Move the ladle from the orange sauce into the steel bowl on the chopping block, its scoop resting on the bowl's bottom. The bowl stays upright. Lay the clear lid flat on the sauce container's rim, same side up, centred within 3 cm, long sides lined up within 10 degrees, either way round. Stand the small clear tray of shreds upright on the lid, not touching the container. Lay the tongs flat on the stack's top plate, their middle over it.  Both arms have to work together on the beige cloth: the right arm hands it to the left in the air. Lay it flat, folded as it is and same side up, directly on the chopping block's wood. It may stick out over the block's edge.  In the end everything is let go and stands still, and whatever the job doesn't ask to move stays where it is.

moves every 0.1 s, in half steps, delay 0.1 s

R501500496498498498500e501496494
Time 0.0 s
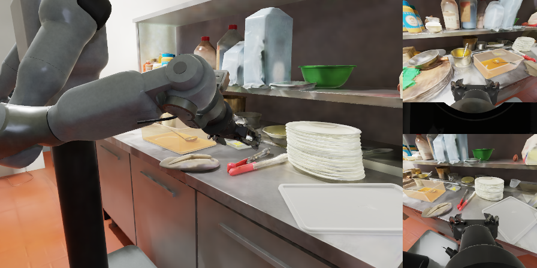C514 R526555421540559570587501450090e409534370 L388552597579557522528498404089e308531499

R506498485487496496500e507484475
R514496470477490491500e516466450
R521490461466482484500e525446426
R529484456455476480500e537424411
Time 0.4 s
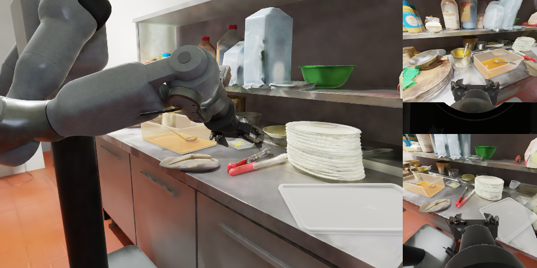C514 R529554416540566564589488456090e412527362 L388552597579557522528498404089e308531499

R532480464449468476500e550404401
R532474484446458475500e566388401
R529478508446450475500e585374409
R523482539447440477500e603364422
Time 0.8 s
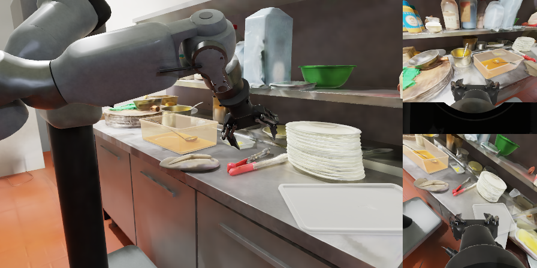C514 R537549411539578548591460490090e424507345 L388552597579557522528498404089e308531499

R509496569451432480500e622360442
R489512600458424483500e635364465
R459534622465420490500e642376490
R429550636471418498500e647392516
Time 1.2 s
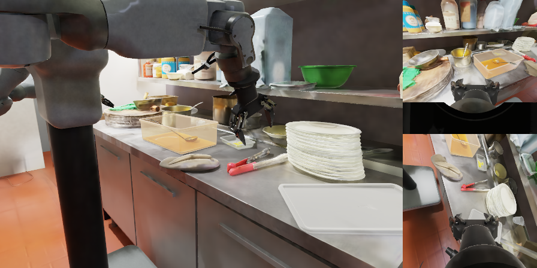C514 R536550429528587541576454547090e447483337 L388552597579557522528498404089e308531499

R397564638478418503500e646412536
R370572633487422508500e638436551
R350574618492428515500e625458563
R341568597494434519500e611476566
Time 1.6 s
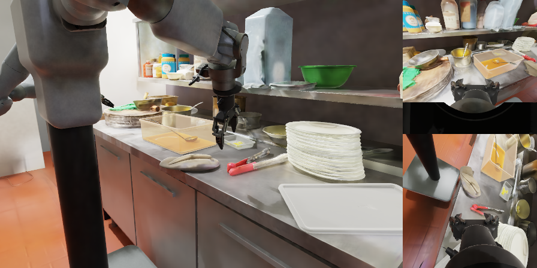C514 R513563456502591541541462583090e473469344 L388552597579557522528498404089e308531499

R344558576498442518500e593490565
R360544556500454516500e572500557
R390532536502468514500e550506544
R432518521501480510500e530504526
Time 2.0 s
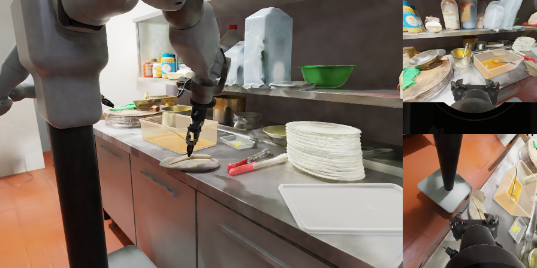C514 R487572468479590538516465592090e488467354 L388552597579557522528498404089e308531499

R473508508501492504500e514502512
R492502503
hold
hold
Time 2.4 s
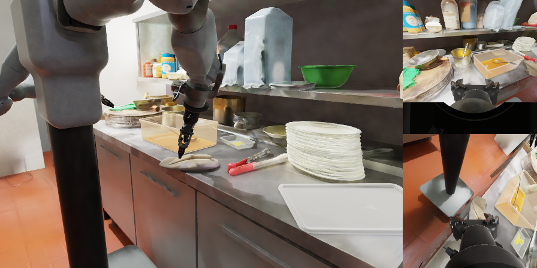C514 R483573469476589538514465593090e491467357 L388552597579557522528498404089e308531499

hold
R493516509500502500463
R488532518500506500463
R480544517498504502473
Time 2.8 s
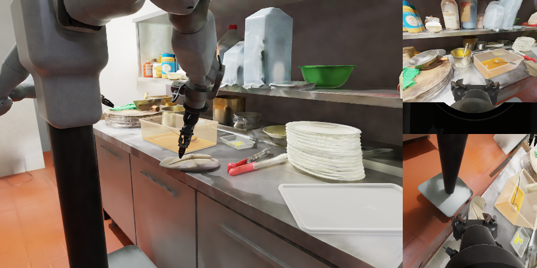C514 R483575471477589539516464592061e493468359 L388552597579557522528498404089e308531499

R482546514498500502491
R486546514
R486546514
R485542512
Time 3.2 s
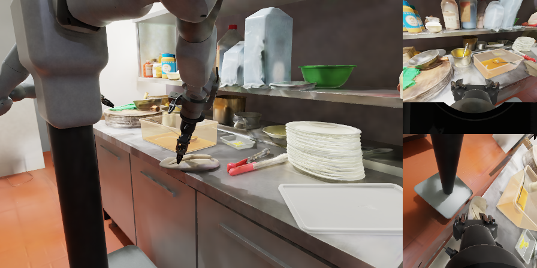C514 R480584475477589539517464592053e498470365 L388552597579557522528498404089e308531499

R487536510
R490524501498500500460
R495512495498500500460
R497510490496500501460
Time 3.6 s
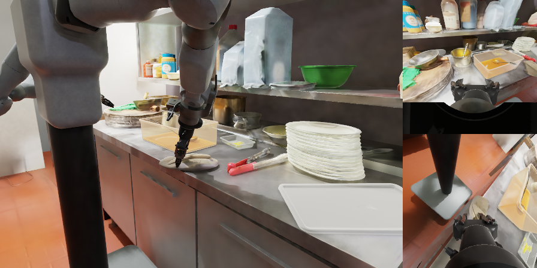C514 R479587477477589539516464592024e501471369 L388552597579557522528498404089e308531499

R499506492498500500476
R499506494498500500479
R499506494498502500479
R499504496498502500479
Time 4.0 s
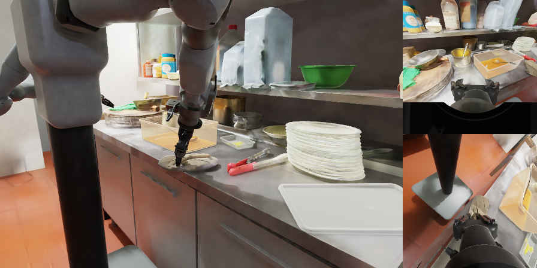C514 R479588477477589539516464592023e501471369 L388552597579557522528498404089e308531499

R499504496
R499504496
R499502496
R499502496
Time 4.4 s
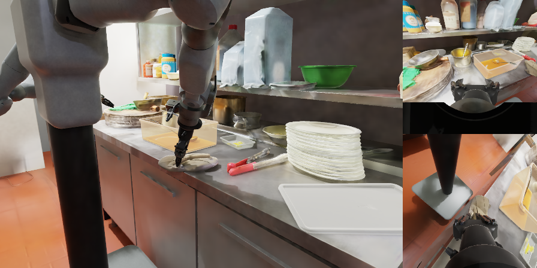C514 R479588477477589539517464592023e501471369 L388552597579557522528498404089e308531499

hold
hold
hold
hold
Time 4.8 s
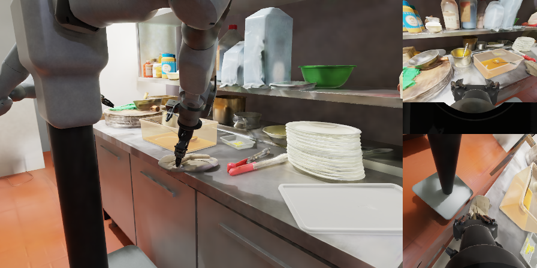C514 R479588476477589538517465592023e501471369 L388552597579557522528498404089e308531499

hold
hold
hold
hold
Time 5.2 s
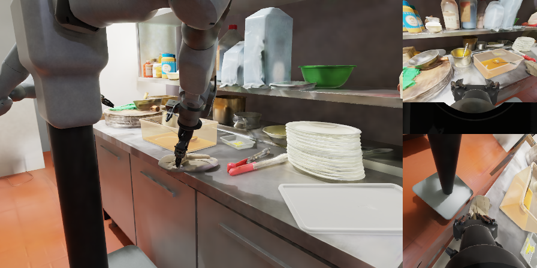C514 R479588476477589538517465592023e501471369 L388552597579557522528498404089e308531499

hold
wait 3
R502472502500500502490 L523492491506510503480
R504442503502502504490 L546484482513522506480
R513396521508506503490 L581472468523538509486e463466557
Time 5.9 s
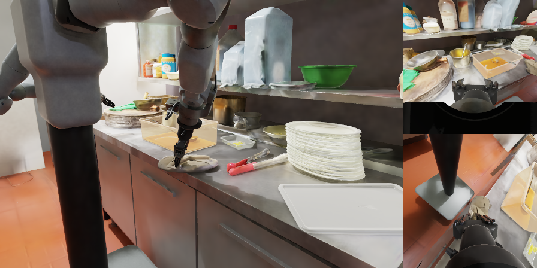C514 R478584474475590537518467593023e499470366 L393551595579558519521502402073e306529503

R517366524508508503490 L602464459530548512500e456454582
R524352533511510505490 L612464447532554516500
R532352542515514504490 L616464449532554516500
R541360551515518508490 L616458447534552512500
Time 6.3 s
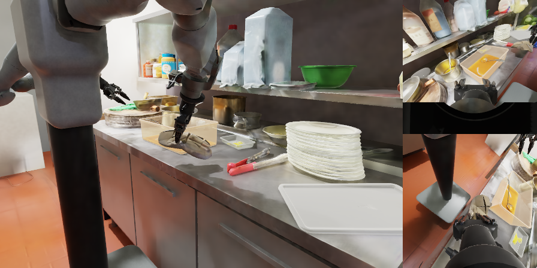C514 R480559478473587542528466590023e493467359 L415544587577564504484524404070e302522521

R544364557516522512490 L614456443537552507500e510450626
R555370568518526514490 L609456436538548499500e515456603
R556374574520528518490 L604456430537544493500
R556380576518530518490 L599456425538540485500
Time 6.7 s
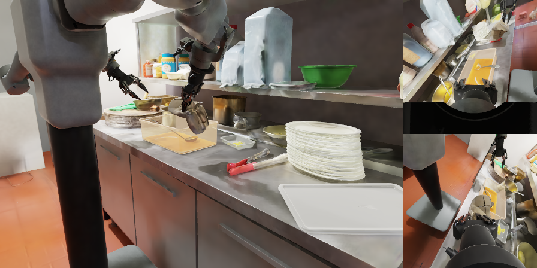C514 R488534489470578555550463579023e492466358 L437535575576565496455548425070e304515542

R556380578519532520490 L597452421539538477500
R548390573518528516490 L591450410538536469500
R544404563516524514490 L585448407538534463500
R530426549513516510490 L580450399535530455500
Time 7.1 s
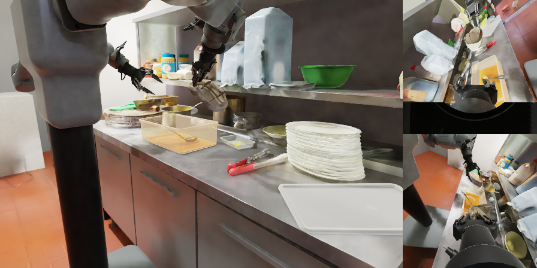C514 R496515502472567568571466562023e494465361 L457524559587548493454577457070e309516548

R525444535509510505490 L576450400534528451500
R511468521506504501490 L569452396530528452500
R506480513 L568452403530528452500
R501488508 L558462418525522459500
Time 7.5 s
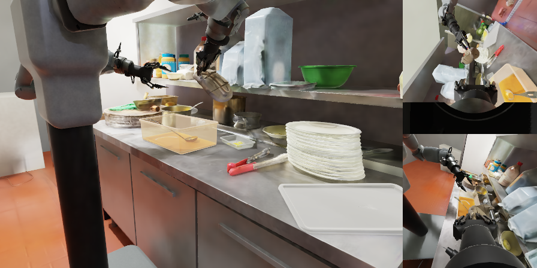C514 R499509505473564572574467558023e496464362 L472512540597517483481597487070e314524544

R501488506 L548472435518518467500e548550478
R501488506 L535480455513514476500
R501488506 L527486472510508483500
R501490506 L514496486505504493500
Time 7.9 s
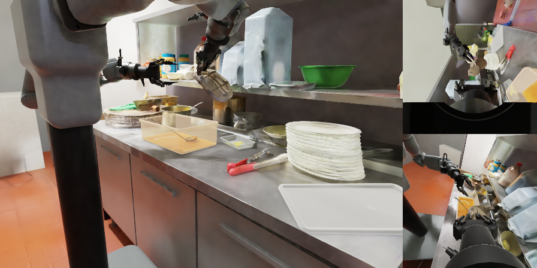C514 R500509506473564572574466558022e496464362 L480508529597501474499600500070e321531541

R501494504 L503500496
R500496502
hold
hold
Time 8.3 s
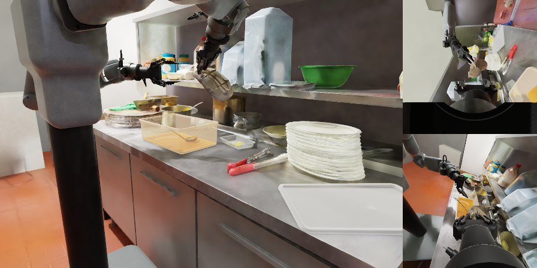C514 R500508506474564573574465557022e496464362 L480507529596500473500600500070e324533540

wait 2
L525502493500500500506
L551504486500500500506
L562502480498500498505
L562502480
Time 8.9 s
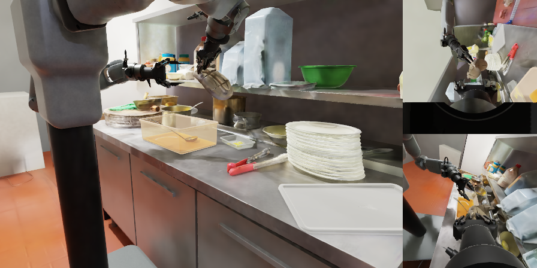C514 R500508506474564573574465557022e496464362 L488508527596500473500600500075e331536541

L560500480
L558500483
L551500486
L543500488
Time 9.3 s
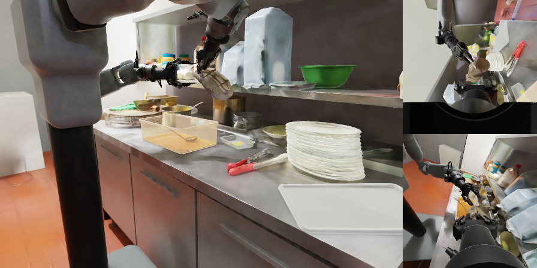C514 R500508506474564573574465557022e496464362 L499508523596500473500600500076e343541540

L523500493500500500460
L508500497500500500460
L502500498500500500460
L500496498500500500460
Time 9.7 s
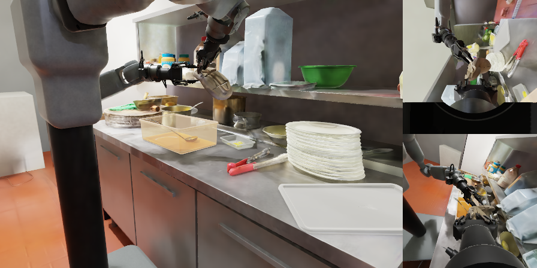C514 R500508506473563573574465557022e496464362 L502509523596500473500600500035e348542540

L500496498500500500465
L500496498500500500479
L502500498500500500493
L502500498500500500493
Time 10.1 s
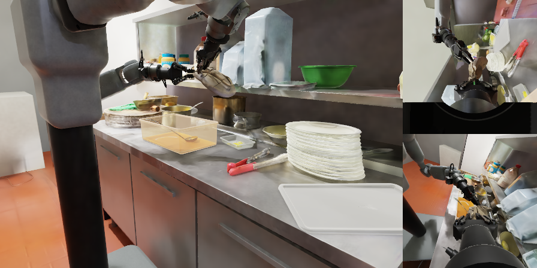C514 R500508506473563573574465557022e496464362 L502508523596500473500600500008e348542540

L500500498500500500493
hold
hold
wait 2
L500500500500500500540
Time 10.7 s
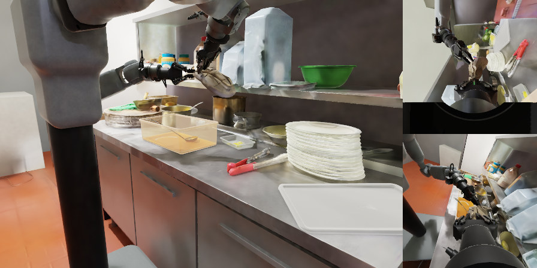C514 R500508506473563573574465557022e496464362 L502508522596500474500600500007e348543540

L500500500500500500540
L500500500500500500540
L500500500500500500540
L500500500500500500540
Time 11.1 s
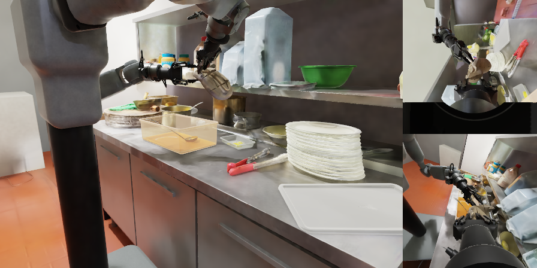C514 R500508506473563573574465557022e496464362 L502508522596500474500600500058e348543540

L500500500500500500530
L500500500500500500514
hold
hold
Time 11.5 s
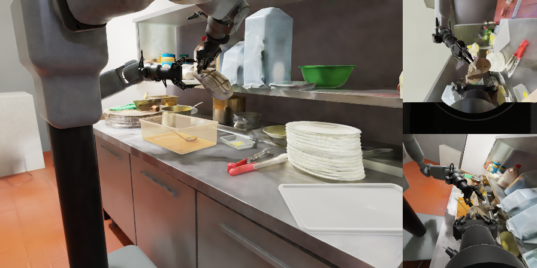C514 R500508506473563573574465557022e496464362 L502508522596500473500600500088e348543539

hold
hold
L498504502489500491500
L497508506479500480500
L498524512473500477500
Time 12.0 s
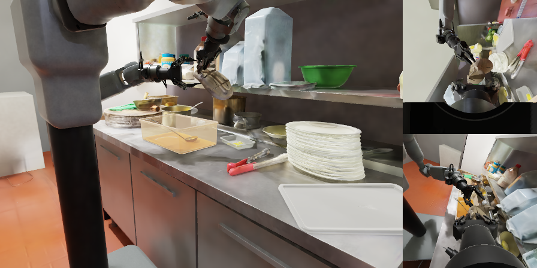C514 R500508506473563573574465557022e496464362 L502507522596490473508599493088e346544536

L498526514469498476500
L500526514475498481500
L499522510484500488500
L501512506491500495500
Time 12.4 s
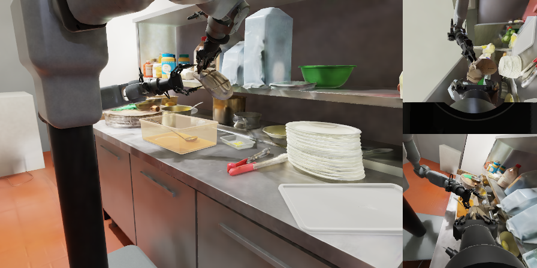C514 R500508506473563573574465557022e496464362 L501510524593471476523594476088e344546529

L501508504
hold
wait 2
L513496488
L527488474
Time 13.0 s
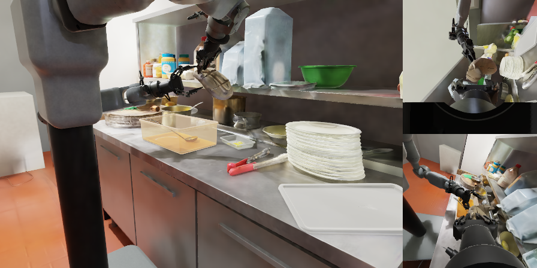C514 R500508506473563573574465557022e496464362 L502511524593471477523594475088e346547527

L534480463
L534478463
L521476477
L507472491
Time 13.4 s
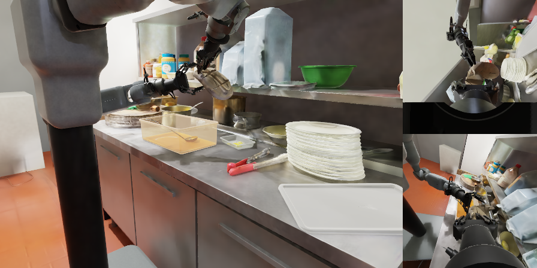C514 R500508506473563573574465557022e496464362 L508507517593471477523594474088e350548526

L493474509502500500490e497492525
L484476518502500500490e486490530
L477484523504500501492
L473480524
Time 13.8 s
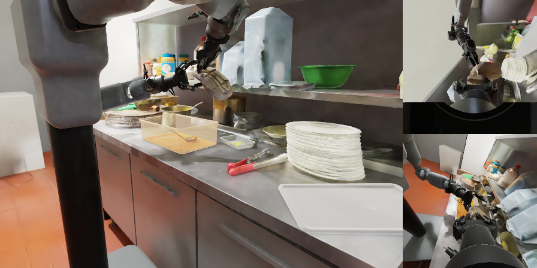C514 R500507506473563573574465557022e496464362 L506505520594473477521595475079e349547530

L473480522511500507478
L476484519518502514479
L484478514527500519460
L491482505531500524462
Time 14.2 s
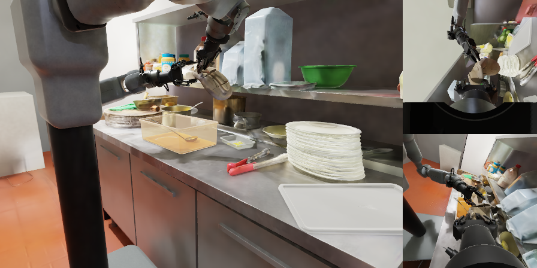C514 R500508506474564573574465557022e496464362 L502504525596487475510599486051e346544536

L494482501524502517473
L498482498517502510489
L500494500509500507472
L500494498504500501475
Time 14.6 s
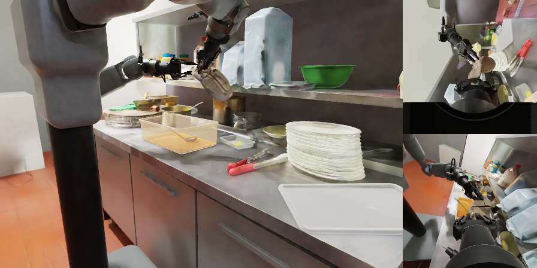C514 R500508506474564573574465557022e496464362 L501502525596500473500600499015e348541544

L500498498500500500485
L500496498500500498489
L498496498500500498489
L498496498500500500489
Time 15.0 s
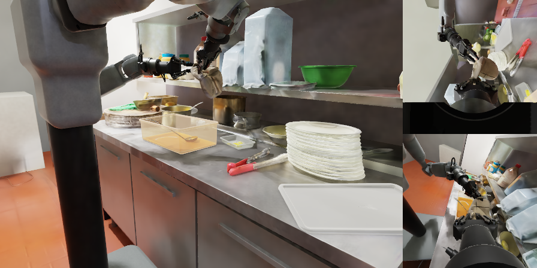C514 R500508506474564573574465557022e496464362 L501503525597500474500600500011e348540544

L500496498
L500496498
hold
hold
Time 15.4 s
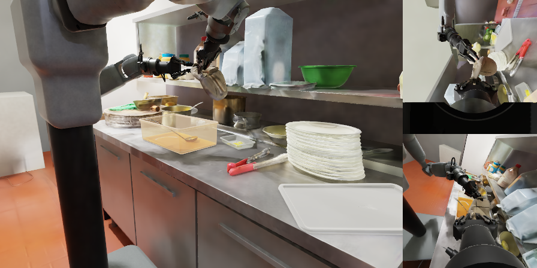C514 R500508506474564573574465557022e496464362 L501503525597501474499600500011e348540544

hold
hold
hold
hold
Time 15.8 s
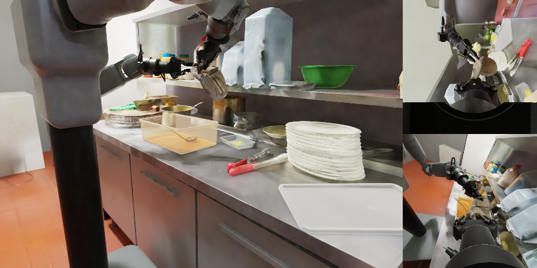C514 R500508506474563573574465557022e496464362 L501502525597500474499600500011e348540544

hold
hold
hold
hold
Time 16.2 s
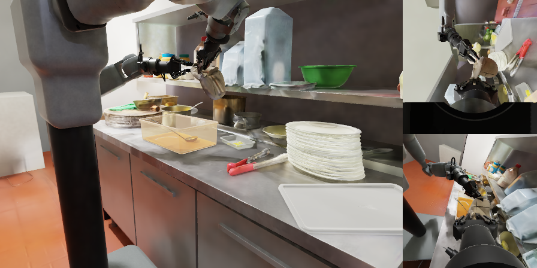C514 R500508506474563573574465557022e496464362 L501502525597500474499600500011e349540544

hold
hold
hold
R500500500500500500524
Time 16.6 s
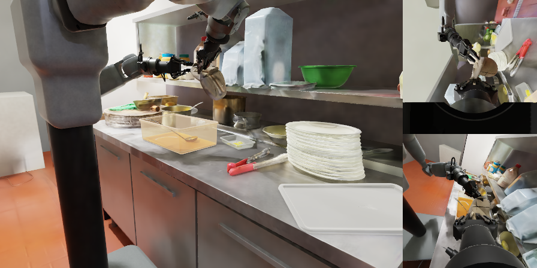C514 R500508506474563573574465557022e496464362 L501502525597500474499600500011e349540544

R500500500500500500524
R500500500500500500520
R500500500500500500506
hold
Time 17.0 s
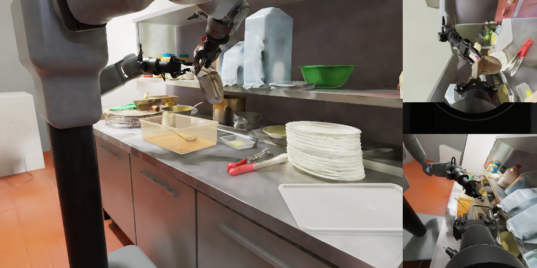C514 R499508506473564572574465558044e496464362 L501502525596500474500600500010e349540544

hold
hold
R508482481
R515466462
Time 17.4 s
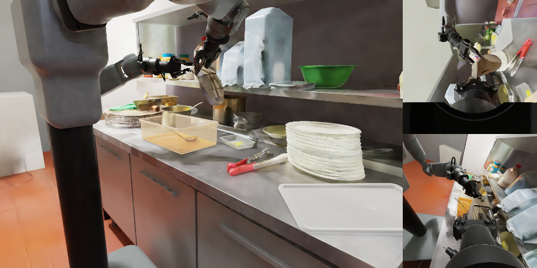C514 R499507505473564572574466558044e494465360 L501502524596500473500600500010e349540544

R532448433502508500500 L501502506
R543442412502512502500 L501502508
R548502417503534506536 L483504524502496502490
R552566435503554510536 L463506543502492504491
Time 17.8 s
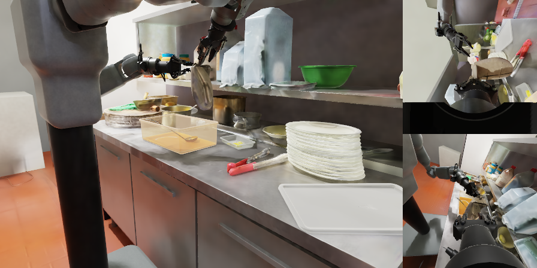C514 R508499492481562576580465548055e484467352 L500503526597501474499600500010e345539545

R529614442500556516525 L438504568505488505491
R524624451500556518507 L422506585507484505491
R519628455500556518500 L415506595507482507491
R517630456501554520500 L415508591507484507491
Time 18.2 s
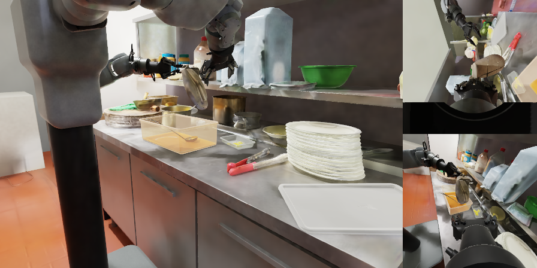C514 R517522483509559580596472509080e468470341 L485505543599507485494600503010e329532546

R517630460503554520500 L415506595507482507491e407450486
R520630465502556518500 L418510597507482507491e416454476
R519630473503556520500 L420508599507484507491
R518630482503554520500 L420510603505482507491
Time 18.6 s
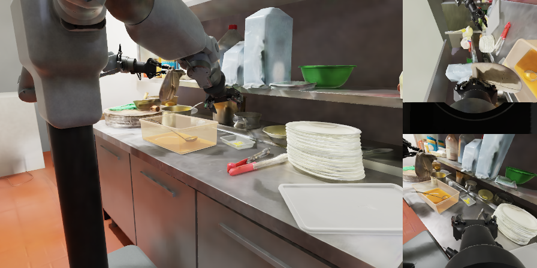C514 R525545475537558573593484466080e468468342 L469506563599512497488599507010e312522543

R523626493501552520500 L423512607505482507491
R527622503501552520500 L425512608503482508491
R524602513500542516500 L428512614503482506491
R514588518500530512500 L430512614503484506491
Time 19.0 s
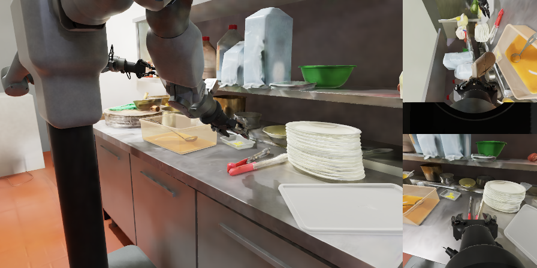C514 R534567473556562555572497431080e489467356 L453508585598517510482598508010e303517538

R510562517499520508500 L432514617501482504491
R502548512499512506500 L435514619502482504491
R499524508501506504500 L438518619501482504491
R495512505 L441520620501482506491
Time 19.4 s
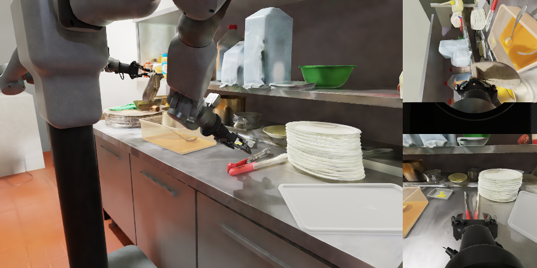C514 R536576475560564548563500422080e502468369 L440512608596520522478597507010e301515537

R498502502 L447522620501482506491
L449524621503480506491
L455532623503480508491
L461538622501482508491e508472545
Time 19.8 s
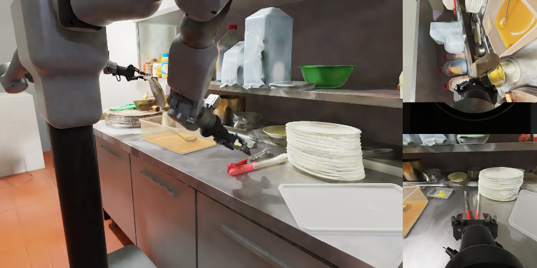C514 R536576475559564548563500422080e502468370 L430517632591524535472596505010e302513541

L458544616501482510491e506468546
L454554611502482512491
L444558584500486512491
L433558561500490512490
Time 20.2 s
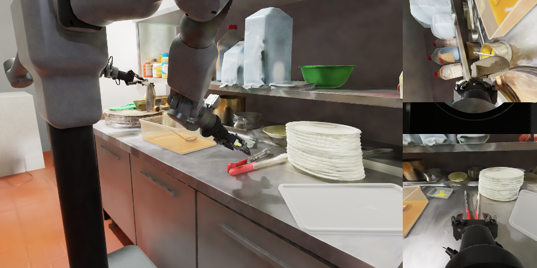C514 R536576475559564548563500423080e502468370 L421527654584530545465594503010e303509547

L424558534502496514491
L415560517502498514491
L419558510500498512491e471476481
L422560508497498510491e472470487
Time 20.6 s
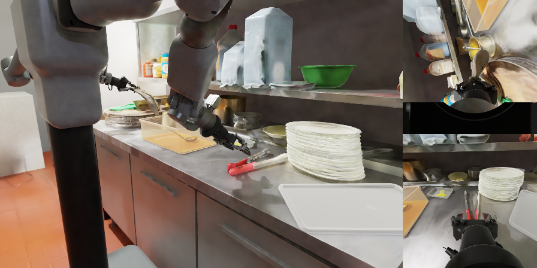C514 R536576475559564548563500423080e502468370 L405539658580537547456590503010e300506546

L428556507500500512491
L430558507501498510491
L434556506501498508491
L434560504499498508491e482466500
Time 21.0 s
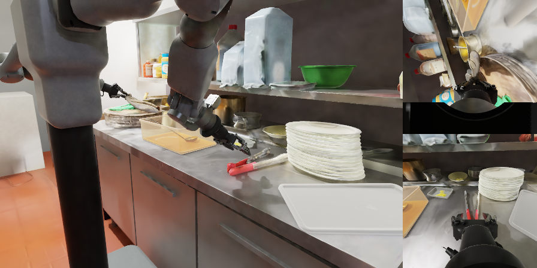C514 R536576475559564548563500423080e502468370 L392550659577543547450586504010e296502544

L444550505499498508491e483456510
L452550502499500508491
L462546501499500506491
L462546501499500508491
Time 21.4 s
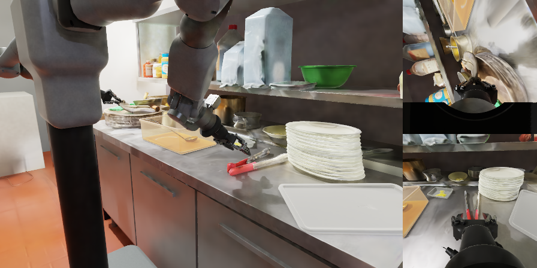C514 R536576475559564548563500423080e502468370 L382559660575546548446584504010e294497545

L470538500499500506491e496472515
L474534501499500506491e496468519
L484524498
L488518498
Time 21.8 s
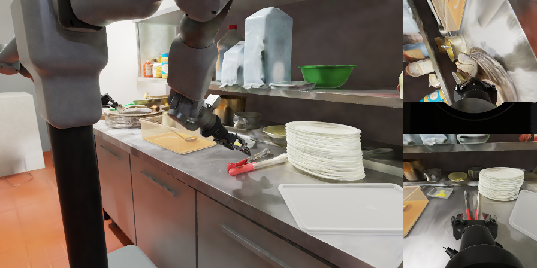C514 R536576475559564548563500423080e502468370 L378563661574548548444583505010e294494546

L492514497
L494514497
L494512497
L494512497
L496510497
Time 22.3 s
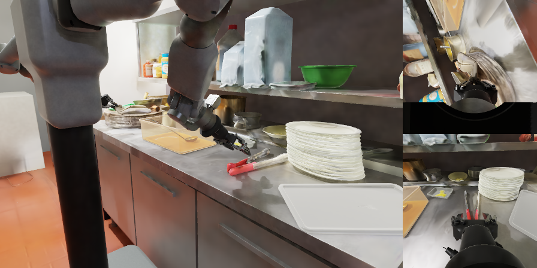C514 R536576475559564548563500423080e502468370 L378564661574548548443582504010e294494546

L498508496
L498508496
R507516505 L498506496498500500527
R515532508 L498506496498500500527
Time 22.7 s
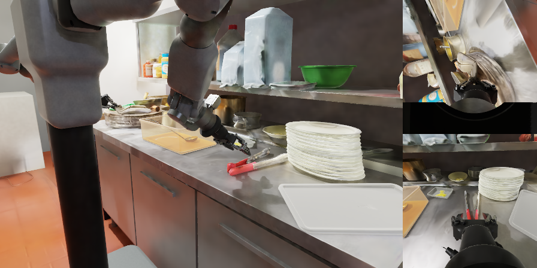C514 R537577476559564548563500422080e503469372 L377565660573549547443582504014e293494546

R518540512 L482492486500500500521
R516540516 L467470480502500498506e475474475
R514538518 L461456475e470466468
R514538518 L462446475
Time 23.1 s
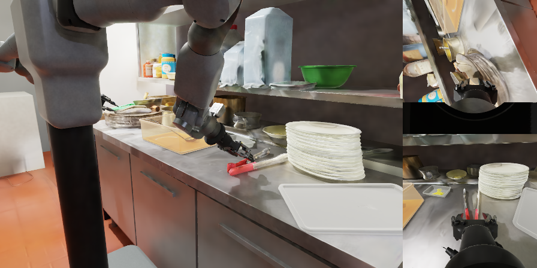C514 R541585478559564548563500422080e507471378 L371562656573550547442582503035e290491541

R514534514 L471428477
R512528513 L476416483
R505516507500500500460 L489422489e479456480
R501506504500500500460 L493442495e485452492
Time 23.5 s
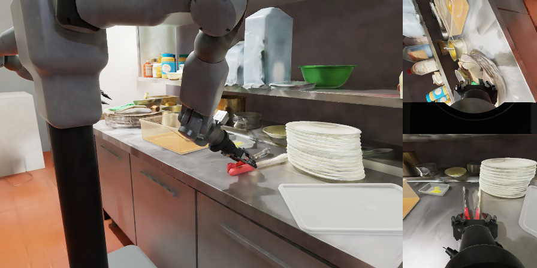C514 R543590480559564548563500422069e509473383 L364549652573549548443582503035e286487535

R498500502500500500460 L499472496
R500500500500500500460 L506484499
R500500500500500500460 L506492499
R500500500500500500460 L506490501
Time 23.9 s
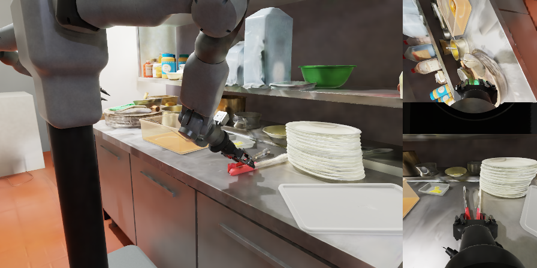C514 R543590480559564548563500423061e509473384 L364547652573550547442582503035e284482534

L506492501
L506492501
L504494501
L502494502
L502496502
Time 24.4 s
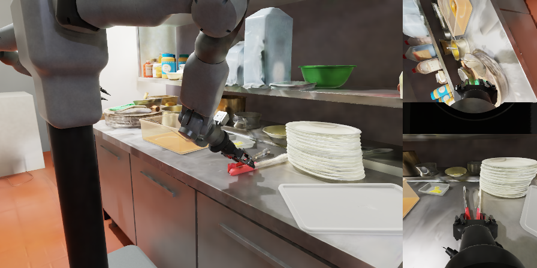C514 R543590480559564548563500423061e509473384 L364546652573549547443582504035e284482534

hold
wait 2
R490482513 L524500483487496496500
R479462525 L546502466475494491500
R475420541 L581502439460494487500e500474514
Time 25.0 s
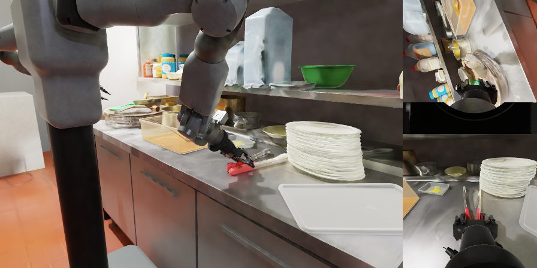C514 R541588482559565547563499422061e509472383 L369546649574550545446584494035e284481535

R480388545 L600504427447490483500e503468524
R488366548 L614502417443490483500
R490362548 L610504417443490483500
R505360540 L612500413446494485500
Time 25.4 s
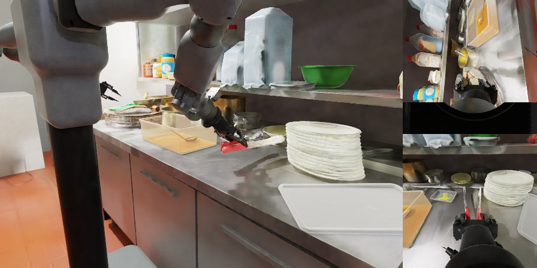C514 R536567489559566547563499422061e507467378 L390546634578555530461580455035e286477540

R518362532504498499490 L608502412446496489500
R565398492502496502490 L603496408449502494500
R604428461504492501490 L599492407449506498500
R632458425501498504490 L595482405452514506500
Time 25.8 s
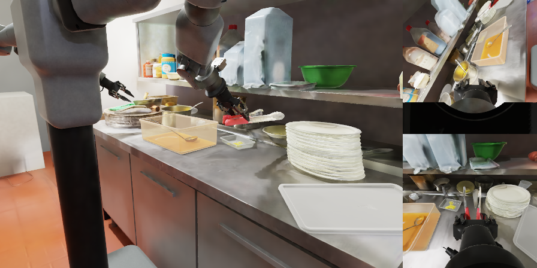C514 R544549490553569550569501427061e500463368 L412545616581558508466558426035e292474551

R635464422501498504490 L591474404457522512500
R636472430502498500490 L587460406464530515500e565482580
R637482432502498498490 L578460403466536520500
R632498445501496496490 L572462404475548523500
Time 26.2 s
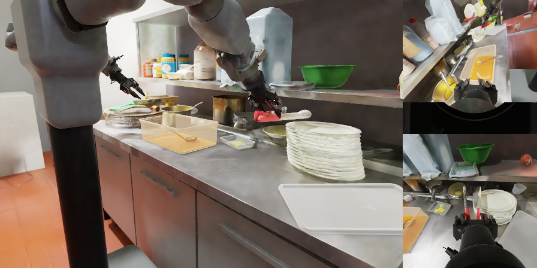C514 R568545477548570553573503431060e493464359 L430539594571565473444529422035e306469567

R635504455505498491490 L566466403485558524500
R615514467503498492490 L556478414503564520500
R595524472501498492490 L544490420514568514500
R565522486501498494490 L529504430523568507500
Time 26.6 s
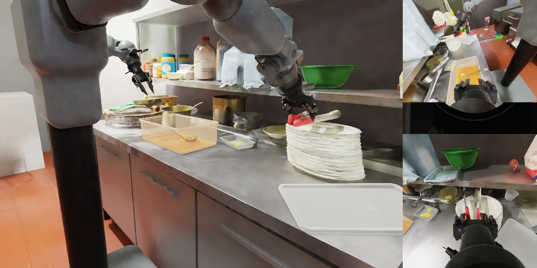C514 R592547470550565557574501433060e496464362 L441534573540573445411516457035e329460583

R541524489499498496490 L522512439529568502500
R518524498 L513518446532566500500
R508526499 L511518446536564497500
R500516502 L504522451537564493500e561460506
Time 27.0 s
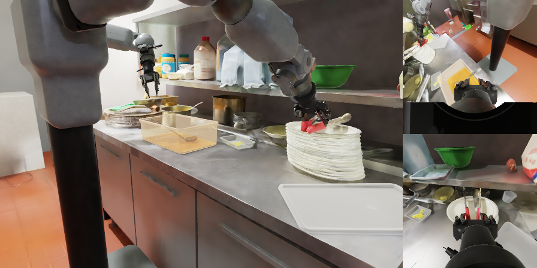C514 R597552468551564557575500433060e499463366 L445538562514586451402520507035e347453588

R498506502 L504522451537564491500e557460503
L498526454537562493500
L498526452537564493500
L500524454537564491500
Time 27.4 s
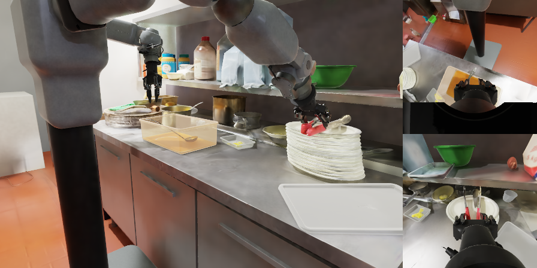C514 R597552468551564557575499434060e499463366 L446543554502597475419516556035e359447589

L502522453535560491500
L499520460530550494500
L497518464524542495500
L497512476516530496500
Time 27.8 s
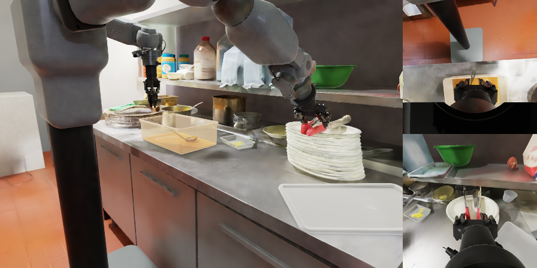C514 R597552468551564557575500434060e499463366 L447547547502600497446504584035e369445588

L497510480510520499500
L499506492506510499500
L498502496
hold
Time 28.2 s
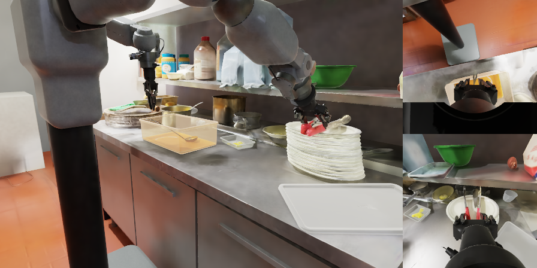C514 R597552468551564557575500434060e499463366 L446548544503600501454500589035e372444588

hold
hold
R500500500500500500521 L493518505
R500500500500500500521 L485534506500502500500
R495484495500500500518 L482544500
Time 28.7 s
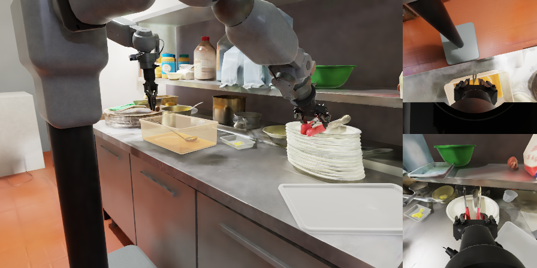C514 R597552468551564557575500434075e499463366 L446552545504600502455500589035e372446589

R493468489500500500506 L490546499
R494448485 L496546501
R494442483 L498546500
R494450487 L500540500
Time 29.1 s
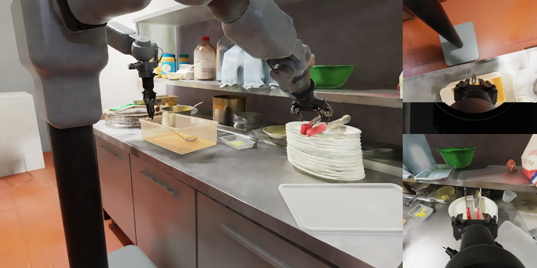C514 R594546466550565557575500434080e496464362 L445560545503600502455500589035e373450589

R497462488 L498534500
R501480494 L500520502500500500464
R503490496 L500508500500500500464
R504494498 L500502500500500500476
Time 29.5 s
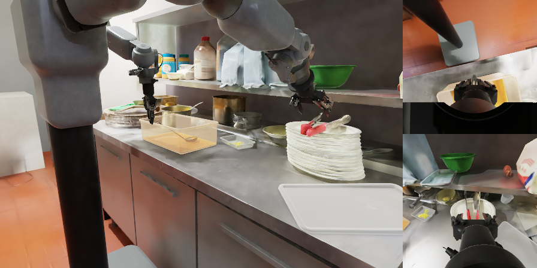C514 R593542465550565557575500434080e493464359 L444565545503600501455500589020e374453590

R504494498 L500500500500500500480
R504496498 L500500500500500500480
R504496498 L500500500500500500480
R504496498
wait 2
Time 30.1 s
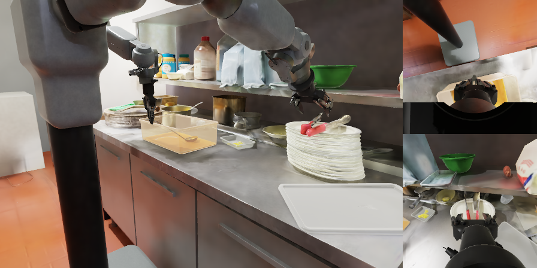C514 R594541465551564557575500434080e492464359 L444565545503600501455500589020e374452590

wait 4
R504498471498502500509 L498474502
R509496442496504501509 L497446504
R520490403496506502507 L494410519503498496490
R525488378494506503500 L488388530505494491490
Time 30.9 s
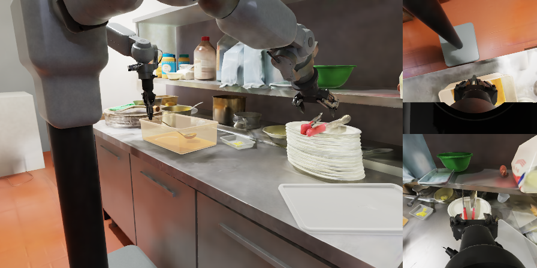C514 R594541455550567555575499434089e489466356 L443555546503600502454500589020e368448589

R531510367488504500500 L485378538505490489490
R529536377482500500500 L481378543506490487490
R519584429472492502500 L480390563507482489490
R513620478466484498500 L478402577505476491490e408474475
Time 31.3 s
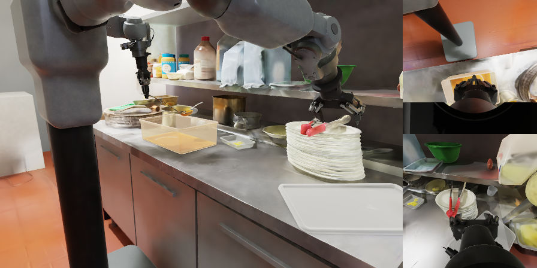C514 R601547432551573546575489434089e487467354 L438532556509599506446500584020e351442586

R500628518468478500500 L479432602505466493490e422482476
R497616525470480500500 L477458620505456495490
R499584520478486499500 L474478626502452498490
R494562519484490500500 L476482628500454498490
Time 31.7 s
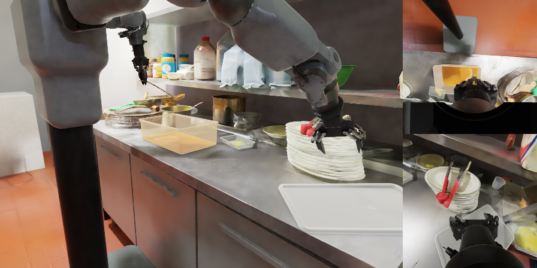C514 R601568435546580537582477448089e496464362 L433522578509599511425499566020e338440583

R497532508492496501500 L476486628500452498490e480486488
R497514504 L478488630500452498490e493474489
R500504500 L481490634500454500490
R498504502 L483492633500454500490
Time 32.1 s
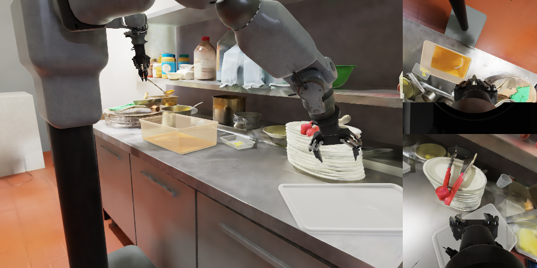C514 R602572436546582535583475450089e499464366 L428520604506599513408500538020e336438582

R497504504 L487498633502456500490
R496504502 L487502633500456500490e547466502
L491504632500456500490e563460502
L487500639502456502490
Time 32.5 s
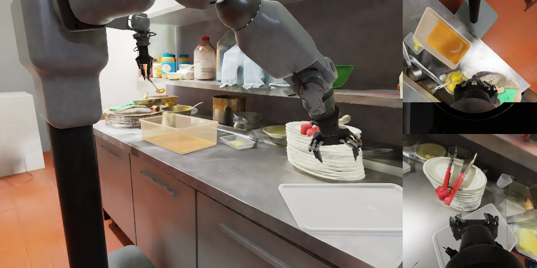C514 R601572436545582535583475450089e499464366 L427520630502599514400500509020e344435583

L491502620502462500490
L491504604502466500490
L493502575500476500490
L497500555500482500490e547492502
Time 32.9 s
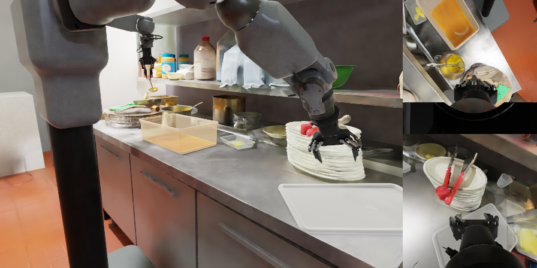C514 R601572436545582535583475450089e499464366 L425521650498599514401500486020e356432584

L498500529500490500490e528490498
L496498513
hold
hold
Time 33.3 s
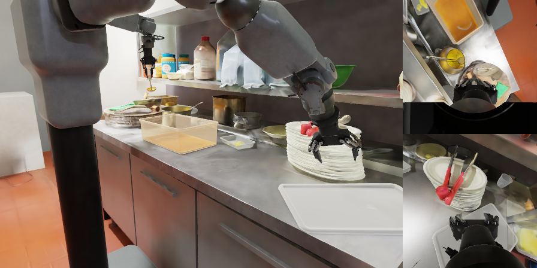C514 R601572436545582535583475450089e500464367 L425521653497599514402500481020e360432585

hold
R505524507 L490520497
R510548515 L481540496
R510566515 L473558493
R512570513 L475564493
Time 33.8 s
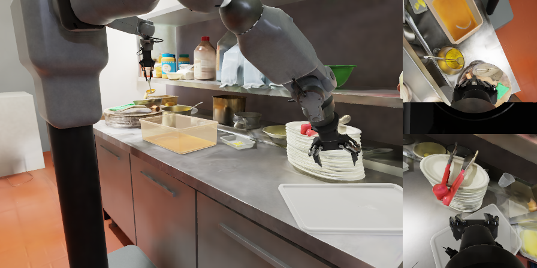C514 R603579439546581536583476450089e503466371 L422527653498599515402501481020e358434585

R509562507 L481566492
R504554501 L487568494
R503532492 L496556497
R502516484 L496544499
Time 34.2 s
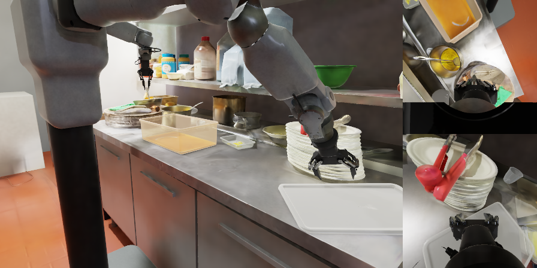C514 R604589440545582535583476450089e506468377 L420540652498599514402500482020e357438586

R497504474 L498532500
R490500467 L496526501
R476498453498504498500 L498522500
R469496444497504494500 L498522500
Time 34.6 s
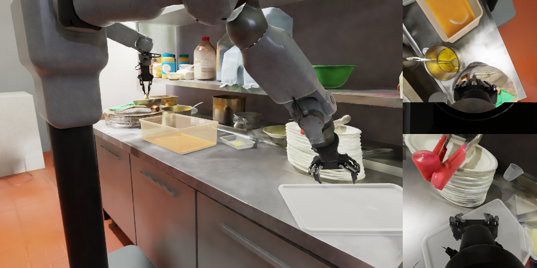C514 R602590434546582534583474450089e504468374 L420545652498599514402500482020e358440587

R462498438498506496500 L498514502
R459498435499506496500 L498506500
R462494438499506496500
R462496436498506496500
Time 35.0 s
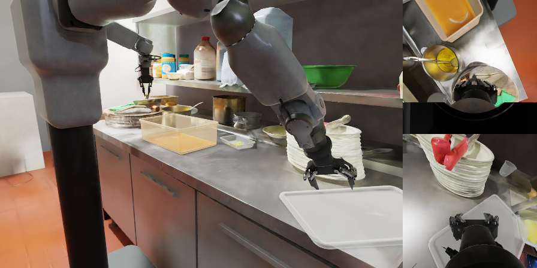C514 R594589423550580532580471448089e497467363 L420547652498599514402500481020e358440587

R462496438498506496500
R462498436498506498500
R462498436498506496500
R464498436499506496500
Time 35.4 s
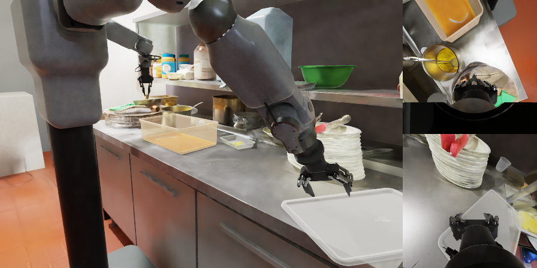C514 R587589412553580529578467446089e488467354 L420547652498599514402500481020e358440587

R467498448500506498500
R474500455
R485500476
R495500489
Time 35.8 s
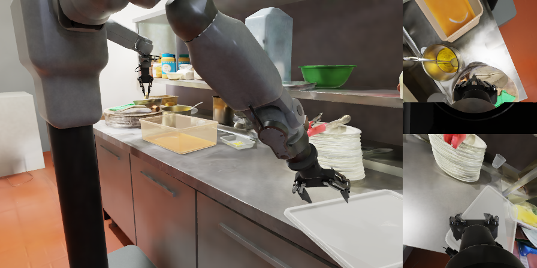C514 R582589404555579527576467444089e481467349 L420547652497599514402500481020e358440587

hold
hold
hold
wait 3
R492474501499502492460 L500500500500500500517
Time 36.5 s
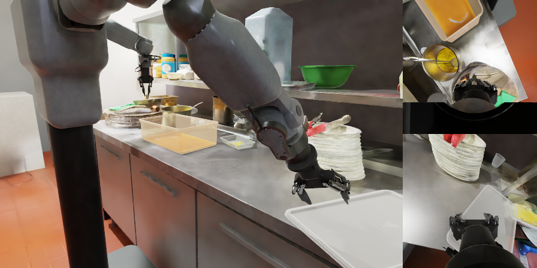C514 R581589404555579527576467444089e478466347 L420547652497599514402500481020e358440587

R484450504500504486460 L500500500500500500517
R460434483503510463466 L501472496500500500514
R440426459503516443485 L501444490
R411462417493514446495 L488428467
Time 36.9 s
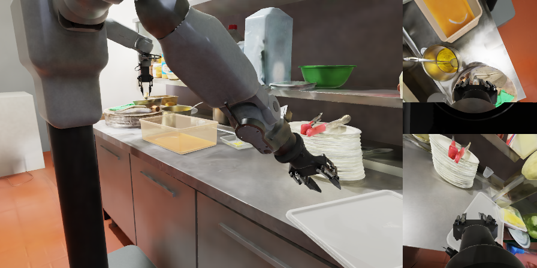C514 R577574401577560523560447440046e469466342 L420542651497599514402499481035e355439586

R416482394482510452500 L469430444
R433506373471506461500 L456448427
R445522372466502470500 L454462421
R457524366464500470500 L464476436
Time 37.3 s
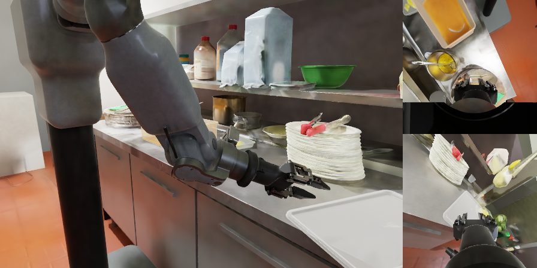C514 R564571377593534511535421450045e463466339 L411531639497599514402500481035e341435583

R462522372464498470500 L478482454
R474540394454502472500 L489490479e482484488
R487556415448508472500 L497498492e501476492
R507566463455514478500e392658488
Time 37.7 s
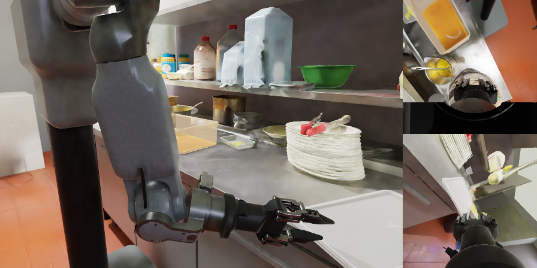C514 R558577355598518504518404478045e464477341 L408529633498599514402500481035e333435580

R512582484462522485500e390670508
R512562502478522489500
R511542505485516492500 Le509478495
R507522505494506497500 Le509478495
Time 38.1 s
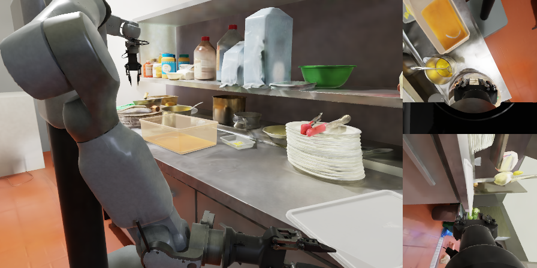C514 R560590353599509488509400499045e450500342 L408529633498599514402501481035e334434580

R502508502e480520505 L496498502
Re482510500
R499500492
R499500496
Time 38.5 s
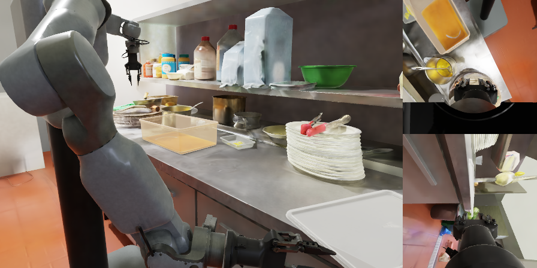C514 R560591353599509488509400499045e448504344 L408528633497599514402500481035e335432579

hold
hold
hold
hold
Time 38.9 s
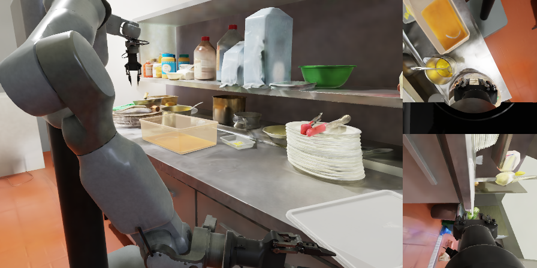C514 R560591353599509488509400499045e448505344 L408529633497599514402500481035e335432579

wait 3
R516502500
R534504498
R546502498e490532513
R548500500500502498500e482538516
R539502491502506498500
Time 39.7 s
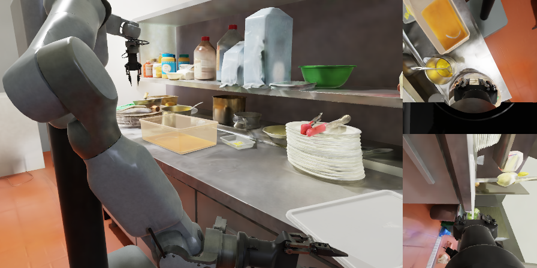C514 R568591353599509488509400500045e448507345 L408529633497599514402500481035e335432579

R536504497
R522500501502502500460e491520511
R508500503502500500460e485514506
R498502498502502500468
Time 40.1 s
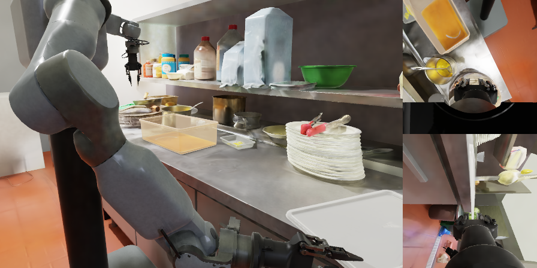C514 R573591352599508487508400500013e447511347 L408529633497599514402500481035e335432579

R496504499500500500487
R496506499500500500493
R496506499500500502493
R498506500500500502493
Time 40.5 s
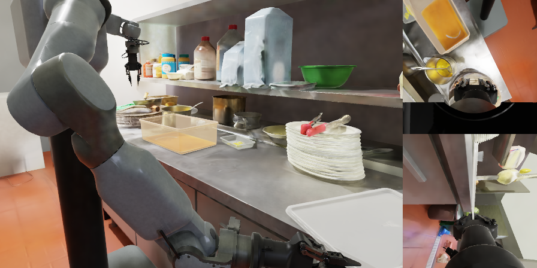C514 R572591352599508487508400500009e446512348 L408529633497599514402500481035e335432579

R498506500
R498506500
R498506500
R498506500
R498504500
R498504500
R498506500
R498504500
R490504499500488502493
R481502496500476502493
R472502489498464500493e480484486
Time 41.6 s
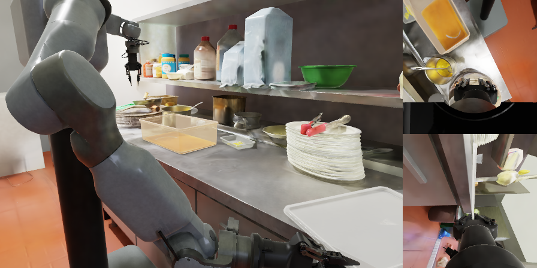C514 R571591353600508495508400498009e445510347 L408529633497599514402500481035e335432579

R470500490496458501493e479492491
R471502479496464501492
R476502485498464500492
R487502494498470500492
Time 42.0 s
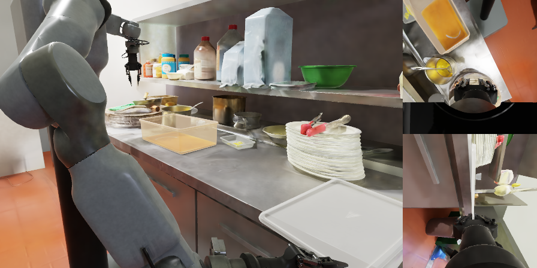C514 R565591352596508525508400501009e444509346 L408529633497599514402500481035e335432579

R496502497496480499492e496526515
R498502502498490498492e485524512
R499500494
hold
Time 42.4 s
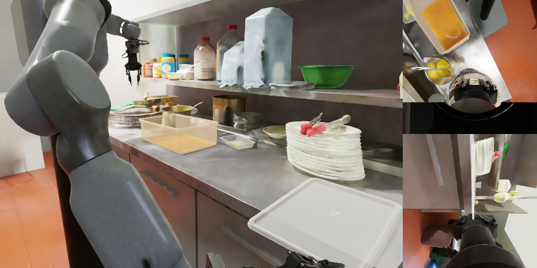C514 R565592352594508533507400503009e445512347 L408529633497599514402500481035e335432579

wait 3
R500502498500500500528
R500502498500500500528
R500496500500500500522
R504490503502500498506
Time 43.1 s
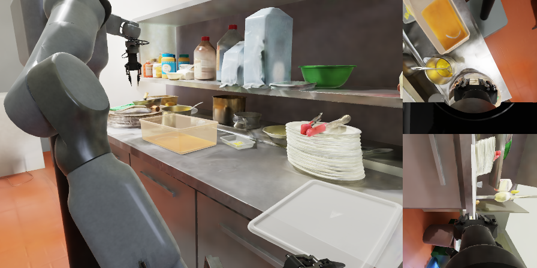C514 R564593352594509533509400503035e445512348 L408529633497599514402500481035e335432579

R506490501
R504494499
R502496500
R482496516500504500500
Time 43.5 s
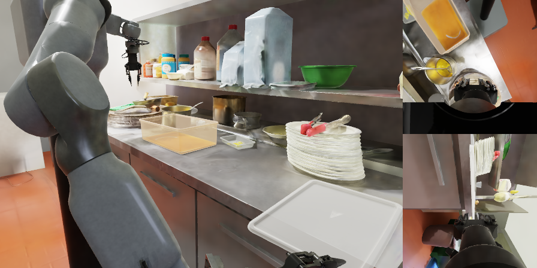C514 R564592352594508533508400503035e443511347 L408529633497599514402500481035e335432579

R460494535500508500500
R434500555502508502500
R421502558502510502500e415486485
R422502564502514504500e410496493
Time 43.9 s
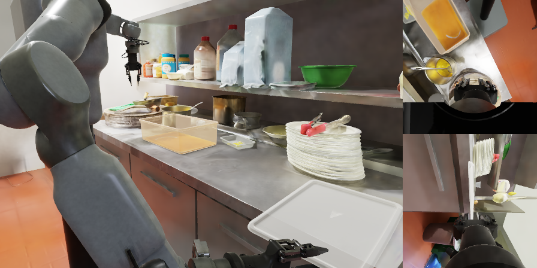C514 R555591361596508527507400504035e435508344 L408529633497599514402500481035e335432579

R425500564502516502500
R440500568504514501500
R452502567504512501500
R464502569502512502500
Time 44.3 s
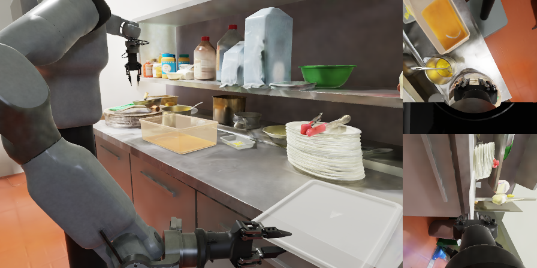C514 R544590374598508516508400502035e422509345 L408529633497599514402500481035e335432579

R473506570502512502500
R481504575504512499500
R488504576504512499500e463548541
R490504566502510500500e463544541
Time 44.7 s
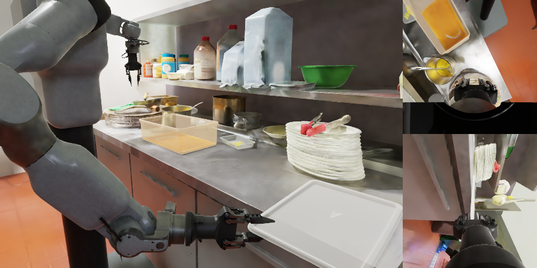C514 R540592387599509508509400502035e416514349 L408529633497599514402500481035e335432579

R492500547504510499500
R497502527502506500465
R498502512502502500465
R498500502500500500477
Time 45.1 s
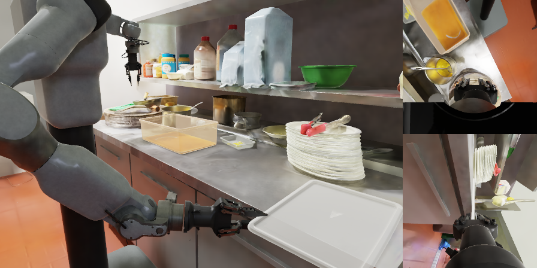C514 R539591393600507504507400501012e413519354 L408529633497599514402500481035e335432579

R498506500500500502490
R498506500500500502490
R496506501500500502490
R498506500
R498506500
R498480500500500498490
R498454502501500494490
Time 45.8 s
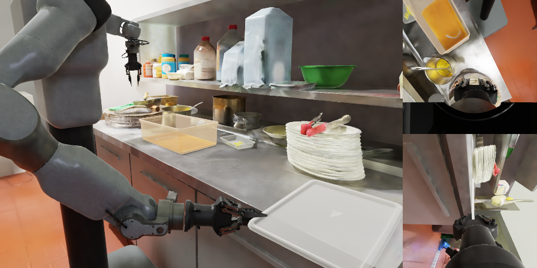C514 R539590393600508504507400501012e411518353 L408529633497599514402500481035e335432579

R480428486501500490490e458468487
R460418473499500490491e443450483
R444420457499502492492
R440418457501500492492
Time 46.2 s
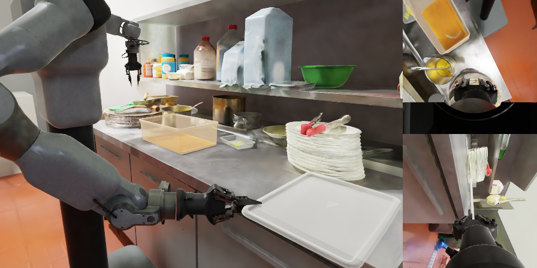C514 R532577389600503504503400500009e404511351 L408529633497599514402500481035e335432579

R451436466499500492492
R464454474499500494492
R485470490
R498478496
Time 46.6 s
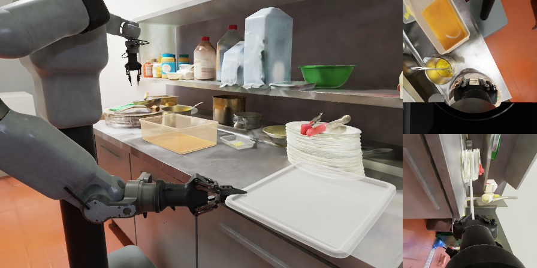C514 R524570384600502504502400500009e398502348 L408529633497599514402500481035e335432579

R504482501
R504484501
R504486499
R504486499
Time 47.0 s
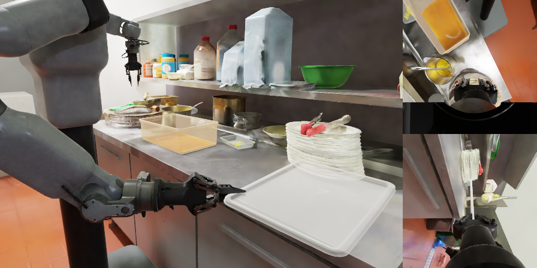C514 R524569384600501504501400500009e397501347 L408529633497599514402500481035e335432579

R504490501
R502492502
R502494502
hold
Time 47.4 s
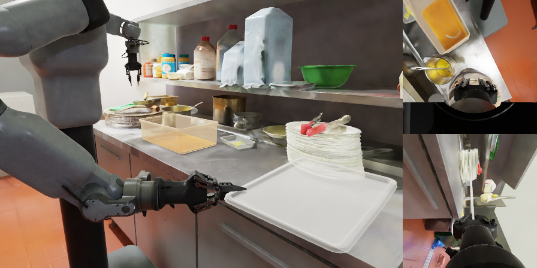C514 R525568384600500504500400500009e397501347 L408529633497599514402500481035e335432579

hold
hold
R477486513500494500492
R455472528500488500492
R424464554498476502492
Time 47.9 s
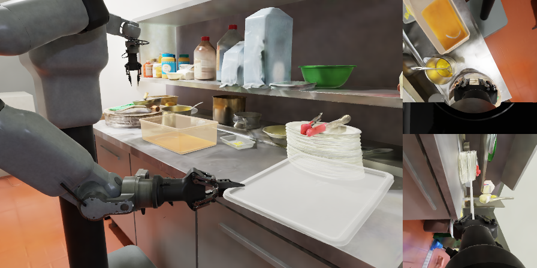C514 R521564387600499508499400500009e397497346 L408529633497599514402500481035e335432579

R404460571498466502492
R407474592500454502492
R417490605499446504492
R430502616498440502492
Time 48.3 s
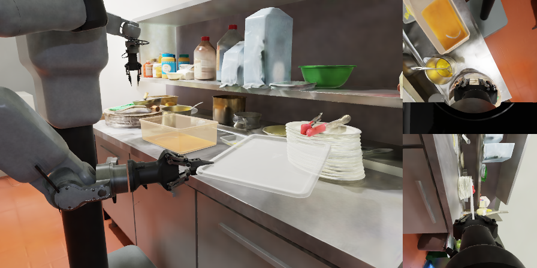C514 R504558406592499538499400500009e400485341 L408529633497599514402500481035e335432579

R437508619498438502492
R445510620498438502492
R447508626498440500492
R454506629498446500492e570522493
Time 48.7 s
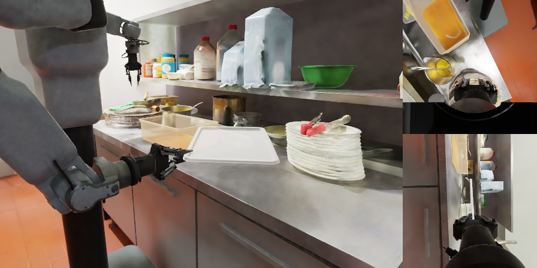C514 R492559431568500574500400500009e415482336 L408529633497599514402500481035e335432579

R456502633500450500492e561532500
R465492634502458500492
R469490635502462500492
R469486639502466498492
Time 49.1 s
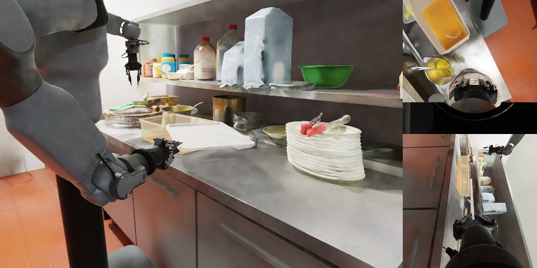C514 R483560457541501591501400501009e427490336 L408529633497599514402500481035e335432579

R474484640502470498492e519576526
R475480640504472499492e499590536
R485476637506476499492
R485476639506476499492
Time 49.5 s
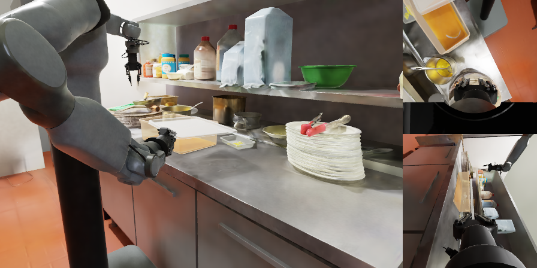C514 R478559485521502598501400502009e432505343 L408529633497599514402500481035e335432579

R482476641504476498492e505610570
R481476637504476498492e490614582
R489474632506480499492
R490488612506486499492
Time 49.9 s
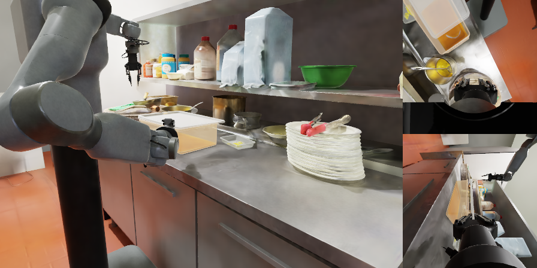C514 R473557512503502600500400502009e434524356 L408529633497599514402500481035e335432579

R487500590504488499492e485578585
R487520560502494502492e460560570
R499522540
R498526518
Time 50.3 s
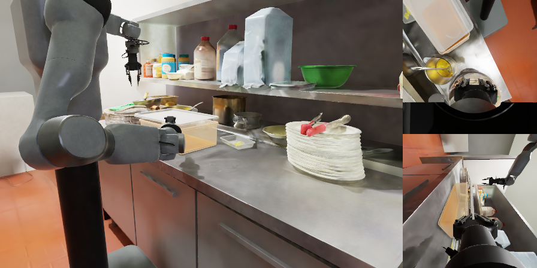C514 R471560525498500600499400500009e431536369 L408529633497599514402500481035e335432579

R497524508e458520532
R499514504e459516525
R502502504
R500504500
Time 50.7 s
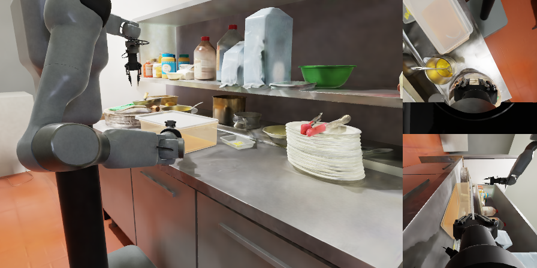C514 R471562526498499600500400499009e427539373 L408529633497599514402500481035e335432579

R498504500
R498504500
R498504500
R498504500
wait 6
R500502498498500500522
R500502498498500500522
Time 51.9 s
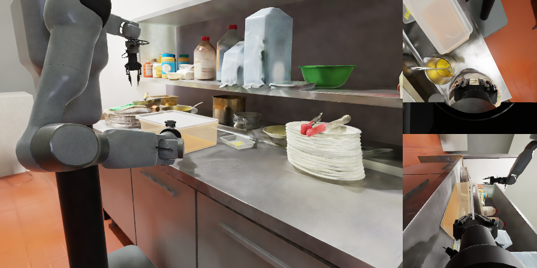C514 R470562526498499600500400499012e427539373 L408529633497599514402500481035e335432579

R500504500498500498518
R500514498496500499507
R500518498
R500518498
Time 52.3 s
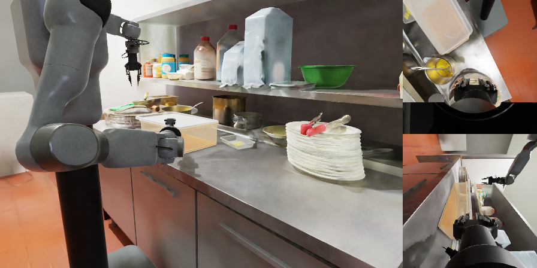C514 R470560526498498600500400498027e426538372 L408529633497599514402500481035e335432579

R500518498
R499518474
R496518450
R499512432e475468459
R503490431498500500500e476464457
R527468424492502503500
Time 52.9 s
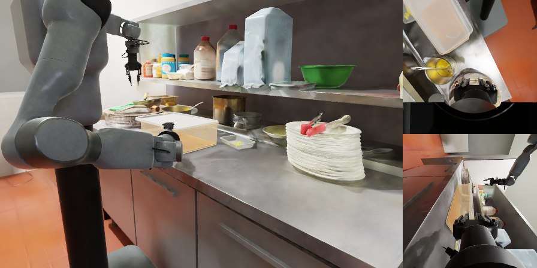C514 R470563515499501600500400501030e424533365 L408529633497599514402500481035e335432579

R542452416487500506500
R557436410484500504500
R561432408482500504500e578382399
R567432409480500505500e600356399
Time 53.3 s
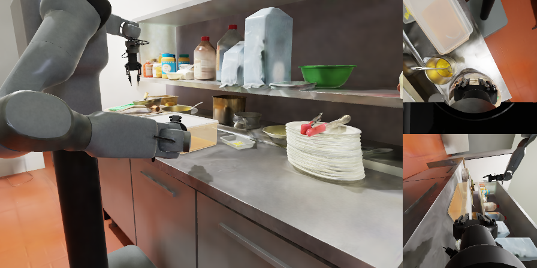C514 R482551497502510599508401510030e428518352 L408529633497599514402500481035e335432579

R560444414474496505500
R580456429473500511500
R598468445474504517500e599380469
R614492475474506521500e632390493
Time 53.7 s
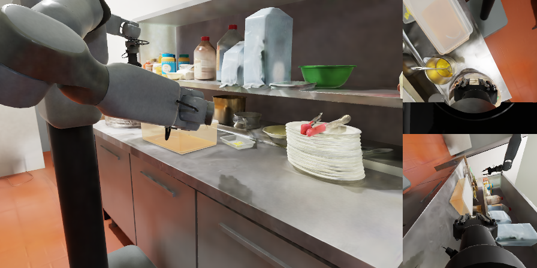C514 R500542482502527596520406526030e447495341 L408529633497599514402500481035e335432579

R615518500473506526500
R612532524477508525500
R612536542479510525500
R602548554479510527500
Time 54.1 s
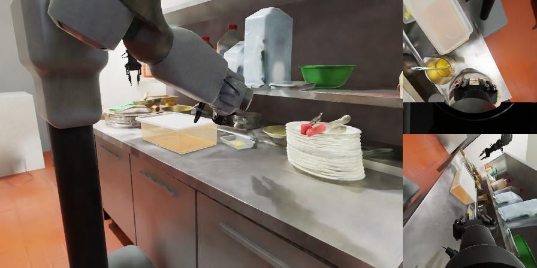C514 R523549484503542591544418537030e475475349 L408529633497599514402500481035e335432579

R600550560479508525500
R584566570471506526500
R567574584469508528500e614438679
R533572603472510530500e581480663
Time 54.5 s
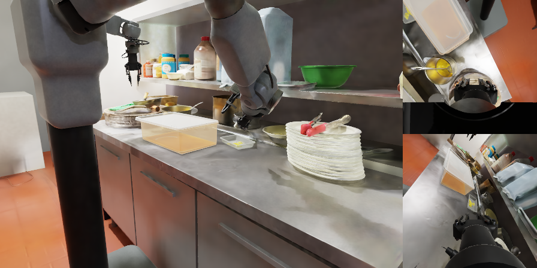C514 R544560496502556583564436542030e504454378 L408529633497599514402500481035e335432579

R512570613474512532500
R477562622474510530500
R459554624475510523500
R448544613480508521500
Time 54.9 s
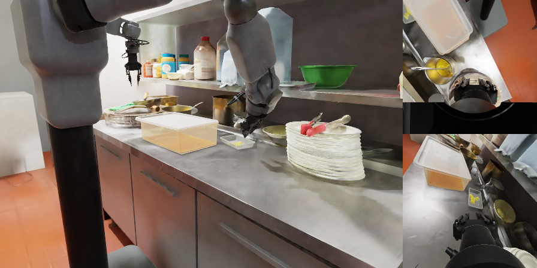C514 R545573517498571570581460542030e515453406 L408529633497599514402500481035e335432579

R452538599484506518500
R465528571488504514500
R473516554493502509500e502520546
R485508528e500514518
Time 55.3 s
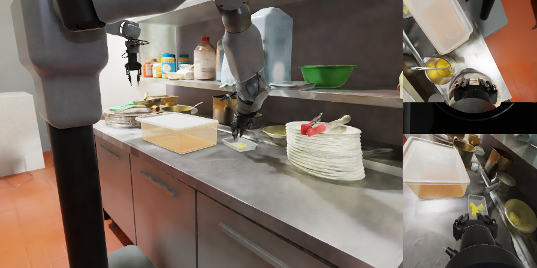C514 R538579531494577563587473542030e517455421 L408529633497599514402500481035e335432579

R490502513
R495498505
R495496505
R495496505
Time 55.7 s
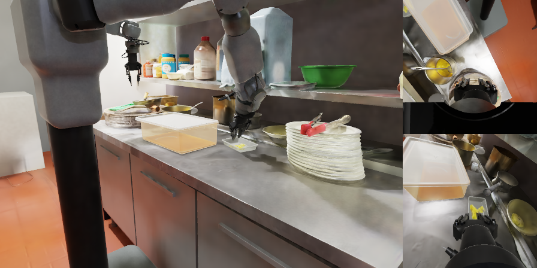C514 R538580532493577563587474542030e517456423 L408529633497599514402500481035e335432579

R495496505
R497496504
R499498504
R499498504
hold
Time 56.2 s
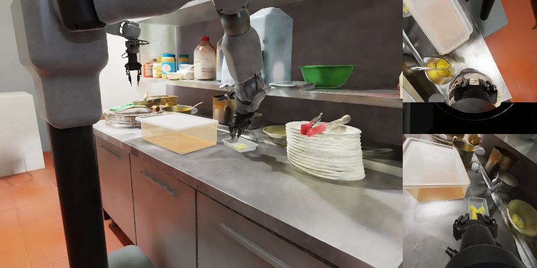C514 R537579533493577563587474542030e517457423 L408529633497599514402500481035e335432579

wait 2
R499514492500502500500
R498530486500504500500
R494544483
R494548485
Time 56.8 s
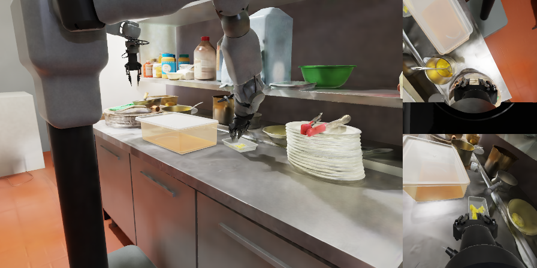C514 R537583532494577564588473540030e517458424 L408529633497599514402500481035e335432579

R499542492
R499538496
R498524496498500500470
R498510498498500500470
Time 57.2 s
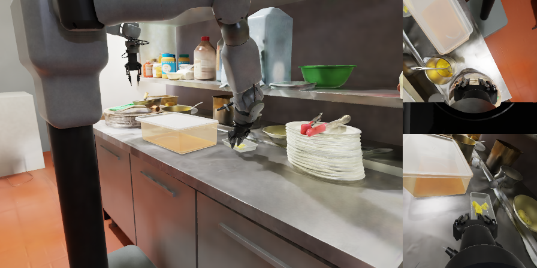C514 R537589531494577563588474540020e517462425 L408529633497599514402500481035e335432579

R500502500500500500481
hold
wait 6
R499476492
R496450486
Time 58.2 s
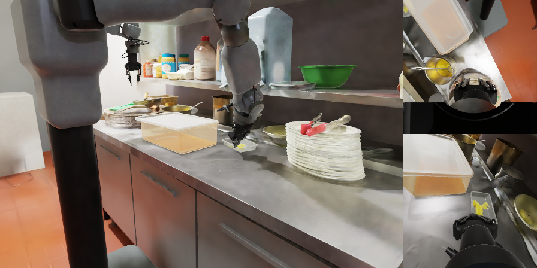C514 R536589530494577563588474540002e517460422 L408529633497599514402500481035e335432579

R494430452
R490426419
R479428398
R467422401
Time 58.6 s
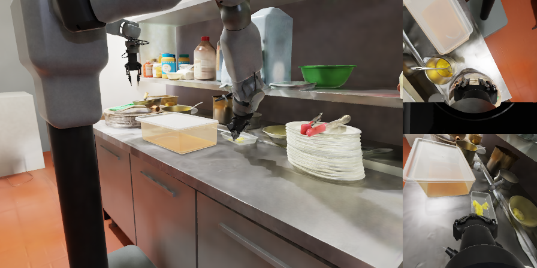C514 R533576517494578563588474541002e515452408 L408529633497599514402500481035e335432579

R448410426
R439400447e451476371
R437402468e454490389
R445410481
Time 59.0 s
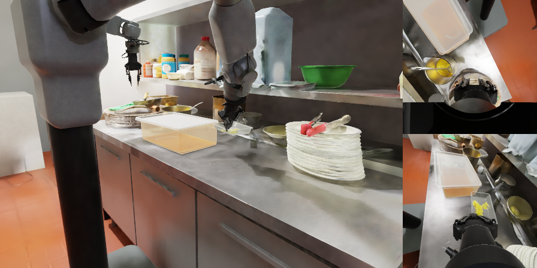C514 R522559503494578562588475540002e508445386 L408529633497599514402500481035e335432579

R460434487
R471454492
R485476496
R494490501
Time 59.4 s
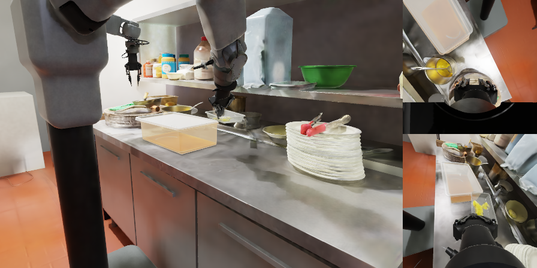C514 R516550501494577564588474540002e503445376 L408529633497599514402500481035e335432579

hold
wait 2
R478500519
R458500538
R423502562498500500499
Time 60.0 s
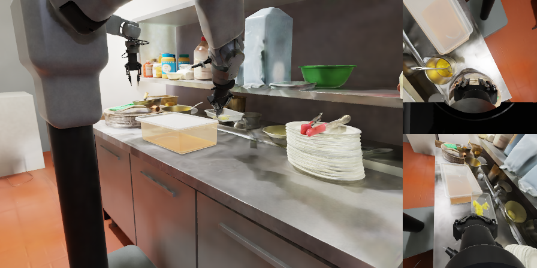C514 R513549505495577564588473539002e505444380 L408529633497599514402500481035e335432579

R403504579
R386506587
R386508589498496500499e538502610
R386508589e533510619
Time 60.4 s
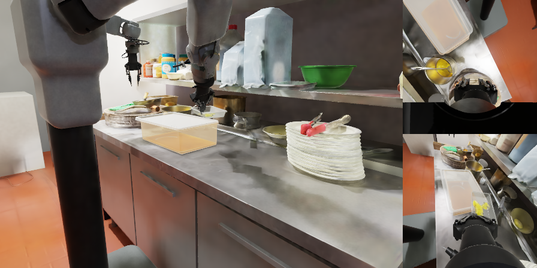C514 R496550522498577564589473536002e511441398 L408529633497599514402500481035e335432579

R382506590500496502499
R392508584
R395510580498496502499
R416516567
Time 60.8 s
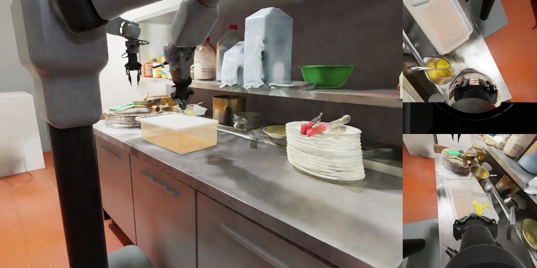C514 R477550539497577564590474535002e515444420 L408529633497599514402500481035e335432579

R431520557
R453530542e490510582
R464532535e489508570
R482530518
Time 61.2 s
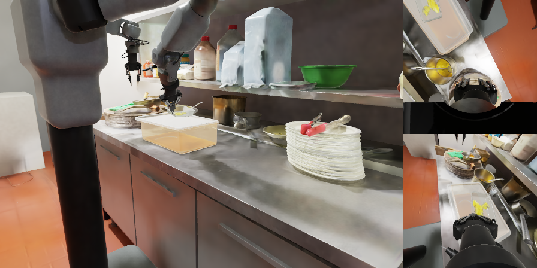C514 R467555549496577564589474537002e514446436 L408529633497599514402500481035e335432579

R489528505
R498518500
R498508500
hold
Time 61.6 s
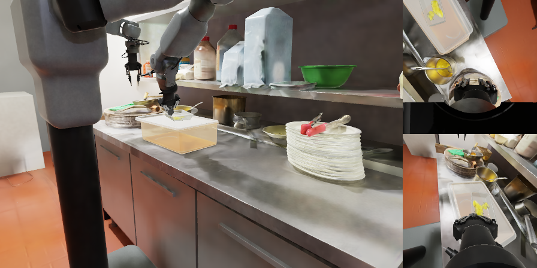C514 R466558549496577563589474537002e513448440 L408529633497599514402500481035e335432579

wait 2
R498504500
R500506500
R500504500500502500527
R500502500500502500527
R498502500500500500521
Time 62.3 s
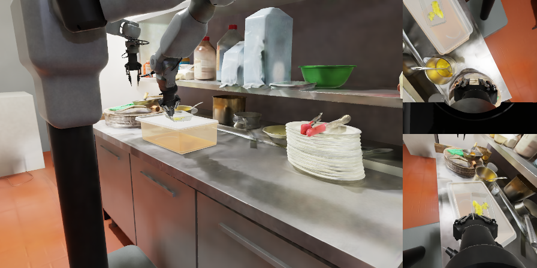C514 R466559550497577563589474536023e514448440 L408529633497599514402500481035e335432579

R498500500500500500506
R498500500
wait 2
R500478482
R500458466
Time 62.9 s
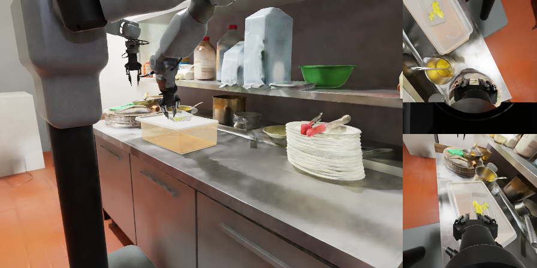C514 R465558548496578563589474537028e514447438 L408529633497599514402500481035e335432579

R505438443
R505432427
R504440417
R504448417e487452401
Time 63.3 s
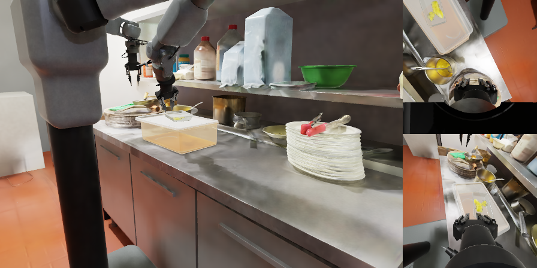C514 R465546535496577563589474537028e514440425 L408529633497599514402500481035e335432579

R504462435e484456425
R506470455
R505484477
R505494493
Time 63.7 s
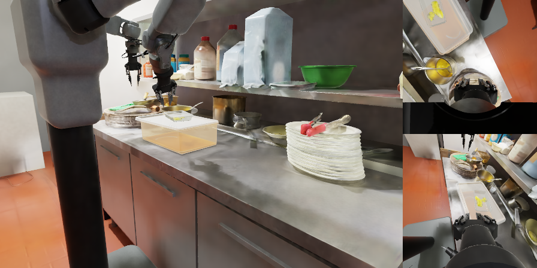C514 R465541525496577563590474536028e512435413 L408529633497599514402500481035e335432579

hold
hold
hold
hold
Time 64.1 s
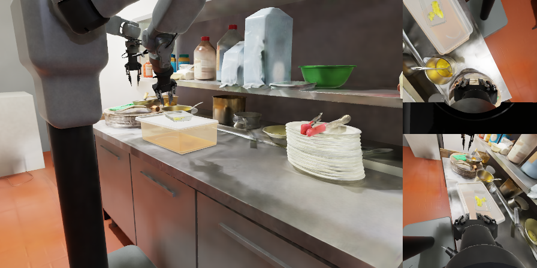C514 R465541525496577563590474536028e512434412 L408529633497599514402500481035e335432579

hold
hold
hold
hold
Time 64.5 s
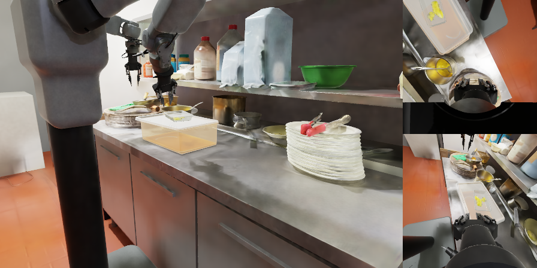C514 R465541525497577563589474536028e512434412 L408529633497599514402500481035e335432579

hold
hold
hold
hold
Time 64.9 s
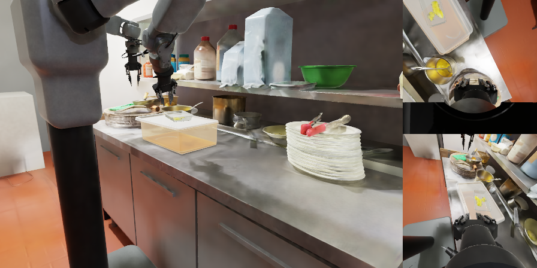C514 R465541525497577563589474536028e512434412 L408529633497599514402500481035e335432579

done
